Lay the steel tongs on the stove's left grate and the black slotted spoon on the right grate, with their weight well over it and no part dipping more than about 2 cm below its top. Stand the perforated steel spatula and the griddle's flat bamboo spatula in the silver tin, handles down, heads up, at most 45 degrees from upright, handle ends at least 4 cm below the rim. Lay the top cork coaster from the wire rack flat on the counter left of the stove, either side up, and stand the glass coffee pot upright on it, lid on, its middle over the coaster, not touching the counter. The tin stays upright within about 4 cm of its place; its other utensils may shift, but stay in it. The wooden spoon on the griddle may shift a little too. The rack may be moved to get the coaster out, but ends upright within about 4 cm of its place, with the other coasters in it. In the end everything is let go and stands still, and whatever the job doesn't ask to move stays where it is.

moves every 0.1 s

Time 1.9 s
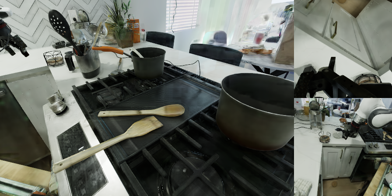C534 R338551434505597525404498527085e341454302

R505497498498498498465
R509493497496495496465
R522483492492489490469
R533473490488484484478
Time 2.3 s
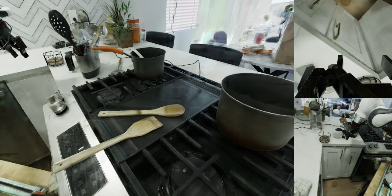C534 R340551432509597521402504522059e341454302

R544463488484480480487
R549458487483478478500
R551457487482477478500
R552458487481476478500
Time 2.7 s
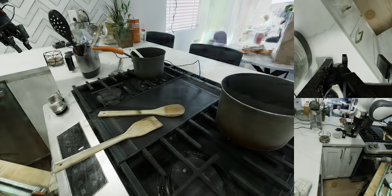C534 R353541428527596510404527499050e341454303

R552461488480476477500
R552463489480476477500
R551466490480476478500
R551469491480476478500
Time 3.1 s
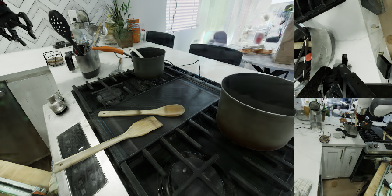C534 R368531423548588501416546470050e341454303

R551472492480476478500
R551474493480476478500
R549478493480477478500
R548483492480477478500
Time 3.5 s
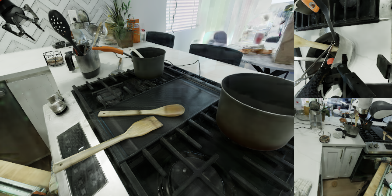C534 R382524422566575500438555444050e341454303

R547490491480477477500
R545494491480477477500
R543502493484481482500
R541508495489485488500
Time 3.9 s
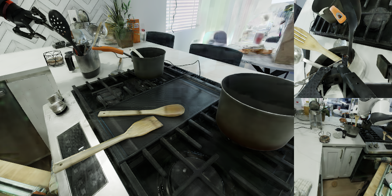C534 R395524421581559502463553424050e341454303

R533509496494491494500
R527507496497494497500
R516502497498496498500
R509498499499497499500
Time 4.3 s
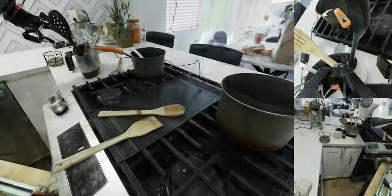C534 R402528420583556503468551420050e342454303

R504496500
R503495500
R503495500
R503495500
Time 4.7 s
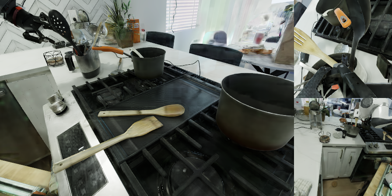C534 R402528420583556504469551420050e342454303

R503495499
R503496499
R502498498
hold
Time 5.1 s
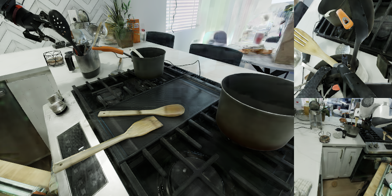C534 R403526420583556505470551419050e342454302

hold
hold
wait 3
R503502501
R507505501
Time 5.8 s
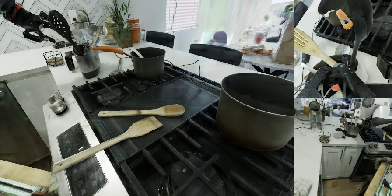C534 R403526420583556505471551419050e342454302

R516512502
R523519503
R529525504500499500500
R532529505
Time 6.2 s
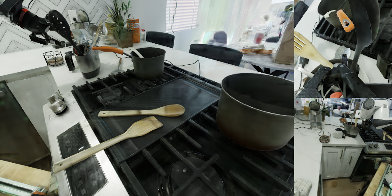C534 R410530420583556506472551418050e342454303

R529528506
R525524506
R519519506
R515516507
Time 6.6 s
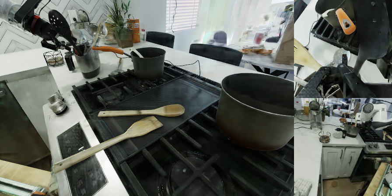C534 R418536420583556507473549417050e344454306

R510511506503502500500
R505508506503502500500
R502506505503502500460
R501504505502502500460
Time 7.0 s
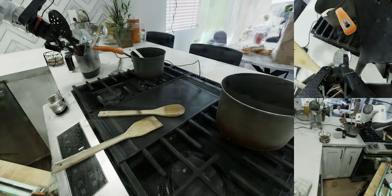C534 R419538420583556507473550418042e345454308

R501504505502502500460
R501504504502502500462
R501502504501501500471
R500501504501501500480
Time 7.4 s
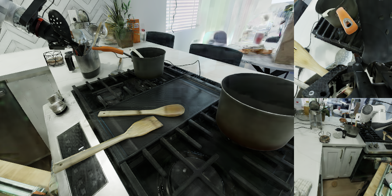C534 R420538421583555507473552419010e345454308

R500503501500501501489
R500503500499501501492
R500503500499501501493
R500503500499501501493
R500503500
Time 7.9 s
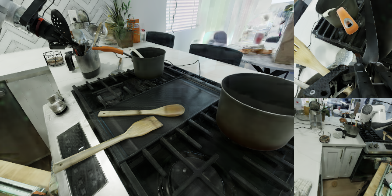C534 R420538422583555507473552419008e346454309

R499503499
R499503499
R499503499
R498503499
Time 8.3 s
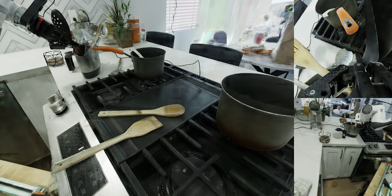C534 R420538422583555507472552419008e346454309

R498503499
R498503499
R498503499
R498496495
R497488491
R496477484
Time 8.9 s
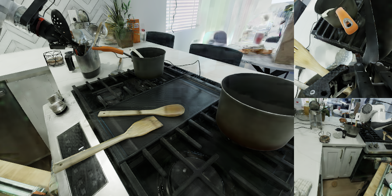C534 R420538422582556506471552420008e346454308

R495465478
R494450470
R494437464
R493430460500498497493
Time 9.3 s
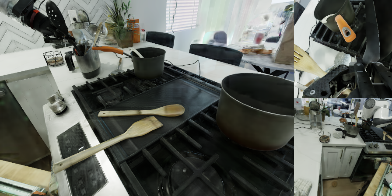C534 R419529417582558504468551420008e343454302

R492429458500497497493
R490428455500497498493
R490427454500497498493
R497430446506503498493
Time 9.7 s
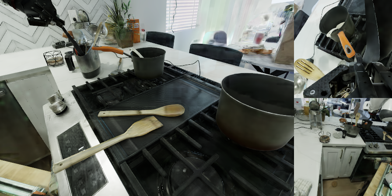C534 R418511408582557504468552421008e339455289

R504434438512508497493
R515445429518514495493
R523456422521519494493
R531471418523523492493
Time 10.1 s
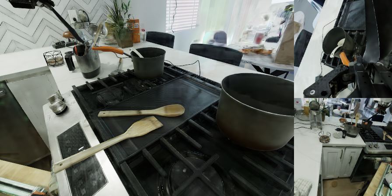C534 R423497392583555500458564435008e334459277

R536482417524526490493
R541492417522527487493
R544498418521529486493
R547505420519529485493
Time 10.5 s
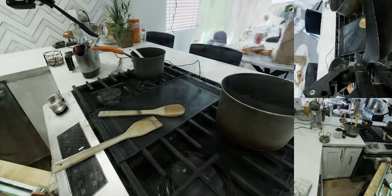C534 R436496370585550486448578465008e327463271

R549509422518530486493
R551513424517530486493
R553516426516529486493
R555519429514529487493
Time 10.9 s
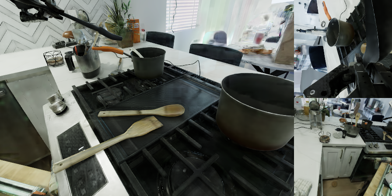C534 R451503347582546465449586496008e324462276

R557522432513528488493
R558524435513527489493
R560525437513527489493
R562524439513526490493
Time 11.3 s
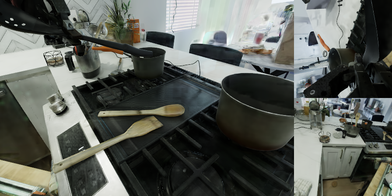C534 R467514326571547448458588522008e329458286

R564523441512525490493
R566525443512523491493
R568526444513522491493
R569529446513519490493
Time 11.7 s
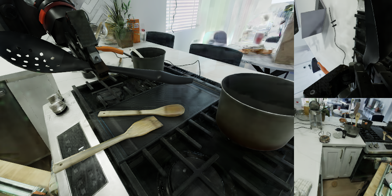C534 R483526308559551437472585544008e344454296

R570530447514518490493
R570533450515515489493
R571535452516513489493
R571539456517509488493
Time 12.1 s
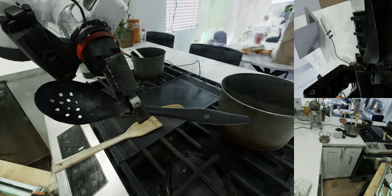C534 R501540293552558437487578561008e362455304

R570542460519507487493
R563545467518504488493
R556547474516502489493
R539543486510500492493
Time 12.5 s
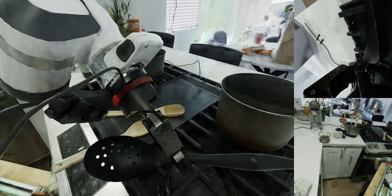C534 R517557282553564444498567575008e380461309

R526539495505499494493
R517530501501498495493
R512523504500497496493
R509512503500497496493
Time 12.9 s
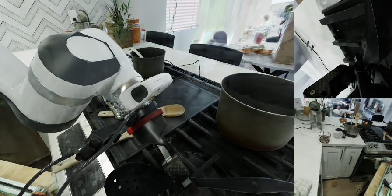C534 R520572281554564445501564577008e390466312

R508505502500497496493
R507496501500497497493
R507490502500496497493
R505489503500496498533
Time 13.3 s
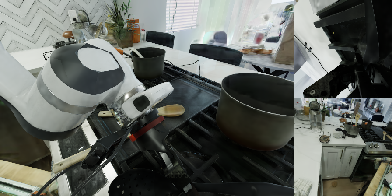C534 R521575280554564445501564576008e392468313

R504488503500496498533
R504489503500496498531
R502491506500496498522
R500494508501497499514
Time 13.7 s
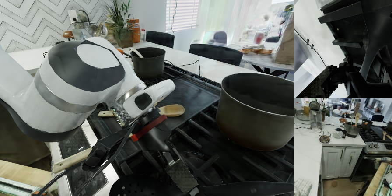C534 R523572279556562446501565576037e392468313

R498497508501498499505
R496500506
R495500503
R494500500
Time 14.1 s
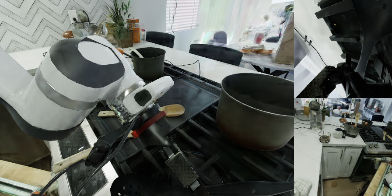C534 R523572282558562447500565576040e392468313

R494501498
R495501497
R496501497
R497501497
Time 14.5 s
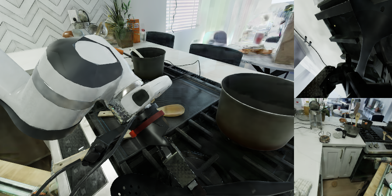C534 R522572282558562447500564577040e391467313

R498501497
R499501497
R500501497
R500501497
R500501497
R500501497
R500501497
R500501497
R500501498
R500501498
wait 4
R498497501
R496493504
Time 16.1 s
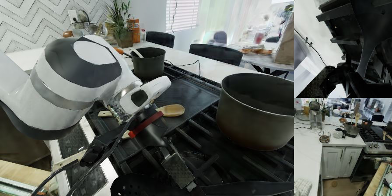C534 R522572281557562447501565576040e390467313

R489483511
R483474518
R471464531499497500487
R462456541499494500487
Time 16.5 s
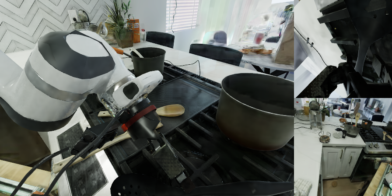C534 R517569285557562446501565576032e385464312

R449453551497491501491
R439453557496488501500
R431456560495485502500
R428460561495484502500
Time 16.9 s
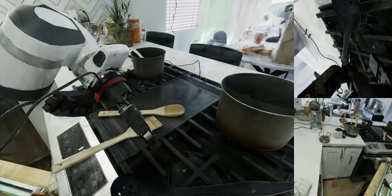C534 R501561302561561450493568573027e369457307

R426463560495483503500
R426465558495482503500
R427468558496481503500
R427471558496481504500
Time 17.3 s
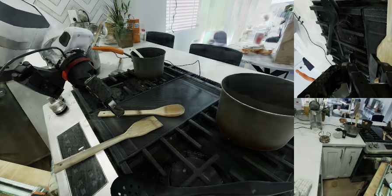C534 R481555320567561458479571567027e350454298

R427473558497482504500
R427474558497482505500
R428476559497481505500
R429477559497481505500
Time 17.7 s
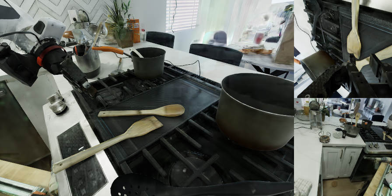C534 R460551338571563468464572560027e336456288

R430479559498481505500
R430480559498481505500
R431481560498481505500
R431481561498481506500
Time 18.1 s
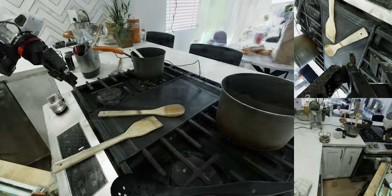C534 R439549356573565478451571550027e329459279

R431482562497481506500
R432483564497480506500
R432485565497480506500
R433485567497481506500
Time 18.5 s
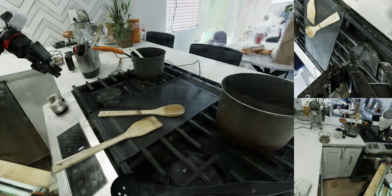C534 R418548372572568490439570538027e330461274

R433484569497481506500
R433484572497481506500
R432486574496482506500
R432488576496482506500
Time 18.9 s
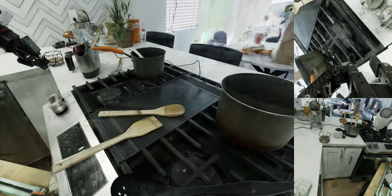C534 R398547389571570501432569525027e333459276

R431490578495482506500
R430492579495482507500
R430493580494483507500
R429494580494483506500
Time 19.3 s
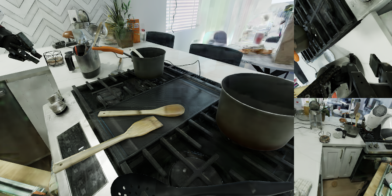C534 R379546407568573511427567510027e336456287

R429495581494483506500
R428496582494483505500
R428497583494484505500
R428498584494484505500
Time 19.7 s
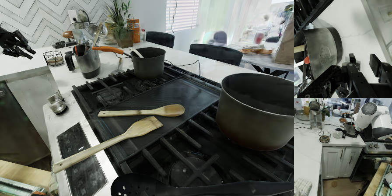C534 R359547426564575518425565496027e338454303

R429499586494484504500
R431500587494484503500
R433503589494484501500
R434505590495484501500
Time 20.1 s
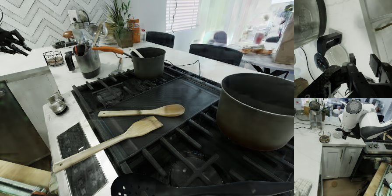C534 R340548445560576525426565481027e340457322

R437510592495484500500
R439513593495484499500
R447520594496485498500
R453527595496486497500
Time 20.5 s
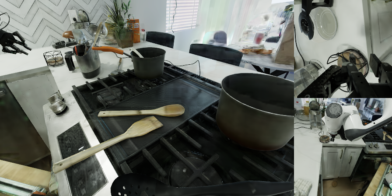C534 R324554466559575532432567468027e340466344

R471531582497489498500
R487533570498492498500
R500525552498495499500
R505514538499497500500
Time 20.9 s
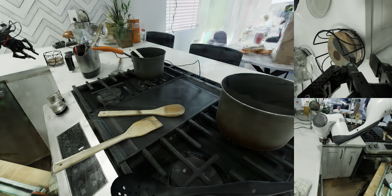C534 R321566481559574533437567462027e339477359

R501501527
R497493521501497501500
R494489518501497501500
R494489516501497501500
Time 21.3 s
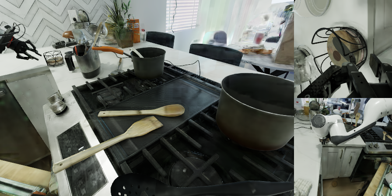C534 R322567484559574533437567462027e339479361

R495490515501497501500
R496491515
R496493513
R497497510
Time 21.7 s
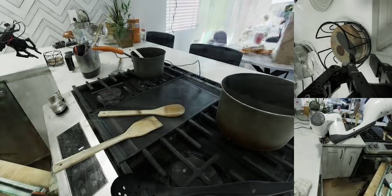C534 R321564486558574535437568461027e338480362

R497501506
R498502502
R499502499
R500501498
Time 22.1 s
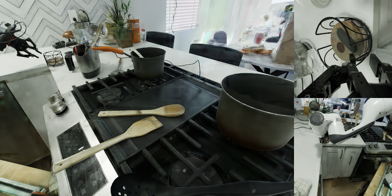C534 R321565488557574536437568461027e338481363

R500500498
R500500498
R500499498
R500499498
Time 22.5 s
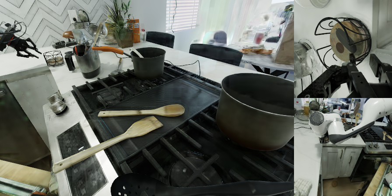C534 R321565488557574535437567461027e338481363

R501499498
R501499498
R501499499
R501499499
R504505500
R506512501
R509519503
R510525504
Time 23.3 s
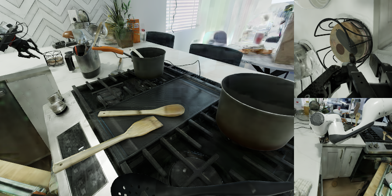C534 R322567488557574535437567461027e338481363

R511526505
R512524506
R511519507
R511514507
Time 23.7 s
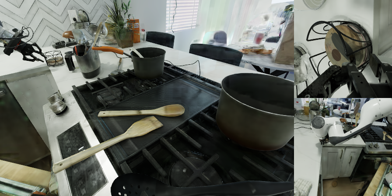C534 R325573489557575534436566460027e339483365

R510511508
R510509508
R509509508
R509509509
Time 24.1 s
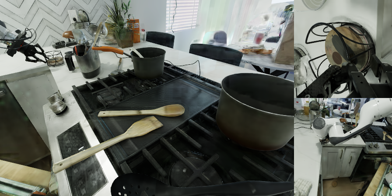C534 R328575490557575534436566460027e339484366

R507510507
R505511507
R503509506
R502507505
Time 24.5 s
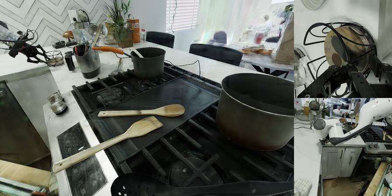C534 R329576491557575534437566460027e340485366

R501506505502500500473
R502506505502500500473
R501507504501501500476
R501509502501501500482
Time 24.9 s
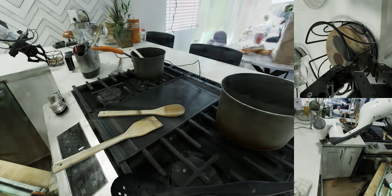C534 R329576492557575535437567460018e340485366

R501509502501501500482
R501509502501501500482
R501509501
R500509501
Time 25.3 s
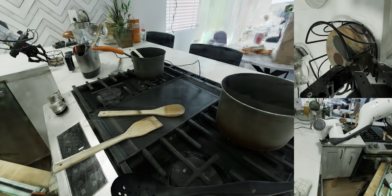C534 R329576492558573536438568461018e340485366

R499508500
R499508500
R499508499
R499508499
R499508499
R499508499
R499508499
R499508499
R499508499
R498504499
R498500499
R498495499
R497490498
R497482498
R497474498
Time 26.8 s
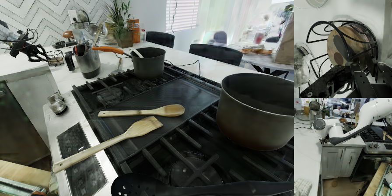C534 R329575493557573536437568462017e340485366

R497469496
R497465494
R498470493497500500485
R498475492497500500486
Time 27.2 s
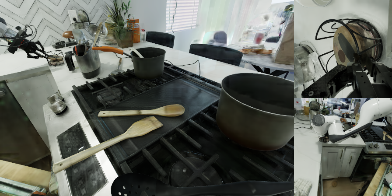C534 R329570494557574536436567463013e340484366

R499481492497499499487
R500485492497499499488
R500485492
R500485492
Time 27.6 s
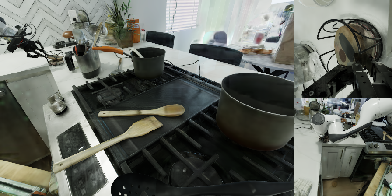C534 R329569493557574536436567462012e340484365

R500486493
R500489495
R500494496
R501500497
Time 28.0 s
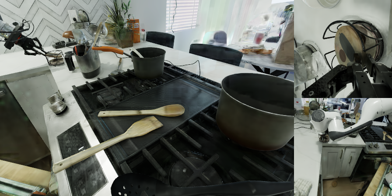C534 R328564492557574535437567461012e340482364

R501503498
R501504498
R501503499
hold
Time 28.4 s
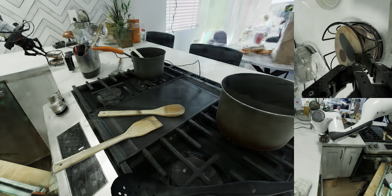C534 R329565492557574534437567460012e340482364

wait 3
R499496501
R499492501
R499481501
R499470500
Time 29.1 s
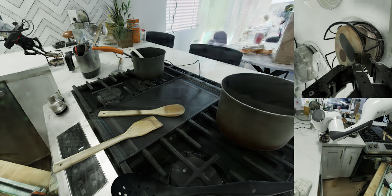C534 R329563492557574535437567461012e340481363

R497461499
R495455497
R501449482499509500490
R507446467499517500490
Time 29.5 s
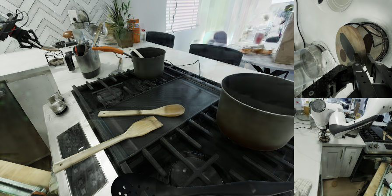C534 R329551489558574533436567463012e340477359

R520452450499524500490
R529459439501528500490
R538473432502529499490
R547485426502530498490
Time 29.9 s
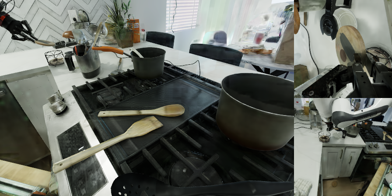C534 R337539472565575516428566479012e340471351

R555498425502530497490
R560506426502530496490
R562519432502528496490
R562529437502527496490
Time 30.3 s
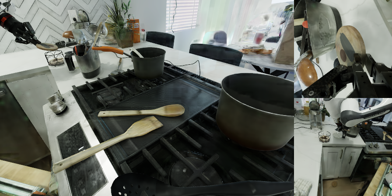C534 R354542452569573497427569500012e342465343

R559544451502523497490
R555555463502520497490
R541561480503514498490
R529563491504510499490
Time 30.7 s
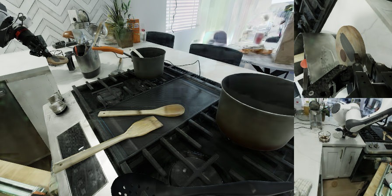C534 R371557440569571483430571512012e346464342

R515556501504506499490
R506549506504503499490
R502539510503501498490
R501533511503500498490
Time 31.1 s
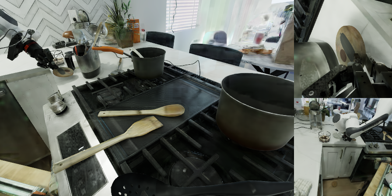C534 R373572438567571480430570515012e347466346

R501526511503500498490
R502522512503500498490
R502518512503500498490
R502516512504500498490
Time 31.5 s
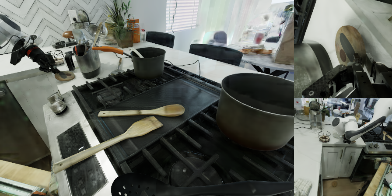C534 R373577438568571480430570515012e348468349

R502514511503500498490
R502514511503500498490
R502514511503500499514
R502514511503500499514
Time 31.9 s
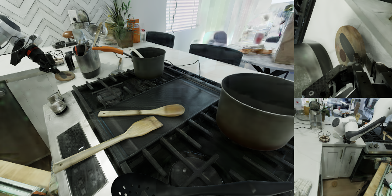C534 R373577438568571481431570516016e347468349

R502513511503500499514
R502510510502500498506
R501505509
R500500508
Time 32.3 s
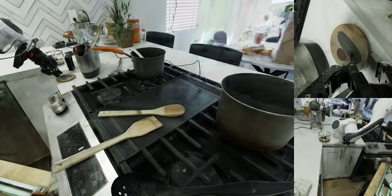C534 R374581439569571482431571517026e348469351

R498499507
R499499505
R499499503
hold
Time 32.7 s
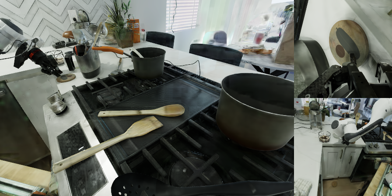C534 R373581441569570483432571517026e347470351

hold
hold
R501499498
R501499498
R501499498
R501499498
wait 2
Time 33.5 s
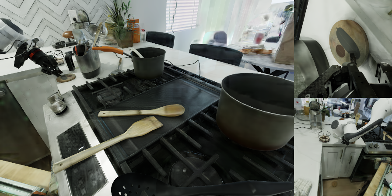C534 R373581441569570482432571517026e347470352

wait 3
R494495501
R489491503
R482486505
R478482505
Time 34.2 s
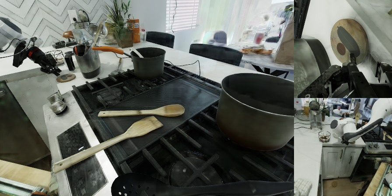C534 R371578442570569483433572517026e346470352

R474472505
R473464504500500503500
R479452503502496511520
R486444501504491518520
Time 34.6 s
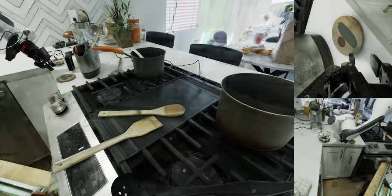C534 R364569444568572484430570517033e345468349

R499437498507485525517
R509435496510481528509
R519440493512479529500
R524446490513479528500
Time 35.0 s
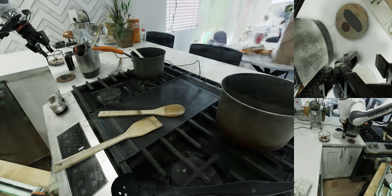C534 R366551448546589500412546510046e347460333

R527457493515479528500
R529465497516480528500
R529476503519482526500
R529483509521484525500
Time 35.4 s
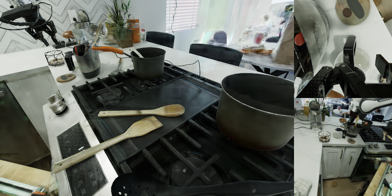C534 R375540450516597520401517498046e348455319

R526493514525486521500
R523500516528488517500
R516512516524492510500
R509522514518496504500
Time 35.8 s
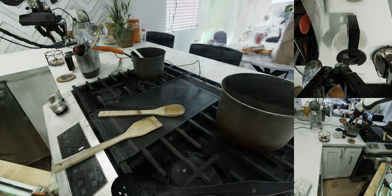C534 R382540456494590543401499489046e350455318

R502523511511498500500
R499521510507499499500
R500513506504499499500
R503505503503500499500
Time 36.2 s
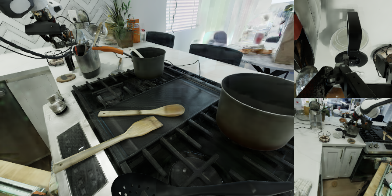C534 R381546459493588547401499488046e351456320

R504500500503500499500
R504498500503500499500
R504498500503500499500
R504498500503500499500
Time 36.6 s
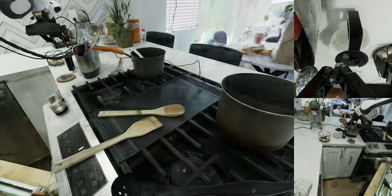C534 R381546459493587548401499488046e351456321

R504499499
R503500497
R501500497
R500500497
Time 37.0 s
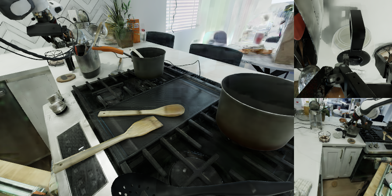C534 R382546459494587550401500488046e351456320

R499499497
R499498498
R499498498
R499498499
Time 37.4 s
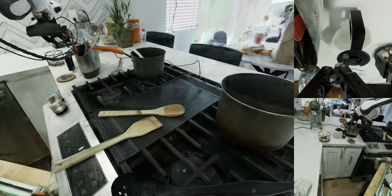C534 R382546459494587550401500488046e351456320

hold
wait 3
R499504502
R499508505
R498517511
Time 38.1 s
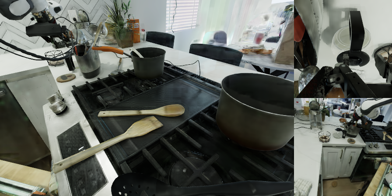C534 R382546459494587550401500488046e351456320

R498526517500501500500
R498533523500502500500
R498538527
R499533526
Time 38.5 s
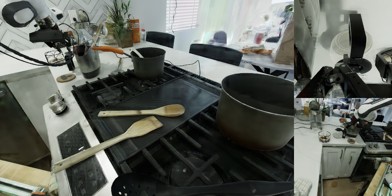C534 R381554461495587549401500489046e352457325

R499526525
R500518524
R501513522
R501508519
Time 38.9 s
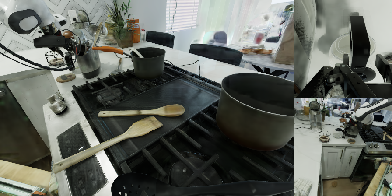C534 R380560464495587549401500490046e353459330

R501505517
R500503515
R500502514
R500502513501500500460
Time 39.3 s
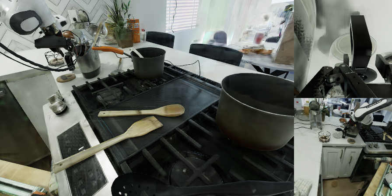C534 R381561465495587549401500490044e353459331

R500502513501500500460
R500502512501500500460
R501502509500500500466
R501502505500500500473
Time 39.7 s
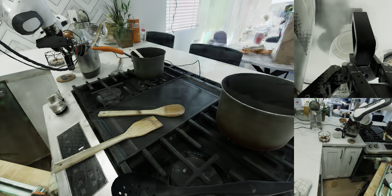C534 R380561468495587550401500490027e354460333

R501502501500500500473
R501502499499500500473
R500502497
R500502497
R500502497
R500502497
R500502497
R500502497
R500502497
R500502497
R500497496
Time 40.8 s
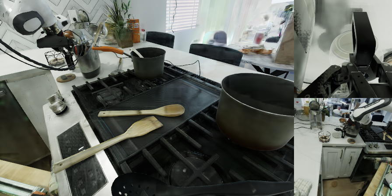C534 R380561469495586550401500489027e354460334

R500492496
R501485490
R502478485
R502469480
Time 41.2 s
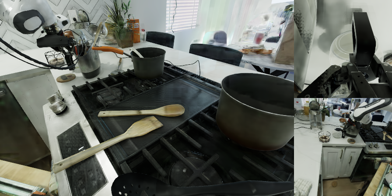C534 R381560467495588548401500488027e354460333

R501461476
R500459477502502500490
R499461479503502500490
R498469484503502500490
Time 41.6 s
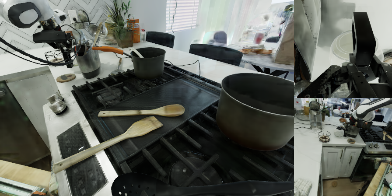C534 R382555463494588547401500488027e353458328

R498476488503502500490
R499481492502502500490
R500483494502503500490
R500483495502503500490
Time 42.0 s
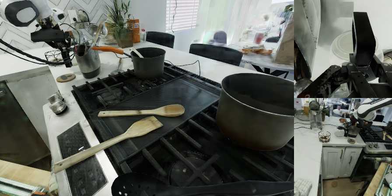C534 R381554462495588547401500488027e352457325

R500482496503502500490
R500483496503502500490
R499487496
R498493498
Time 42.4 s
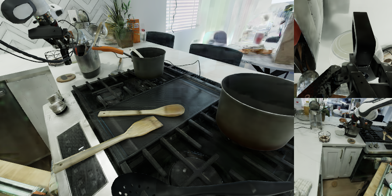C534 R382549461496587549400501490027e351456323

R497499499
R498503501
R499504503
R501503504
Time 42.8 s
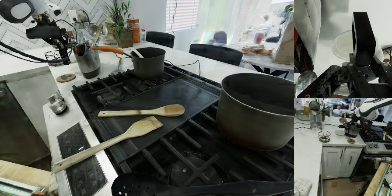C534 R381549460495587549400500490027e351456322

R502501504
R502501504
R502501504
R501501505
R501501504
R500500504
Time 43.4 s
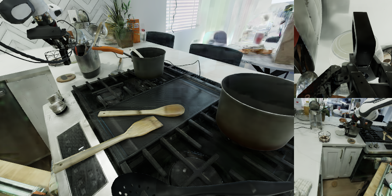C534 R381549460496587549400501490027e351456322

R500499503
R500498503
R500498503
R500499502
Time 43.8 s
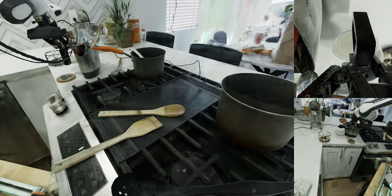C534 R381549460496587550400501491027e351456322

R499499502
R499500501
hold
hold
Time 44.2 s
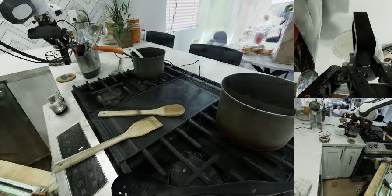C534 R381549461496587550400501491027e351456322

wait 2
R499500492
R499500486499499501490
R499498468
R499496451499498500490
R500492434
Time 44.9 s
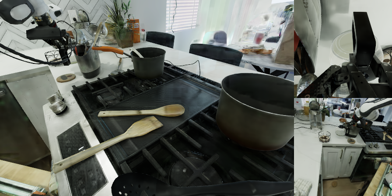C534 R381549457495587550400499491027e351456319

R501487422
R502485416
R503486413500497499490
R506495414500497499490
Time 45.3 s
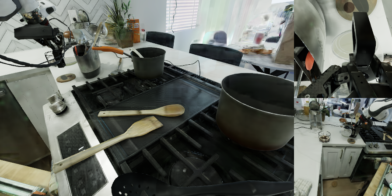C534 R383546439495587549400499490027e347454303

R508505416500497499490
R506518434
R502528452
R498530470
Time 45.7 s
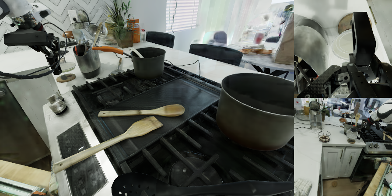C534 R386549423494587549401499489027e345454291

R498529482
R498523489
R499519493
R501516495
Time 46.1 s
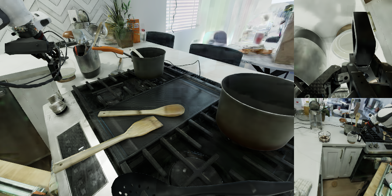C534 R385556421493587548401499489027e345454291

R501514495
R502510495
R501507495
R501505495501499499519
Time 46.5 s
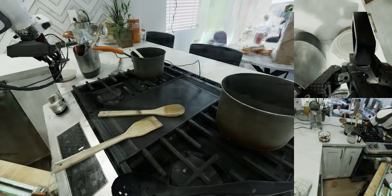C534 R385558421493587548401499489027e346454292

R501503495501499499519
R501503495501499499519
R501504494501498499512
R499505493
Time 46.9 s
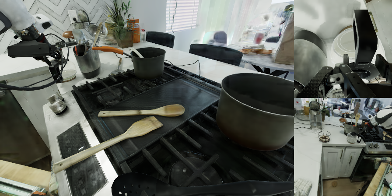C534 R386558421494587550401499488046e346454292

R499505493
R498504494
R498501496
R498499498
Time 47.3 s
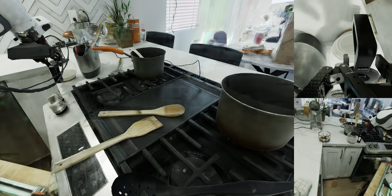C534 R386559420493587549401500487046e347454292

hold
hold
hold
hold
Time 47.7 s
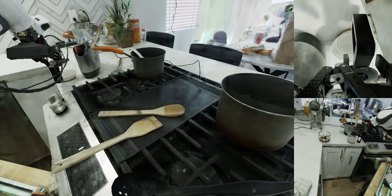C534 R386558420493586550401500487046e346454291

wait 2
R501497498
R501493496
R502482490
R502472483
R507459479497501499480
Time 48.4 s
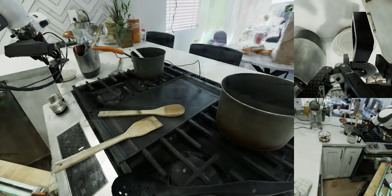C534 R386554418493586550401500486044e345455287

R510449477494502497480
R523439489489503495483
R534433503485505493492
R548438521482506492500
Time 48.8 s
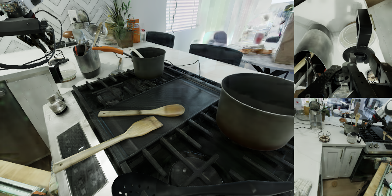C534 R391537414498589545401504486025e340457282

R558448536479507492500
R566473549476507491500
R571494559473508491500
R559520553477507493500
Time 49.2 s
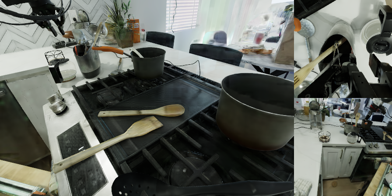C534 R406525424509596528402512488025e344454297

R545536544482506496500
R530537529488505498500
R520528516492505499500
R513512508495505498500
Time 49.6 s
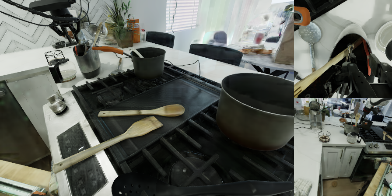C534 R413536432510598518401512488025e352455314

R510502505497504498500
R508498504498504498500
R507498503498504498500
R507500502497504498500
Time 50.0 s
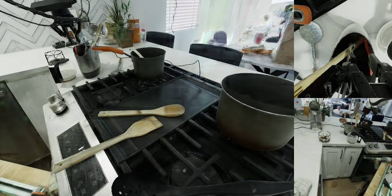C534 R414536433511598517401513489025e352455315

R507501502497504498500
R506501502498503499500
R504502502
R503502501
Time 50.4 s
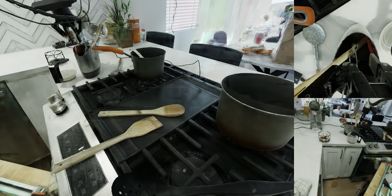C534 R415536433513598516401514491025e353455316

hold
hold
hold
hold
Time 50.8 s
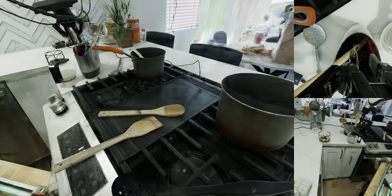C534 R416536433513598515401514492025e353455317

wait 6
R500508501
R500517504
R501526506
R502534509
R504536510
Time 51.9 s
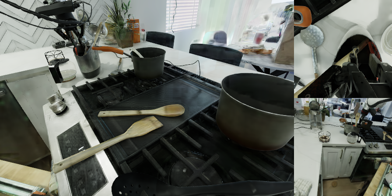C534 R416541434512598514401513491025e354456319

R504535509
R504529508
R503524506
R503521505
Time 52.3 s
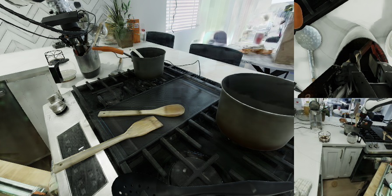C534 R417549436511598514401513491025e356457322

R503519505
R503519504
R503519504
R502514503
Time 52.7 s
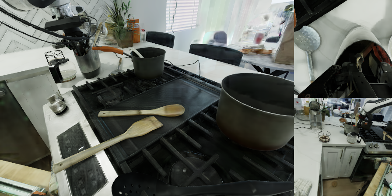C534 R417553437511598514401513491025e357457324

R502510503
R502506502
R502505502
R501504502501500499474
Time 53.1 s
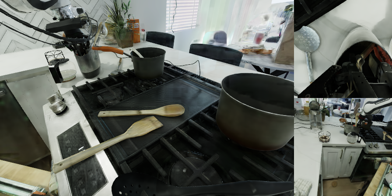C534 R417554437512598514401513491024e357457324

R501505502501500499474
R501504501501500499478
R500504501501500499487
R500503500500500500489
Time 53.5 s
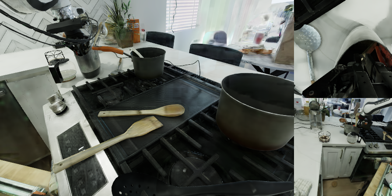C534 R418555438513598515401514491011e358457325

R499503499500500500489
R499503499500500500489
R499503499
R499503498
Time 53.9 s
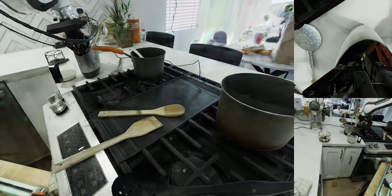C534 R418555438513598515401514491011e357457325

R499503498
R499503498
R499503498
R499503498
R499503498
R499503498
R499496498497500500490
R499490497495500500490
R499483496493500500490
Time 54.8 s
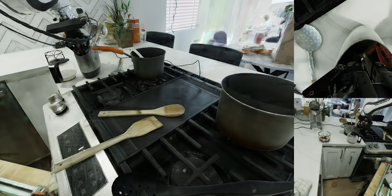C534 R418555437514598514402515491011e357457325

R499476496491500501490
R500469498490500500490
R501466499490500500490
R503466498491500500490
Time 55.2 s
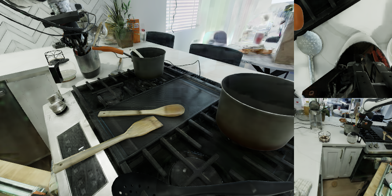C534 R417550434514599505402514490011e357457325

R505468496491500500490
R507475491493500500490
R507480487496500500490
R507485483
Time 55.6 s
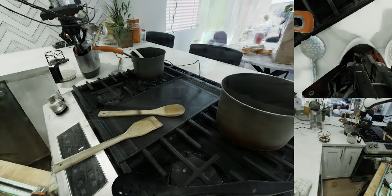C534 R418546432514599499402514489011e357457325

R508486478
R508486474
R506486471
R503486476
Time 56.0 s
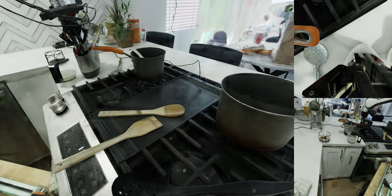C534 R420546427514599498401514491011e357457323

R501486483
R500487488500497501490
R501488492500497501490
R501488493500497501490
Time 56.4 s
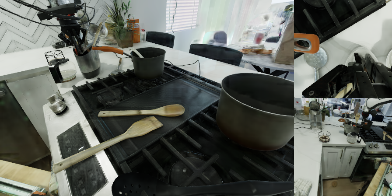C534 R420545425514599498401514491011e356456321

R502488494500497501490
R501489494
R500491496
R498495499
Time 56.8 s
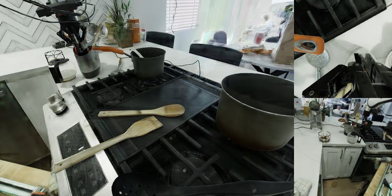C534 R421542423515599498402514489011e355456319

R498498501
R498501502
R499502503
R500502503
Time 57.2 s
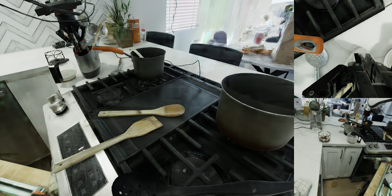C534 R421542423514599498402514489011e355456319

R500502502
R501502502
R501502502
R501502502
R501501502
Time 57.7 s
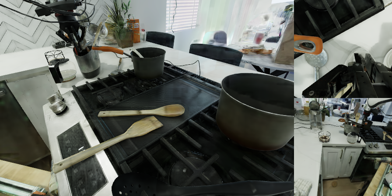C534 R420542423513599498401513489011e355456319

R501500502
R501499502
R501499502
R501498502
R502498493
R503498483
R503498472
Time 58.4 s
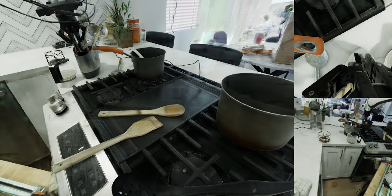C534 R422542422513599498401513489011e355456319

R503498463
R497491455502500501490
R492485451504500503490
R486474445508500505490
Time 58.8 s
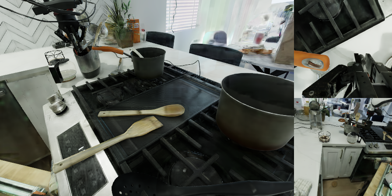C534 R423540414511599499401511489011e352455312

R482467439511500506490
R482466427514505504490
R483468416516511502490
R488481417513520501490
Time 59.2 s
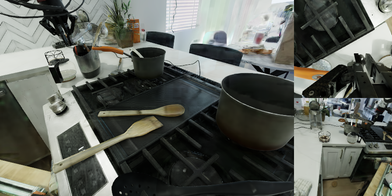C534 R423529396507599511400508497011e344454296

R491493423510527501490
R496506436506533502490
R500514447504536503490
R507521454503538503490
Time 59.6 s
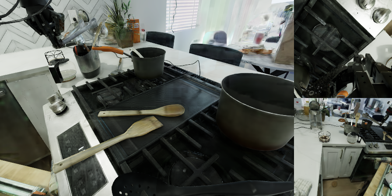C534 R424527378508599515404504526011e333457283

R512524456503539503490
R521534459502539503490
R527542460501539503490
R535557468497538504490
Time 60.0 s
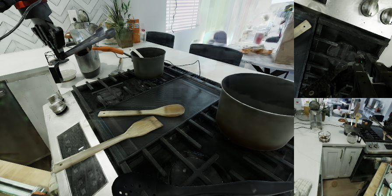C534 R431535366508599513419499559011e331457285

R541568475494537506490
R540576485492530507490
R538578492491525507490
R527571496492516504490
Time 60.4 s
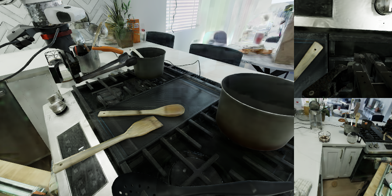C534 R441555361503600506439497579011e340454295

R517560499495510502490
R510547499497506500490
R505537498498504499490
R501528497499504498490
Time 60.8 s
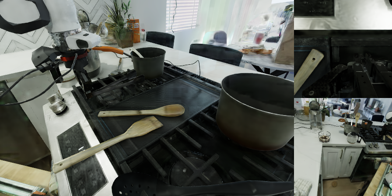C534 R445569362501600502442499581011e350454303

R498523497500503498490
R497516497500503498490
R496510497500503498490
R496506497500503498521
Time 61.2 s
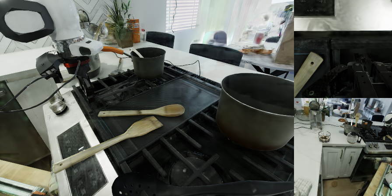C534 R445573362501600502442499582011e352454305

R496504498500503498521
R495504497500503498520
R495504497500503499511
R494504497
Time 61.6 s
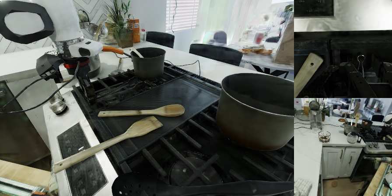C534 R445574362502600502444499583032e352454305

R495502497
R496499498
R498498499
R499497499
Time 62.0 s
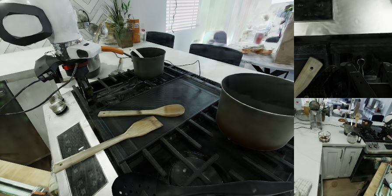C534 R444575361502600502445500583031e352454304

R500498500
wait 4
R500496500
R500491500
R500478500
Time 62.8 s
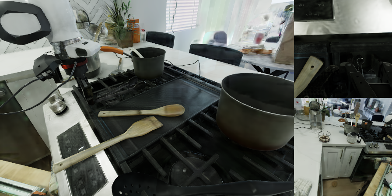C534 R444574361503600502444500583031e351454303

R500466501
R505449511502495501508
R511436522504490501508
R518431537506485502506
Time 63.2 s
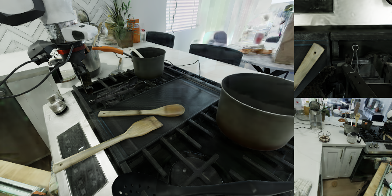C534 R446561364504600504441499581040e348454301

R523431549508481503500
R528438560509479505500
R532445567509479505500
R537456574508479506500
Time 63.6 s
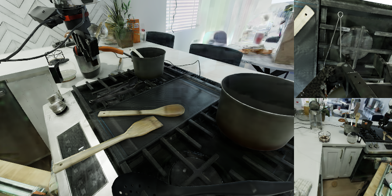C534 R451540378503599514429492570040e351454303

R540464580508480507500
R541473586508480508500
R542479589508480508500
R541488593508480508500
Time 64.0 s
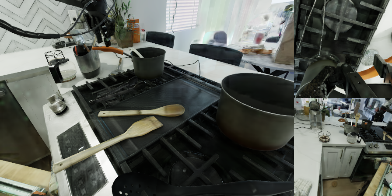C534 R459530400495597522419483557040e364457316

R539494595508480508500
R535504598508479507500
R531512600508479507500
R524523599508478506500
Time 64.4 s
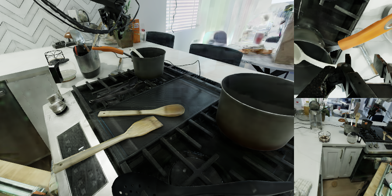C534 R466530425486595526413476542040e379467333

R519531597509478505500
R511541590509477502500
R505548584509477500500
R493554573509476495500
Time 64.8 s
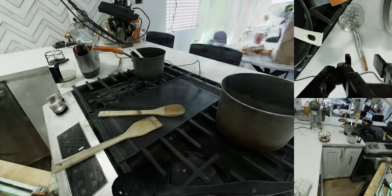C534 R467542449481594528406474524040e391483348

R484557566509476491500
R482553549507481491500
R482547533505486492500
R488536515503491495500
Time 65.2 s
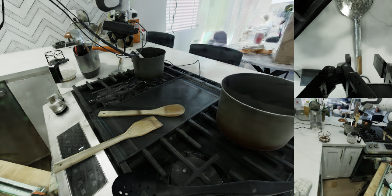C534 R461557465485594529402482508040e391490355

R493526504503493498500
R497516498502495499500
R499508496502496500500
R499504497502497501500
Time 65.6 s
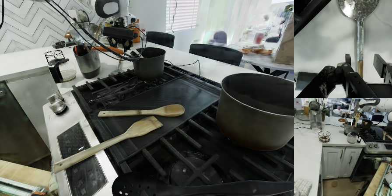C534 R460562465486595529402484506040e390490356

R498502497502497501500
R498502498502497501500
R498502497502497501500
R498502498502497501500
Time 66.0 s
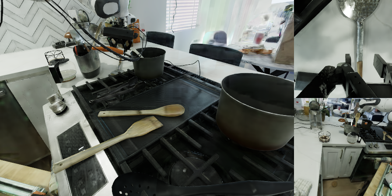C534 R460562465486595529401484504040e389490355

R499501499502498501500
hold
hold
hold
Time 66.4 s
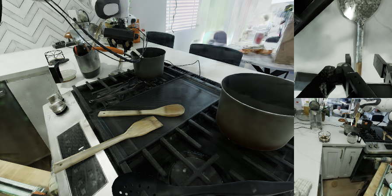C534 R460562464485594530401483502040e390489355

R499500502
hold
hold
hold
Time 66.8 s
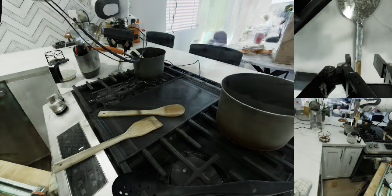C534 R459562465484594530402483502040e390489355

hold
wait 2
R497507500499502500500
R494514500499504500500
R490522500498506500500
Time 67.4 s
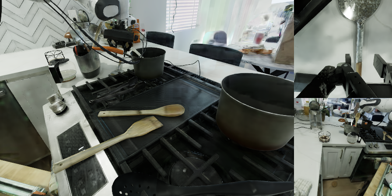C534 R459564465485594531402483503040e390489355

R486526500498508500500
R485525500498509500500
R485523500498508500500
R488520499498507500500
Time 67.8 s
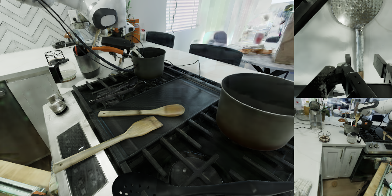C534 R456573466487594531402483508040e388488355

R490518499499506500500
R492517498499506500500
R493517498500505500500
R494515497500504499500
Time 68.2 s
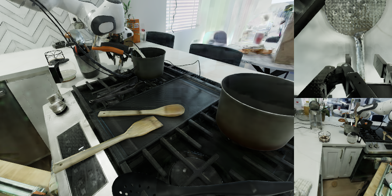C534 R454579465488594532402484511040e387488356

R495513497500504499500
R496512497
R496511496501502500500
R497507497
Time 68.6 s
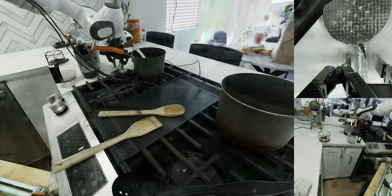C534 R454583465490594533402485513040e386487356

R497503499
R496502499500500500460
R496502499499500500460
R496503499499500500463
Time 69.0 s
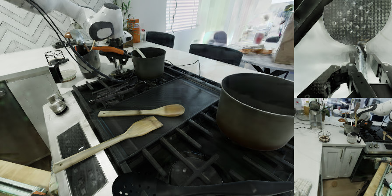C534 R454583464490594534402485514024e386486355

R496503499499500500472
R496503499499500500481
R496502500499499500482
R497502500499499500482
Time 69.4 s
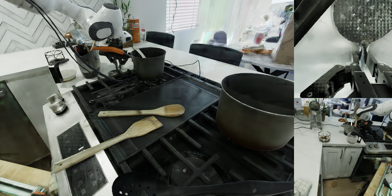C534 R454583464490594534402485514018e386486355

R498502500499500500482
R498502499
R499502499
R500502499
R500502499
R500502499
R500502499
R500502499
R500502499
R500502499
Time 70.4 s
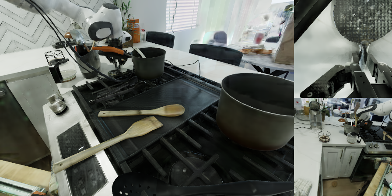C534 R453583465490594533402485513018e385486355

R500497500
R500492501499500501490
R501486502498500502490
R501480503498500502490
R505472504498499502490
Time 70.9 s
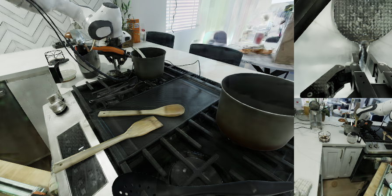C534 R452582464489595530402484513018e385486355

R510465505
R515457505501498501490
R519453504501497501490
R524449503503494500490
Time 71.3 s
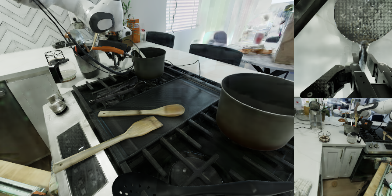C534 R453575463486595528402483511018e386486355

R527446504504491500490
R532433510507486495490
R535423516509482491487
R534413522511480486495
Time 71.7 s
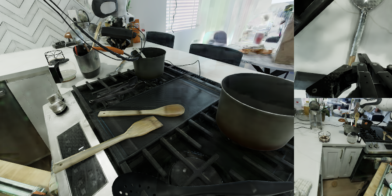C534 R459558464487594530401487500000e388486353

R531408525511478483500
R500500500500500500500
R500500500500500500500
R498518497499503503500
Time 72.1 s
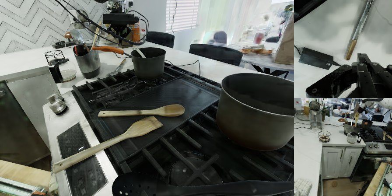C534 R462548465491594532401493492000e389486353

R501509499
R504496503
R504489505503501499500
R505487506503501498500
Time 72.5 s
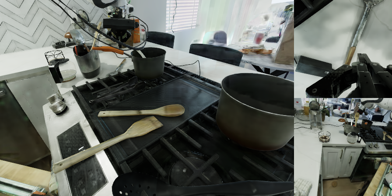C534 R461552464490595530401491493000e389486353

R505487506503501498500
R504488505503500499500
R502490503
R501493502
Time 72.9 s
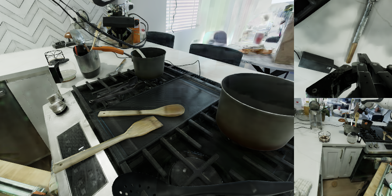C534 R462549465491594532400493494000e389486353

R501497502
hold
hold
hold
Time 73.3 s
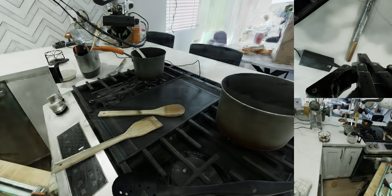C534 R462548465491594533400493494000e389486352

R500502501
R500502501
R500502501
R498512498499500501540
R497521495498501501540
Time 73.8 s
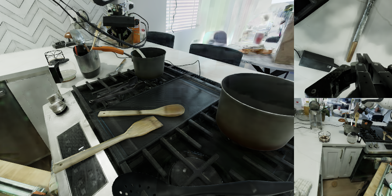C534 R462549465491594532400492494007e389486352

R495531492497502501537
R494538489496503501528
R493539488496504501520
R493538488495504500512
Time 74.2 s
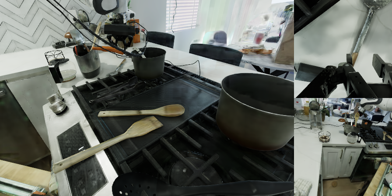C534 R461559463489595529401490496038e389487353

R493525491497503500500
R495514493498502499500
R497505495498502498500
R497501495
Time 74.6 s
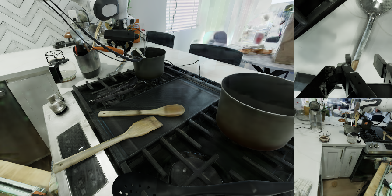C534 R460564462488595528401489497040e389487353

R498500496
R498500495
R498500495
R498500494
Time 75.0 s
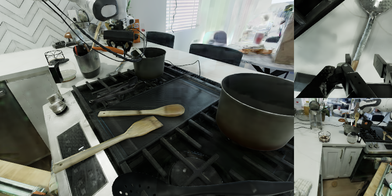C534 R460564462489595528401490498040e389486353

R499499494
R500499495
R501499497
hold
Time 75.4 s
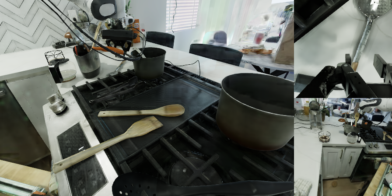C534 R460564461491596527400491498040e387485353

hold
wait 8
R498508501500502500500
R495515502499503500500
R492522502498505500500
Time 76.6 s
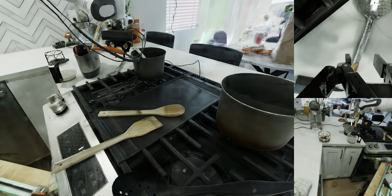C534 R459566461491596527400491500040e387485353

R489527501498506500500
R489527501498505499500
R490525500498504499500
R491522499498503499500
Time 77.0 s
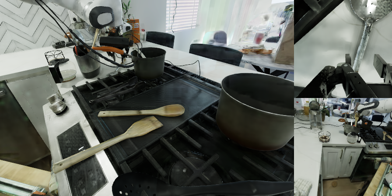C534 R456573462493596525400491504040e386485354

R492521499499503499500
R494519498
R494519498
R496518498
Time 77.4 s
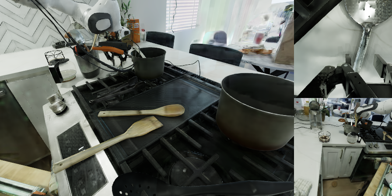C534 R454579462494597525400492506040e385485355

R496517498499501499500
R497515499
R497515500
R498510500
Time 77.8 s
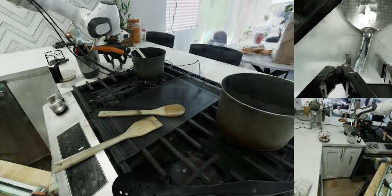C534 R453583462494597524400493506040e385486355

R499507499
R500504499500500499460
R500503499500500499460
R499503498500500500463
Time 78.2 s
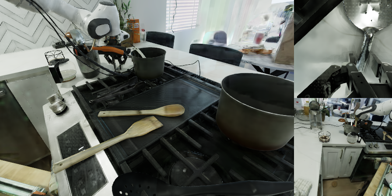C534 R453583462495597525400494506023e385486356

R498504498500500500472
R498504497499500501481
R498505496499500501484
R498505496499500501484
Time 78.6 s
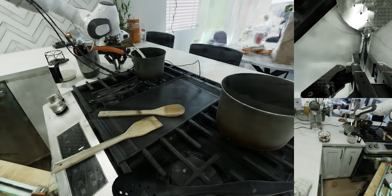C534 R453583463496597525400494506016e385486356

R498505496499500501484
R498505496
R498505496
R498504496
R498504496
R498504496
R498504496
R498504496
R499501498
R499498500
R500493501
R501488502
R503481501
R506475501499500502490
R510467501500499502490
R514461500
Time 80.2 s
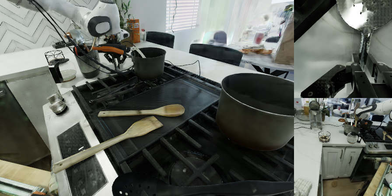C534 R453581462494597524400492506016e385486355

R518455500502498501490
R521452498503497501490
R525448499506495500490
R529446500508492499490
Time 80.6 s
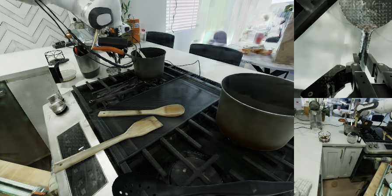C534 R455572463493596525401491505016e386485354

R530445506514484494490
R527445513519478491490
R519444523523474489490
R514443529524472487490
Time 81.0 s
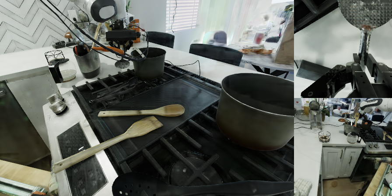C534 R464561464495593537401500486015e388483350

R511439530523471485490
R510435529522470484490
R507428527518470481490
R506422526515470479490
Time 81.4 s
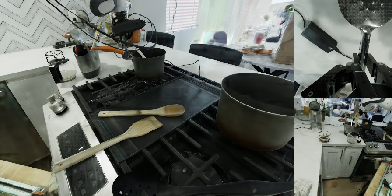C534 R466548471496586551410519461015e389482348

R500417523508472476490
R495414519503473473490
R488417512496476471490
R481419507492478470490
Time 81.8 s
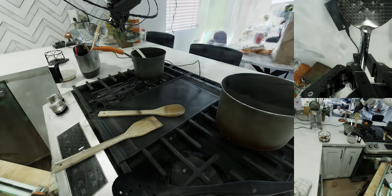C534 R465528475506585552430541441015e386479347

R476426501489481469490
R474431495487482469490
R472437489486483469490
R470442485486484469490
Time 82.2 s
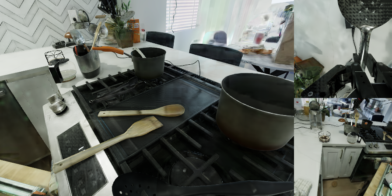C534 R456511476526587543456550426015e377474347

R468448481486484469490
R465454478486483469490
R464458476488482469490
R464461475489481469490
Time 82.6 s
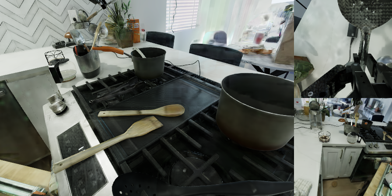C534 R446500473546581537484548414015e367466341

R463466473490480469490
R463470472490479470490
R462475472491478470490
R462478472491477471490
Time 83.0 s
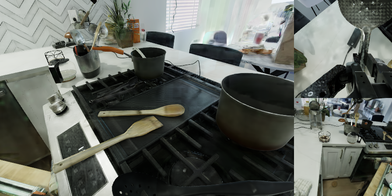C534 R436494468562568539515539409015e358459330

R462483472491477471490
R462486473491478471490
R462491474491478470490
R462495476492479470490
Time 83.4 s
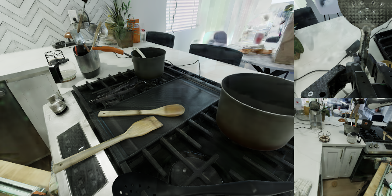C534 R427493463571552548545520413015e352455319

R465503478494483474490
R469508481496487478490
R479507485498492486490
R487504490501496492490
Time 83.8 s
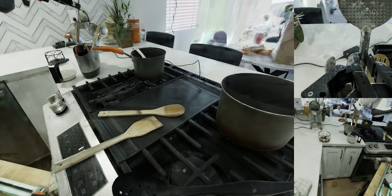C534 R418500458573541555559502419015e348454312

R495494495503498496490
R498487498504500498490
R500482500504500499490
R500480501504500499490
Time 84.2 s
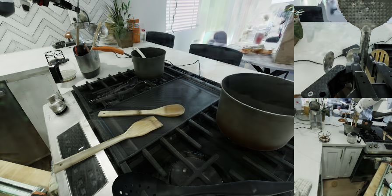C534 R418503457573540555560501420015e347454311

R499480501504500499490
R499480501504500499490
R500482501503500499490
R500487502
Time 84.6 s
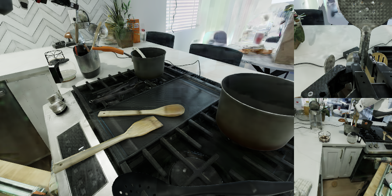C534 R417499457573538556560502420015e346454309

R501493503
R501498504
R501501504
R501502504
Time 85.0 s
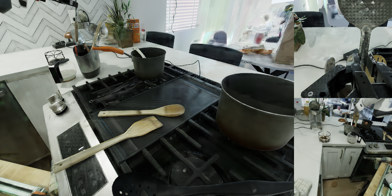C534 R417498456574537556560503420015e346454309

R501502504
R501502503
R501502503
R501502502
hold
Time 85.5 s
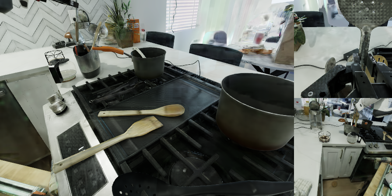C534 R418498457574538556560503420015e346454310

hold
hold
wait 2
R498509499503500496490
R497518498506501492490
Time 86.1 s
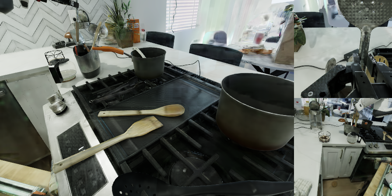C534 R418498458574536557560503420015e347454310

R495528497507501489490
R495537494506501489490
R495538493504501492490
R495536492503501495490
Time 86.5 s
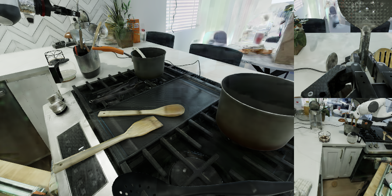C534 R416509458576527559561503421015e347454313

R496534491502501496490
R496533491501501497490
R496533491501501497490
R495534492501501497490
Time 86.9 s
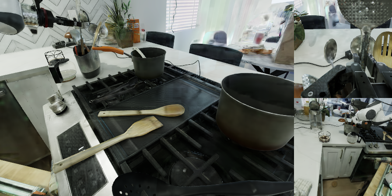C534 R415520457576526559560503420015e348455316

R495529492501501497490
R495525493501501497490
R495520494501501497490
R496517494501500497490
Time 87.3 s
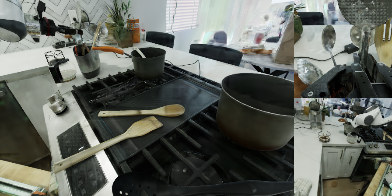C534 R414528457577526558560503420015e349455318

R495516494501500497490
R495515494501500497490
R496515494501500496490
R496515494501500496490
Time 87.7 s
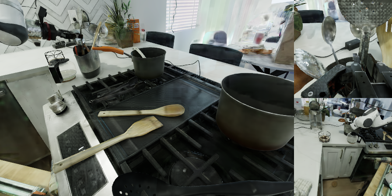C534 R413533457577526559560504420015e350456320

R498511494500500496490
R498506494500500497490
R499501495500500496533
R499498495501500496533
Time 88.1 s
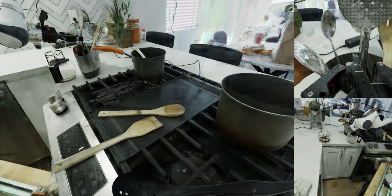C534 R413535456577526558560504420020e350456321

R499498495501500496532
R498499495501500497524
R497500495501500498516
R498500496500500499507
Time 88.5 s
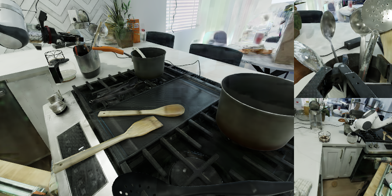C534 R413536456577524558560503420048e350456321

R499499496
R500498497
R501497497
R501497498
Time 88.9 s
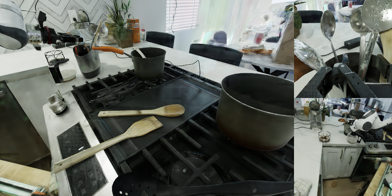C534 R412535456578524558560502420048e350456321

R501498498
hold
hold
hold
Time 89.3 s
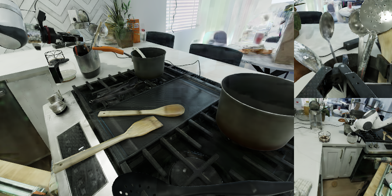C534 R413535455578523558560502420048e349456320

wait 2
R496501498
R493501496
R484500489
R476499482
R467494472501501500492
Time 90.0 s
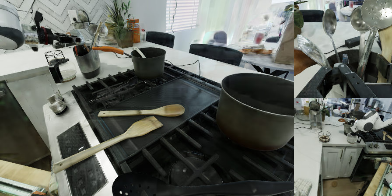C534 R408536453577524559561502421047e348455318

R461489464502503500492
R455485449507508501495
R451483436511512501500
R450482424514515502500
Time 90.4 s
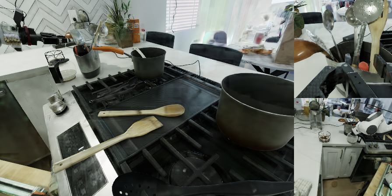C534 R395533441580523556555509417040e341454306

R450483417515517502500
R454482413513516504500
R458481411511515505500
R462479410508513507500
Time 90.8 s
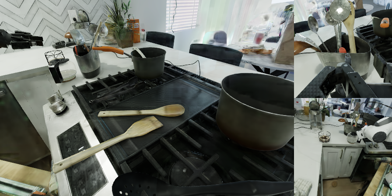C534 R381529419586522546541523412040e335457285

R465478409505512507500
R470476408500509509500
R474476407496507510500
R482476406491504513500
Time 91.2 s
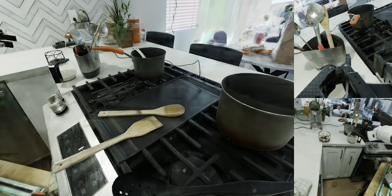C534 R371524394588530536528528408040e338468258

R488477405488501516500
R498479406485498520500
R504480407482496522500
R516482411480493525500e568591449
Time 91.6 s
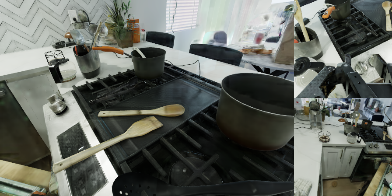C534 R371517367582550528521520404040e356489236

R524484414478490526500e560585464
R535485421477488528500
R542486425477487529500
R551488433478487528500
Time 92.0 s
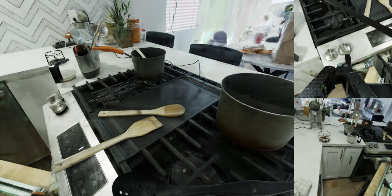C534 R383515344563575520525505403040e372510229

R558489439480488526500
R567491448482489523500
R574494453484490522500
R578499459486491520500e497495500
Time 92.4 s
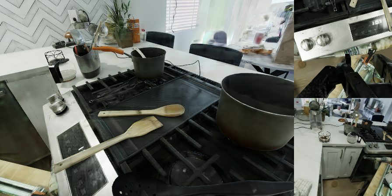C534 R403516331541590511534496406040e378520228

R580502462487492519500e492485501
R582506465489493516500
R583508466489495515500
R582513471490495513500e496467507
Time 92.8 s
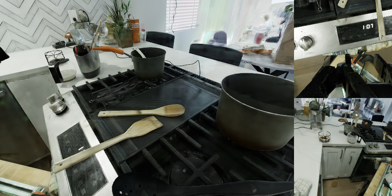C534 R426522323524597506542495409040e380521229

R582517476491495513500e499462509
R582520479493496511500
R583522479494497510500
R582526482496497509500
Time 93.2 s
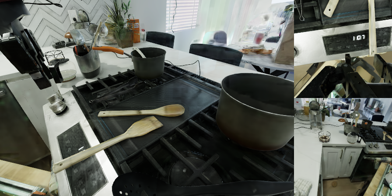C534 R449534319512599502546496411040e384518232

R580530486497497509500e521475519
R578533490498496508500e526479521
R577535490499497508500
R562532489499497505500
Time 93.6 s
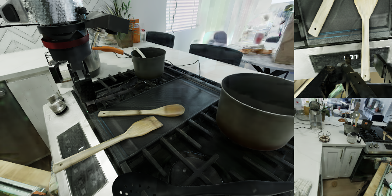C534 R468550319501600501549501413040e392518236

R549529489499498503500
R532517489
R521507488
R514495488e495485500
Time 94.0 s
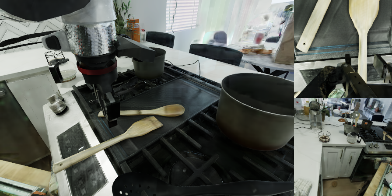C534 R475561319498600500550502413040e396520239

R512489488e493484499
R512486487
R511486486
R510486485
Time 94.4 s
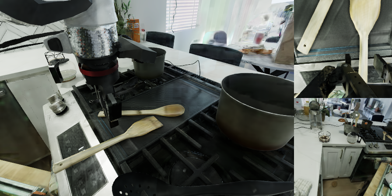C534 R476561320498600501550502413040e396520239

R510486485
R509487486
R505489490
R501492496
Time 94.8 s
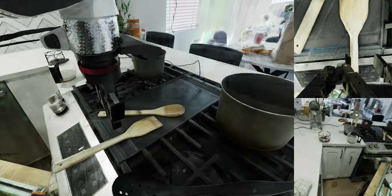C534 R479559316500600500550500414040e394517238

R499496501
R498498503
R499500503
R499501503
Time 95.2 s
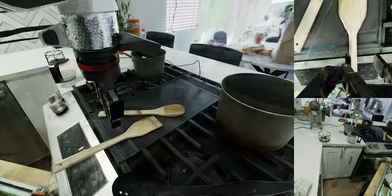C534 R478558316500600500550499414040e394515238

R499501503
R499501503
R500501503
R500501503
R500501502
R500501502
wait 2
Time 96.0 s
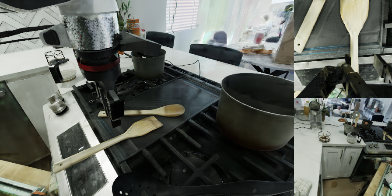C534 R478558316500600501551500414040e394516239

hold
hold
hold
hold
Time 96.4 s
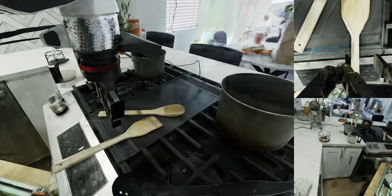C534 R478558317500600501551501414040e394516238

hold
hold
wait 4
R501504500
R502508501
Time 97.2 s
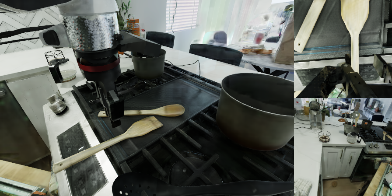C534 R478558316500600501551501414040e394516238

R503518502500499500500
R503528504
R504538506500497501500
R504543509501496500500e500507498
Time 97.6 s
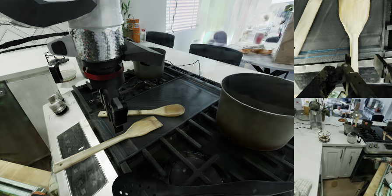C534 R479564317499600499551500414040e396518239

R504542510502496499500e498504498
R504538508502496499500
R502530503501496498500
R501524501501496498500
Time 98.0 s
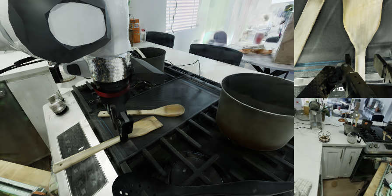C534 R481574319498600500551501414040e397520239

R500520500501496498500
R500519500501496498500e492494495
R500515500502497498500e491493495
R499512498501497498500
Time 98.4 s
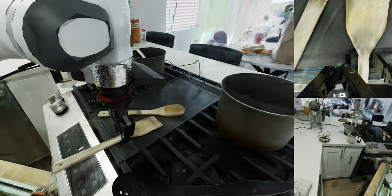C534 R481577320498600500552501415040e397521239

R498509495501497499460
R498507494500497498460
R498507494500497498463
R498507494500497498472
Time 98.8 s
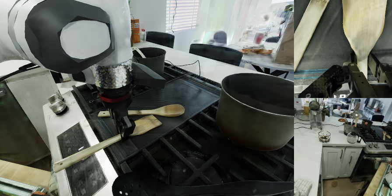C534 R481577321498600500552501415023e397521239

R500500500500500500477
R500500500500500500477
R500500500500500500477
hold
R499495499
R498490499
R497478498
R495466497
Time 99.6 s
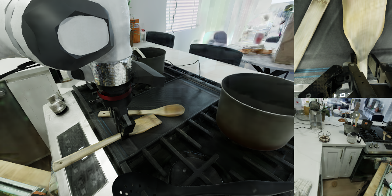C534 R481575321499600500552501415023e397520239

R490453498502501499490e488478497
R485445500504502497490e483476494
R475436504509504492490
R464430509512506488490
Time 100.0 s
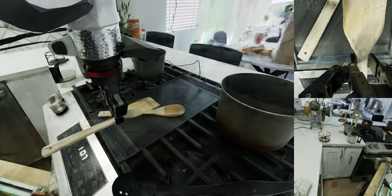C534 R479559322504600507551504414023e393517237

R453429516515508485490
R447431523516509483490
R444435531516509482490e441491475
R443439536516509482490e442488480
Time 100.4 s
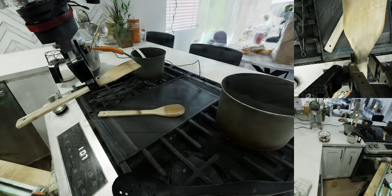C534 R466536328522595520546508411023e380514231

R443442541514510482490
R443445542511510482490
R445448548509510482490
R447451553507510483490e469464505
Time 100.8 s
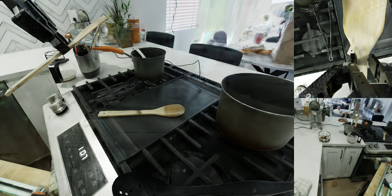C534 R451517340543586528540510409023e369510228

R451454557506511483490e475454512
R455457559505512483490
R459460563503512483490
R463462568502512482490
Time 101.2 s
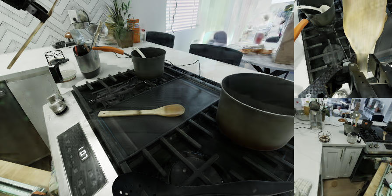C534 R437502357561574529533510406023e365499232

R469465574501512482490
R473466580501511481490
R480469585501511481490
R484469589502510481490e481419582
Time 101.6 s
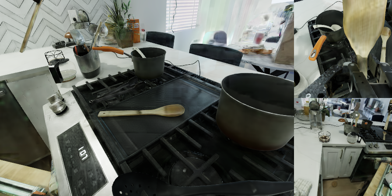C534 R427492377576560525526508404023e362480245

R490472593502509481490e478424591
R494475596502509481490
R499482598502508481490
R502487600502507481490
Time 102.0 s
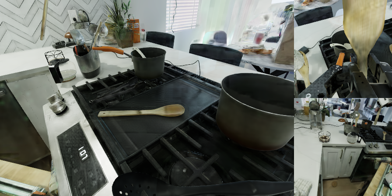C534 R422484402587543522522506403023e358463268

R506494601502505481490
R508500601503503482490
R510510600503500484490
R511518598503497485490
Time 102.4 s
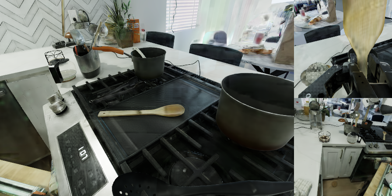C534 R421484428594526523522504403023e353455294

R510529584503496488490
R510537569502495491490
R509535545502496495490
R508528526502498498490
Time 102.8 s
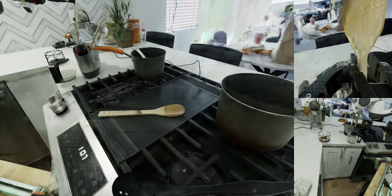C534 R421494446595517528527503404023e351454312

R508516513
R508507506
R508503504
R508503504
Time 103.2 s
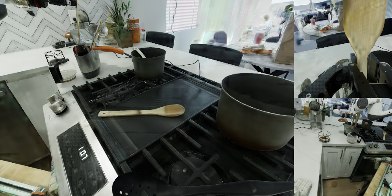C534 R421496448595517528527504404023e351455314

R507504504
R507504504
R507504503
R505504503
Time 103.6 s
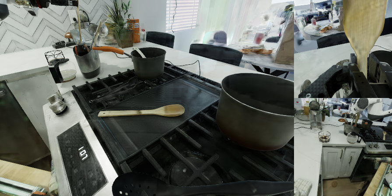C534 R423496448594517528528505404023e351455314

R502503502
R500501502
hold
hold
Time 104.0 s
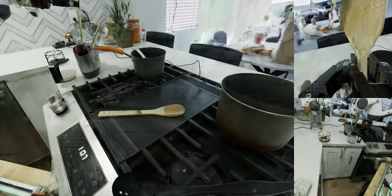C534 R423497449594517528528505404023e351455315

hold
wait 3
R497509499500500498490
R495518498
R493529497500500497490
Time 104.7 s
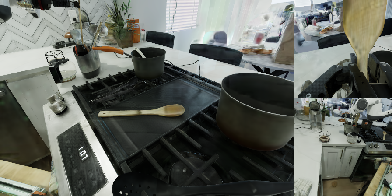C534 R423498450594516529528505404023e351455316

R492536495500500496490
R491539493500501497490
R491538492
R491536491
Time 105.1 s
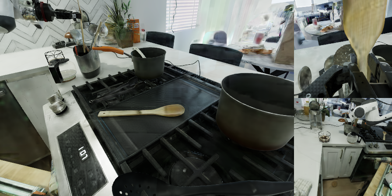C534 R422510450595514529529504404023e350456320

R491534491
R491536491
R490546490
R489552490
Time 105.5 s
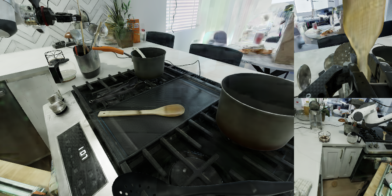C534 R421511450595509529529505404023e350456322

R488558490499501503490
R488563490498500505490
R487568490498500506490
R486574489497500507490
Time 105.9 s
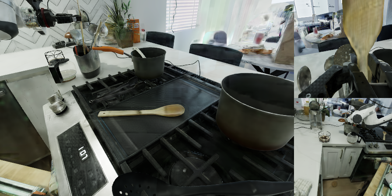C534 R421511450596505529529505404023e349456323

R485579489497500508490
R484583488497500509490
R483587488496500510490
R483587487496500511490
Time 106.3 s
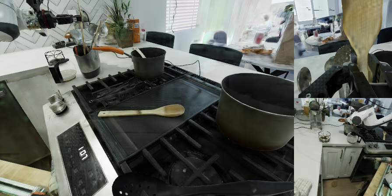C534 R421511450596502529529505404023e349457324

R483587487496500511490
R483587487496500512525
R483587487495500512525
R483586487495500512524
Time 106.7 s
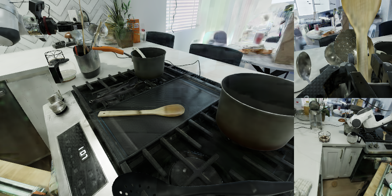C534 R419524450595508530530505405035e349457326

R490554488497502506517
R495521492499502503508
R498502494
R499494495
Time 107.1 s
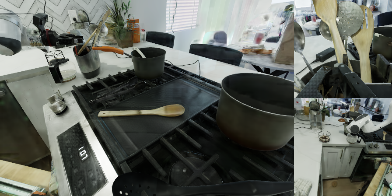C534 R417535448595513529528504404048e348459330

R499493496
R499493496
R499496496
R499498497
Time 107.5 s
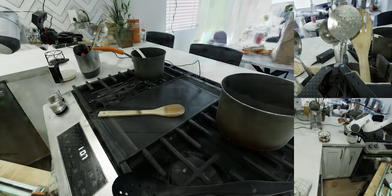C534 R417533448595513529528506404048e348458329

R500500497
hold
hold
hold
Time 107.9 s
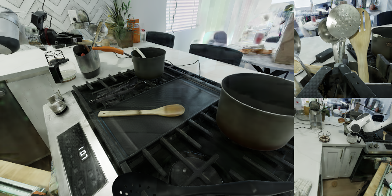C534 R417533447595513529528505404048e348458329

hold
hold
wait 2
R499501500505501503500
R499503499511502507500
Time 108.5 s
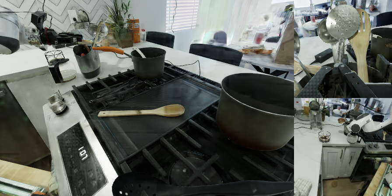C534 R417533447595513528528505404048e348458328

R498505498516503510500
R498507499520504513500
R498508500522504514500
R499509501523504515500
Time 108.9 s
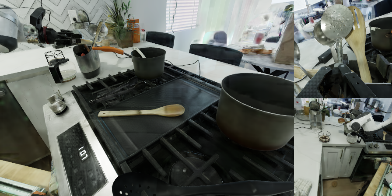C534 R416534446595518526522523405048e348457327

R500509502524504515500
R502509503524504516500
R503508503524505516500
R504508503523505516500
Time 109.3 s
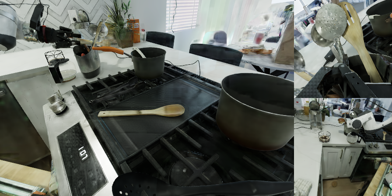C534 R415535446593525527514544411048e349457325

R503507504523505516500
R503506506523505515500
R503505507524505515500
R503505507524505515500
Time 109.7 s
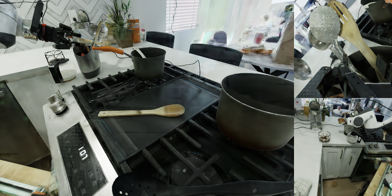C534 R415536446591531528503562422048e350456323

R503504508524505516493
R503504508524505516493
R503503508523505516492
R503502508523505515500
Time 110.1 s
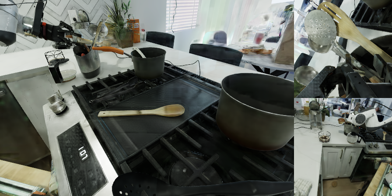C534 R414536447587537531490577436039e350456322

R503502508523506515500
R502503508523506515500
R502504507523506516500
R502505507523505516500
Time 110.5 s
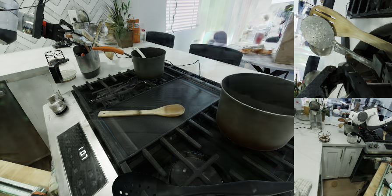C534 R414536449584541535477586454037e351456320

R503505506523505515500
R502505505522505514500
R503505503516503510500
R503505502510502507500
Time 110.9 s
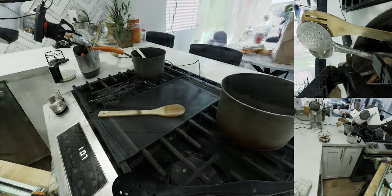C534 R413537450581545539465589470037e352455319

R503504501506500504500
R504503501504500503500
R504503500503500502500
R504503500503500502500
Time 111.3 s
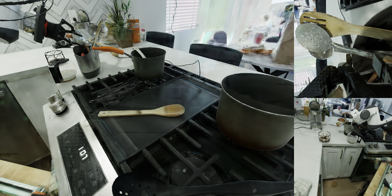C534 R413537450580545539463589473037e352455319

R504503500
R503502500
hold
hold
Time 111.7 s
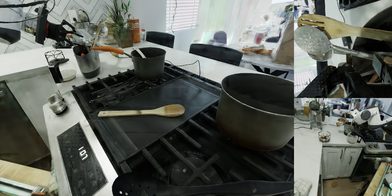C534 R415538450579546540462589474037e352455319

hold
hold
R498490500500500499487
R496481500500500499487
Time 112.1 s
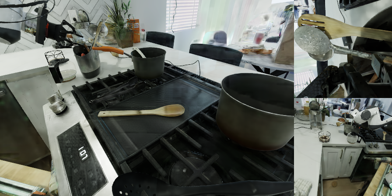C534 R414537450579545540462589475030e352455318

R496477499502504504490
R495476499503508509500
R495481500503513516500
R496486503503517520500
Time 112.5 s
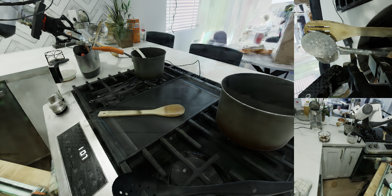C534 R414532449577552537450585484024e352455315

R497490505502519523500
R497493508502519524500
R498495511501519525500
R500497514501519526500
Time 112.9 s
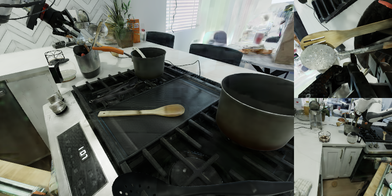C534 R413529449567569527428569501024e352455316

R500499518500518527500
R500500521500517527500
R500501525500516528500
R500502528500515528500
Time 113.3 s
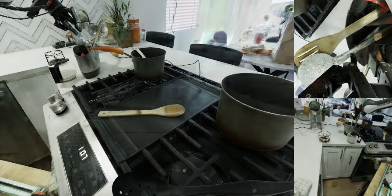C534 R413527451548585519413545520024e353456323

R501503533500514529500
R502504536500514529500
R502505541500513528500
R501507544500512528500
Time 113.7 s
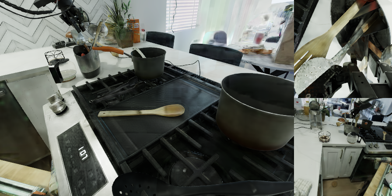C534 R415527457524596517409517537024e355460333

R499508541499508522500
R498508537498505517500
R495507528498501511500
R492505521498498507500
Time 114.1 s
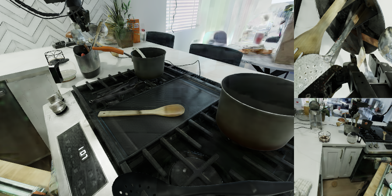C534 R417528465511598516411503546024e358466344

R491504515498497504500
R490503510498496504500
R490503508498496504500
R490504507498496504500
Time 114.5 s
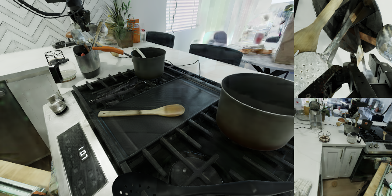C534 R416528466509598515411501546024e358467346

R493504508498496502500
R496503507499497501500
R498501505
R499500502
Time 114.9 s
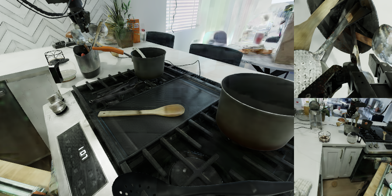C534 R415530468508599514410501543024e359469348

hold
R500498498
R499498498
R499499498
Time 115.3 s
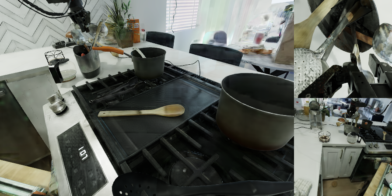C534 R415529468508599515410501543024e359469349

R498499498
R498499498
R499499498
R499499498
R499499498
R500507500499499498500
R501515502498498496500
R503524504497496494500
R506530507496495492500
R507531509497496492500
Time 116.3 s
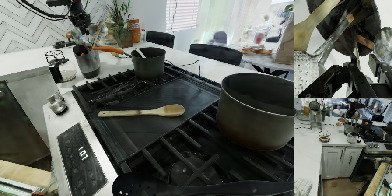C534 R414534468509599512409504540024e359470350

R508529509498497493500
R508525508499498495500
R508522506500498495500
R508520505501499496500
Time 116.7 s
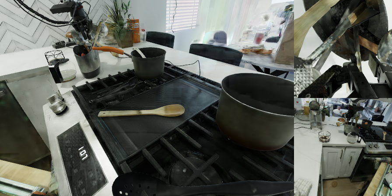C534 R415540470511599511408506539024e358471352

R507519505501499496500
R506515504500499496500
R505511503500499497500
R505508504500499497476
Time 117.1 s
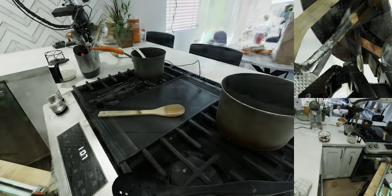C534 R416543470512599511408507539022e359472352

R505506504501499497476
R505505504501499497479
R505505504501499497488
R504505503500499497493
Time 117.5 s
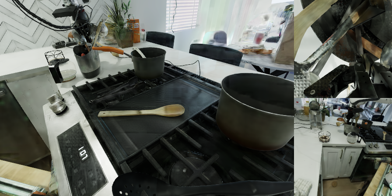C534 R416544471513599511408507539007e358472352

R503504502500499497493
R502503500500500498493
R501502499
R500501498
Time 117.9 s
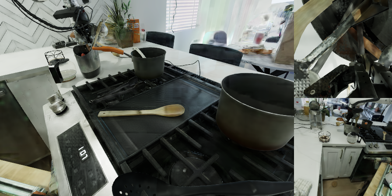C534 R417544472515598512408509538007e358472353

R500501498
R500501497
R500501497
R500501498
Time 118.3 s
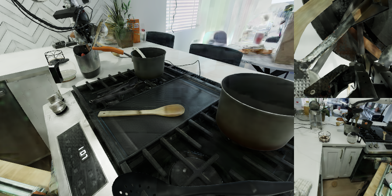C534 R417544472515598512408509538007e358472353

R500501498
R500501498
R500501498
R498496495501504500493
R497492492502507500493
R495488489504510500493
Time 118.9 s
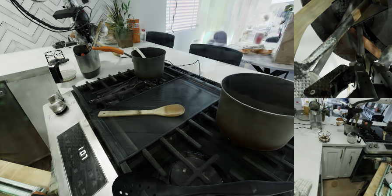C534 R417544471515598512409509541007e358471352

R494484486506511500493
R493481487507513500493
R493480489508515499493
R494479492509516499493
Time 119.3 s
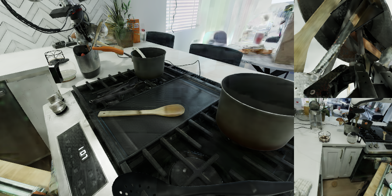C534 R417541467518597514416507554007e356468347

R494480495510517499493
R495479497510517499493
R496478498510517499493
R496469500511513496493
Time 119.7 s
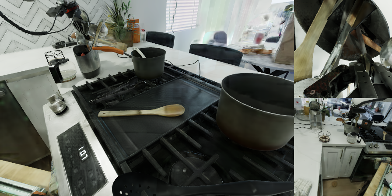C534 R416538466522596518426504568007e355465343

R497460501511509494493
R495451501511505493493
R494445499511503492493
R489439493513503490493
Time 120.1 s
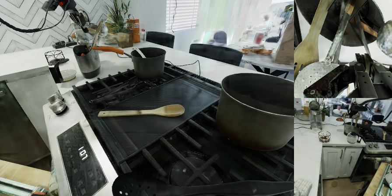C534 R417527466531592525431504573007e354461336

R485435487514503488493
R480434482514503488493
R477434479514503488493
R479445481512502491493
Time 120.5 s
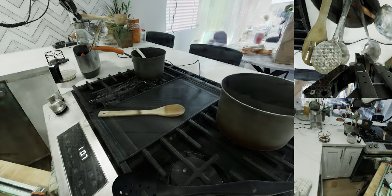C534 R414510462544583533435505576007e353457325

R482457485510501494493
R487472491508500497493
R492482497505499498493
R494487501504499499493
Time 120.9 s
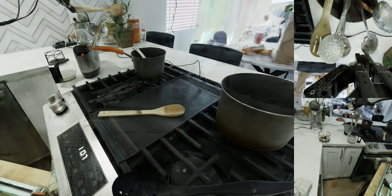C534 R411504458547580537436503577007e354455317

R495489503503499499493
R495488504503499499493
R495487504503499499493
R496487503
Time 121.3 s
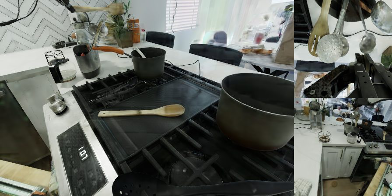C534 R410503459547579538435502576007e354455316

R498490502
R501494501
R503497501
R503500501
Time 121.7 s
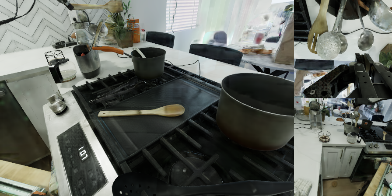C534 R409501459547579540435501576007e354455315

R503500502
R501501502
R501501502
R501501502
R501501502
R501501502
R501500502
R501500502
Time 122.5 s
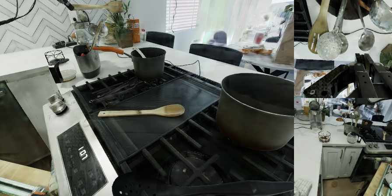C534 R410502459547579539435501576007e354455315

R501499502
hold
hold
hold
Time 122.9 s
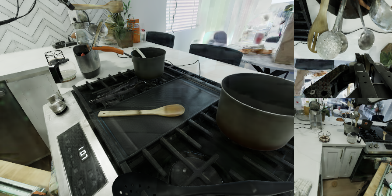C534 R410501459547579539435501576007e354455315

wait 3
R505500492501499500493
R511500485502497500493
R525501466504493500493
R537503447505489501493
R545507428506488501493
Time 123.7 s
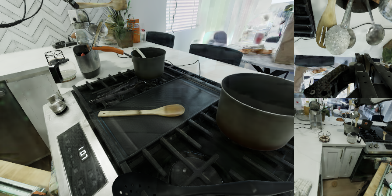C534 R420500454547576544433499574007e355455310

R545512416507488501493
R539518411506489500493
R533524412505491499493
R528529415504493498493
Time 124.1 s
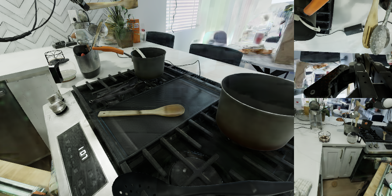C534 R439502430547573550429497571007e358455291

R526533418503495497493
R526536421502498495493
R526538422500500494493
R525540424498502492493
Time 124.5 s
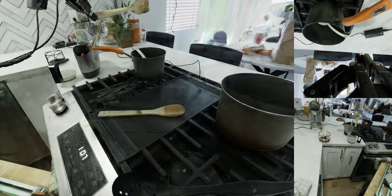C534 R453511407553569549431502572007e355458278

R525542426497503492493
R525544427495505491493
R526546429494507492493e470497508
R525549431492510492493e472493524
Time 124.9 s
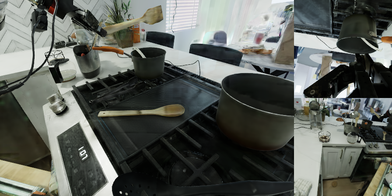C534 R465522384564566540437515577007e348458277

R526552434489512492493
R526557439485513494493
R527561442483514496493
R526565449480514499493
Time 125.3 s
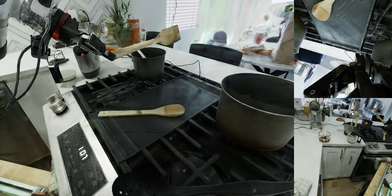C534 R474537362573565519450533580007e345455287

R526567454477514502493
R520562470482511502493
R515556485487508502493
R509551496494504501493
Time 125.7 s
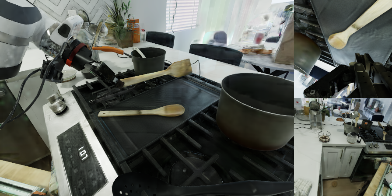C534 R479556352573569498458547578007e352454298

R505548500497502500493
R503538501
R501530503
R500521504
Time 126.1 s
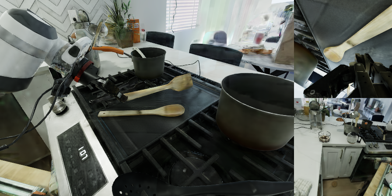C534 R481567350573568495459550577007e360455305

R499516505
R498510506
R498506506
R497503506503500500519
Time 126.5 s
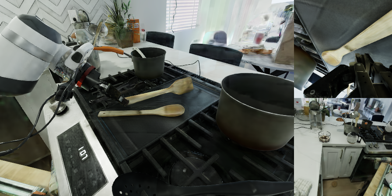C534 R481570350573568494460550577008e362455307

R497501506503499500519
R496501506503499501518
R495501505502499501509
R496501504
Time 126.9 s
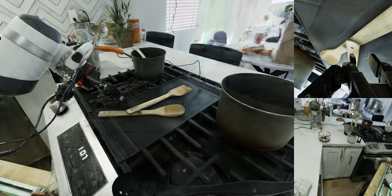C534 R481570351573568496459549577026e363455308

R497501502
R497501501
R498501501
R498501500
R498501500
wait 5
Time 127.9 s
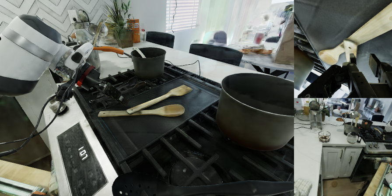C534 R480571352573569497458548577026e362455308

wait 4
R500494499
R500490499
R503480500496503499516
R506470500492506498516
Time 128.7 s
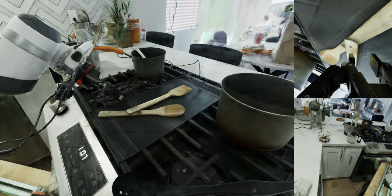C534 R481569352573569494461548578033e362455307

R515464504484511499513
R522462507478514501500
R535467513476515509500
R547474518477514517500
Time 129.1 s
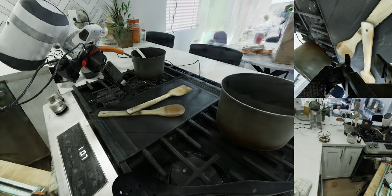C534 R486558353569567471472561574042e362456310

R558487522484511525500
R567498525490508531500
R567507525498504533500
R566512524504501533500
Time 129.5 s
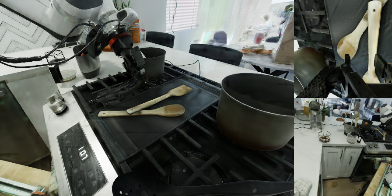C534 R499554359544581460462556573042e374462324

R560514522510499532500
R554514520514498531500
R547513520518497529500
R542512519521497528500
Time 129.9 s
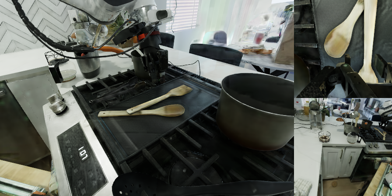C534 R510558362516595472451532581042e391473331

R535510518523498526500
R531509516524498524500
R525506513518497516500
R521504511512497509500
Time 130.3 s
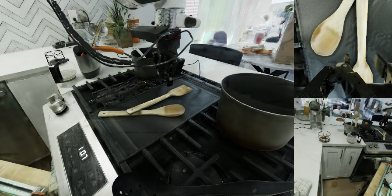C534 R516560364495599490448505585042e406485330

R515502510506496504500
R509500511504496502500
R506499509504496501500
R505498505503497501500
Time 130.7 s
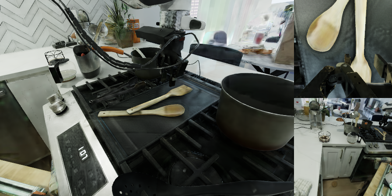C534 R518561367493599493447502585042e410490330

R505498502503498500500
R505498500
R504498500
R501499500
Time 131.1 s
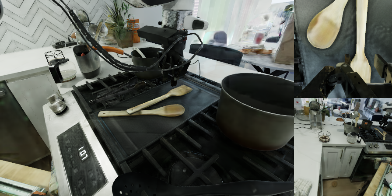C534 R519561367493600495446500584042e411492329

hold
hold
hold
hold
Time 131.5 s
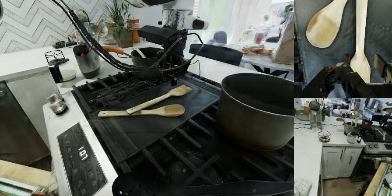C534 R519561367493600495445500584042e411492329

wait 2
R496509501
R493519502499499500500
R491528503
R489533503499498500500
R490528501
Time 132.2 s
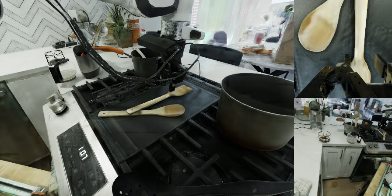C534 R518568368492600495445500583042e410492330

R492522498
R493516497
R494514496
R494513496
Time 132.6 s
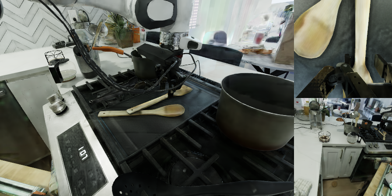C534 R517575368492600495445499583042e410492330

R494512497
R495507497
R495503497
R496499498500499499460
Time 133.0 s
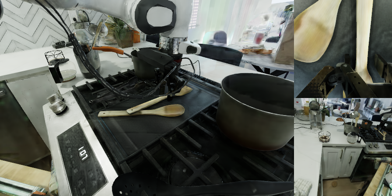C534 R517577368492600495445499583040e410492330

R496499498500499499460
R496499498500499499462
R495500498500499499471
R495501498500499499477
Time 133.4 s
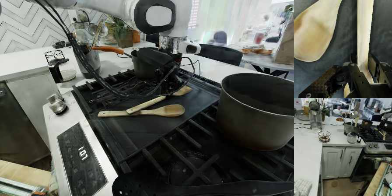C534 R517577368492600495444500583023e410491330

R496501498499499500477
R497500498499500500477
R499500499
R500500499
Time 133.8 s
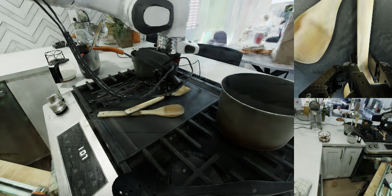C534 R516577368492600495444499583023e409489330

hold
hold
R502500499
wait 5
R501494499
R501487499
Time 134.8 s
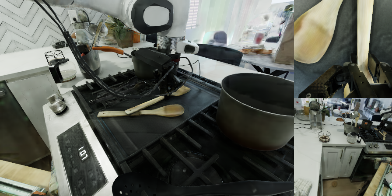C534 R516577367493600495443500582023e408489330

R498473497
R493460495
R482444500501504499490
R472433504502506498490
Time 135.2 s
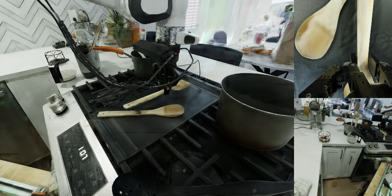C534 R515568367494600495444501583023e406485329

R459428514503509497490
R446428523503511497490
R436433532503512498490
R431439537502512498490
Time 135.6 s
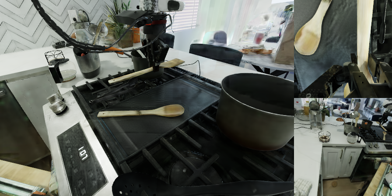C534 R504547375498600498453501588023e394474328

R430446541502512498490
R431451543501512498490
R431456546501511499490
R432459547501510499490
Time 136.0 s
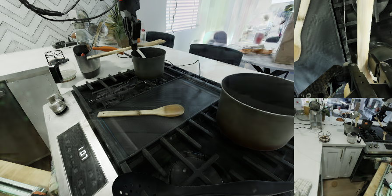C534 R485532390501600500462500593023e381465327

R433463549501510500490
R435465550500510500490
R436467552500509500490
R437468553500509500490
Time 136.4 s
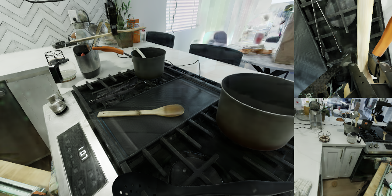C534 R466523406502600501470500595023e373462327

R439468555500508500490
R441467557500508500490
R442467558500508500490
R443467560500508500490
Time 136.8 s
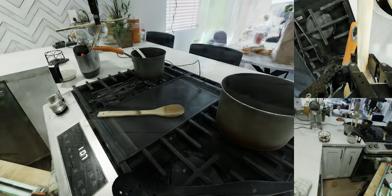C534 R447514423503600501477500597023e369462330

R445468562500508500490
R446470564500509500490
R449473565500509500490
R451475565500509500490
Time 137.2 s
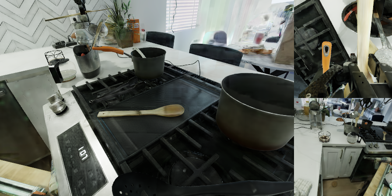C534 R428506440505600501484500599023e367464337

R463480554500508500490
R474484543500506501490
R489490528500504501490
R498493517500503502490
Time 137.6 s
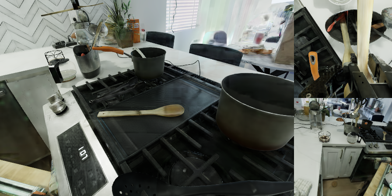C534 R419502450506600500490501599023e368470347

R502495510
R501496506
R500496505
R499497504
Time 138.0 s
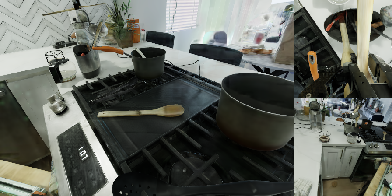C534 R420502451505600499491501600023e370473350

R499496504
R499495504
R498495503
R498496502
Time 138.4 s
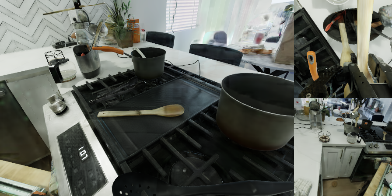C534 R420501452504600499491501600023e371474352

R498498501
hold
hold
hold
hold
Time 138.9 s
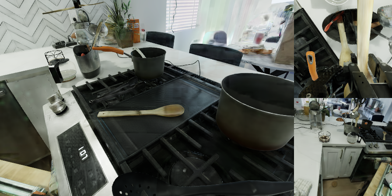C534 R420501453504600500491500600023e371475352

hold
hold
hold
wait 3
R501499500501500489490
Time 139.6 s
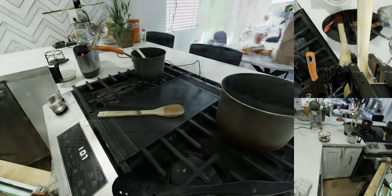C534 R420501453504600500491500600023e370474351

R503498501502500479490
R504496500503499468490
R501493495502499462490
R500493489502499459490
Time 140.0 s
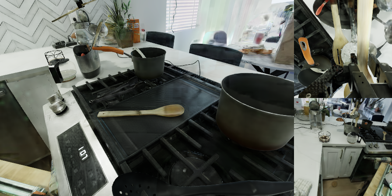C534 R422500457532595504492499600023e363468345

R502495485503499459490
R505498484503499459490
R507500485503498459490
R507501487503498458490
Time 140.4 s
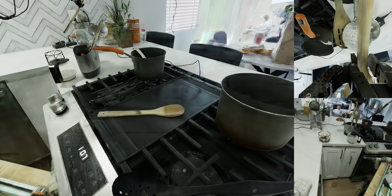C534 R424499456567574506493499600023e355461335

R505501489504497459490
R503500492504497460490
R502499493504496462490
R500497495503496474490
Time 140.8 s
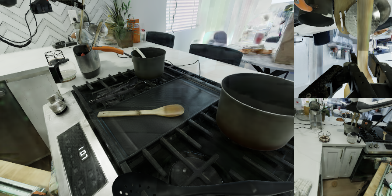C534 R426501456590543508492498600023e352459332

R498495495501496485490
R498491495500497493490
R498487495500497495490
R498487496500497496490
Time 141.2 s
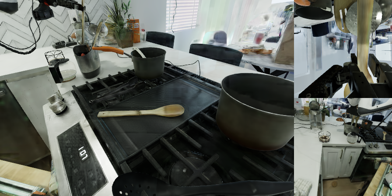C534 R426501455593536509491498600023e351459331

R498490497499498496490
R498494498499498498490
R498497499
hold
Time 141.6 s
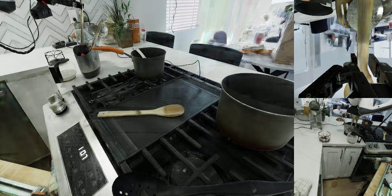C534 R425499454594534510490498599023e351458329

hold
R502500502
R502501502
R502500502
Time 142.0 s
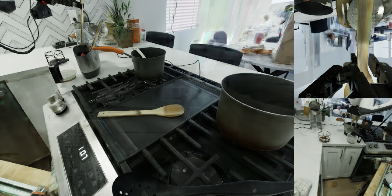C534 R425499454594534510490498599023e350458329

R501500502
R500500502
hold
hold
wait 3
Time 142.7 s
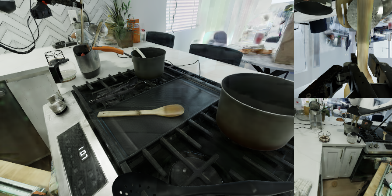C534 R425499454593534511489498599023e351458329

R501504501
R501508501
R500520501500500501490
R500530501500500502490
R499539501500500503490
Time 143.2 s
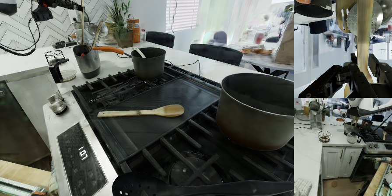C534 R425503454593535511488500599023e351458330

R499544500501501504490
R499544500501501504490
R499542499502501505490
R499540498502501506490
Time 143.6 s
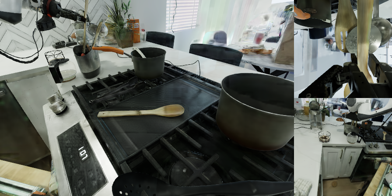C534 R425515455592538511487502599023e352459332

R499538497502502506490
R498537496502502507490
R498537496502502507490
R498535496502502507490
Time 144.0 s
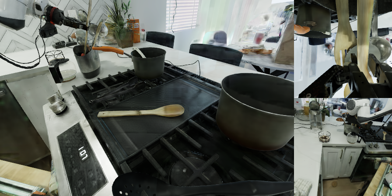C534 R424525455590542511487503599023e352460334

R499534496502502507490
R500529496502502506490
R501526496502502506490
R502523497502502505490
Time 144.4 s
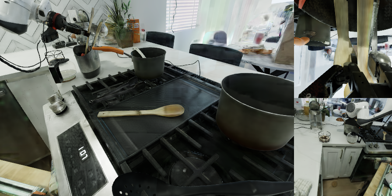C534 R424532455588546511486504599023e353461336

R502522497502503505490
R501522497502503505490
R501522497502503506490
R501518497503502505490
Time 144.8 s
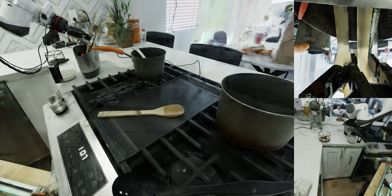C534 R425536455587549510486505599023e353461337

R501513497503502504490
R500509497503502503490
R499507497503503502490
R499506497503503502490
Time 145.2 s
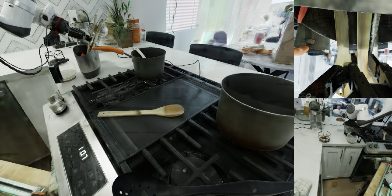C534 R425537455586549510486505599023e354462337

R499506497503503502490
R499506498503502502490
R499504499502502502490
R499503500
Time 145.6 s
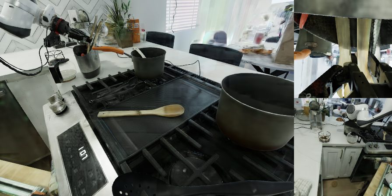C534 R425539454586551509488502599023e354462337

hold
R499500502
R499499502
R499499502
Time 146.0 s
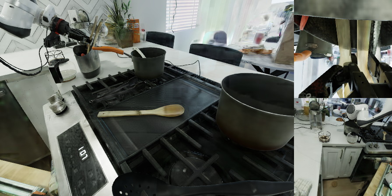C534 R425539454585551509488502599023e354462337

R499499502
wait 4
R502501501
R503503501500500501490
R504504501500500502490
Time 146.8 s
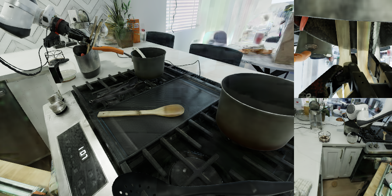C534 R425539454585552509488502599023e354462337

R505506501499500503490
R505505502
R504503502
R503502502499499501521
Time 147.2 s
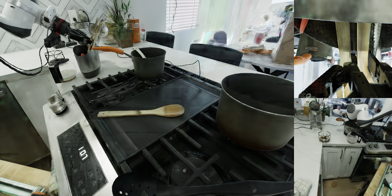C534 R425540454584553509489501599023e354462337

R503502502498499500521
R503502502498499500521
R503502501498499500514
R503501500498499500505
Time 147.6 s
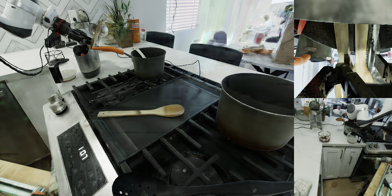C534 R426541454584553509489501599044e355462338

R502500499
R502499499
hold
hold
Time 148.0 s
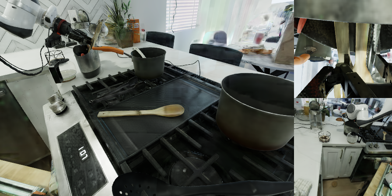C534 R426541454584553509488502599044e355462338

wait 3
R497498499
R493495498
R484490497
R475484496
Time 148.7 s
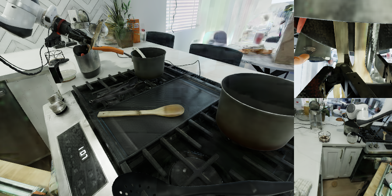C534 R425540455584554510488502599044e354462337

R464473494
R456463491
R450454488
R447449487
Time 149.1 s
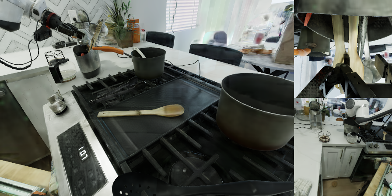C534 R414531455583554510487501599044e351460334

R448448486
R450449486
R461459487
R470469489
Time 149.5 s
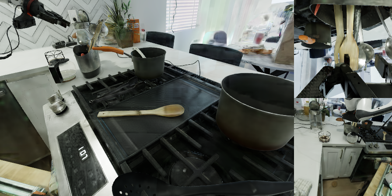C534 R400518453583554511486501599044e347458328

R483482491
R492491492
R496496493
R497497493
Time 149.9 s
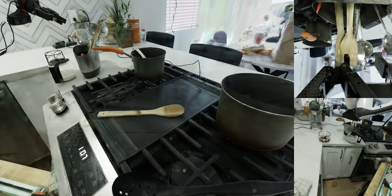C534 R397515453583554511486501599044e347457327

R497497493
R497497493
R496497495
R496497496
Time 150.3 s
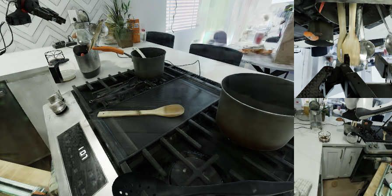C534 R397515451584554509488502599044e347457327

R498497498
R499498499
hold
hold
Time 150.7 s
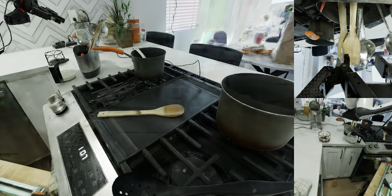C534 R397514451584553509488502599044e346457327

hold
hold
hold
hold
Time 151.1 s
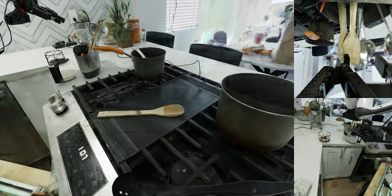C534 R397514451584553509488502599044e346457327

hold
hold
hold
hold
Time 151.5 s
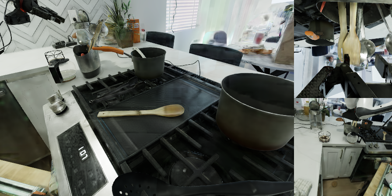C534 R397514451584553509488502599044e346457327

hold
hold
hold
hold
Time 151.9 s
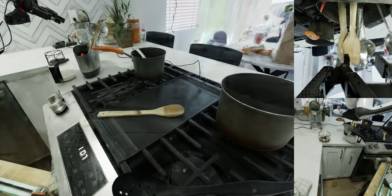C534 R397514451584553509488502599044e346457327

done
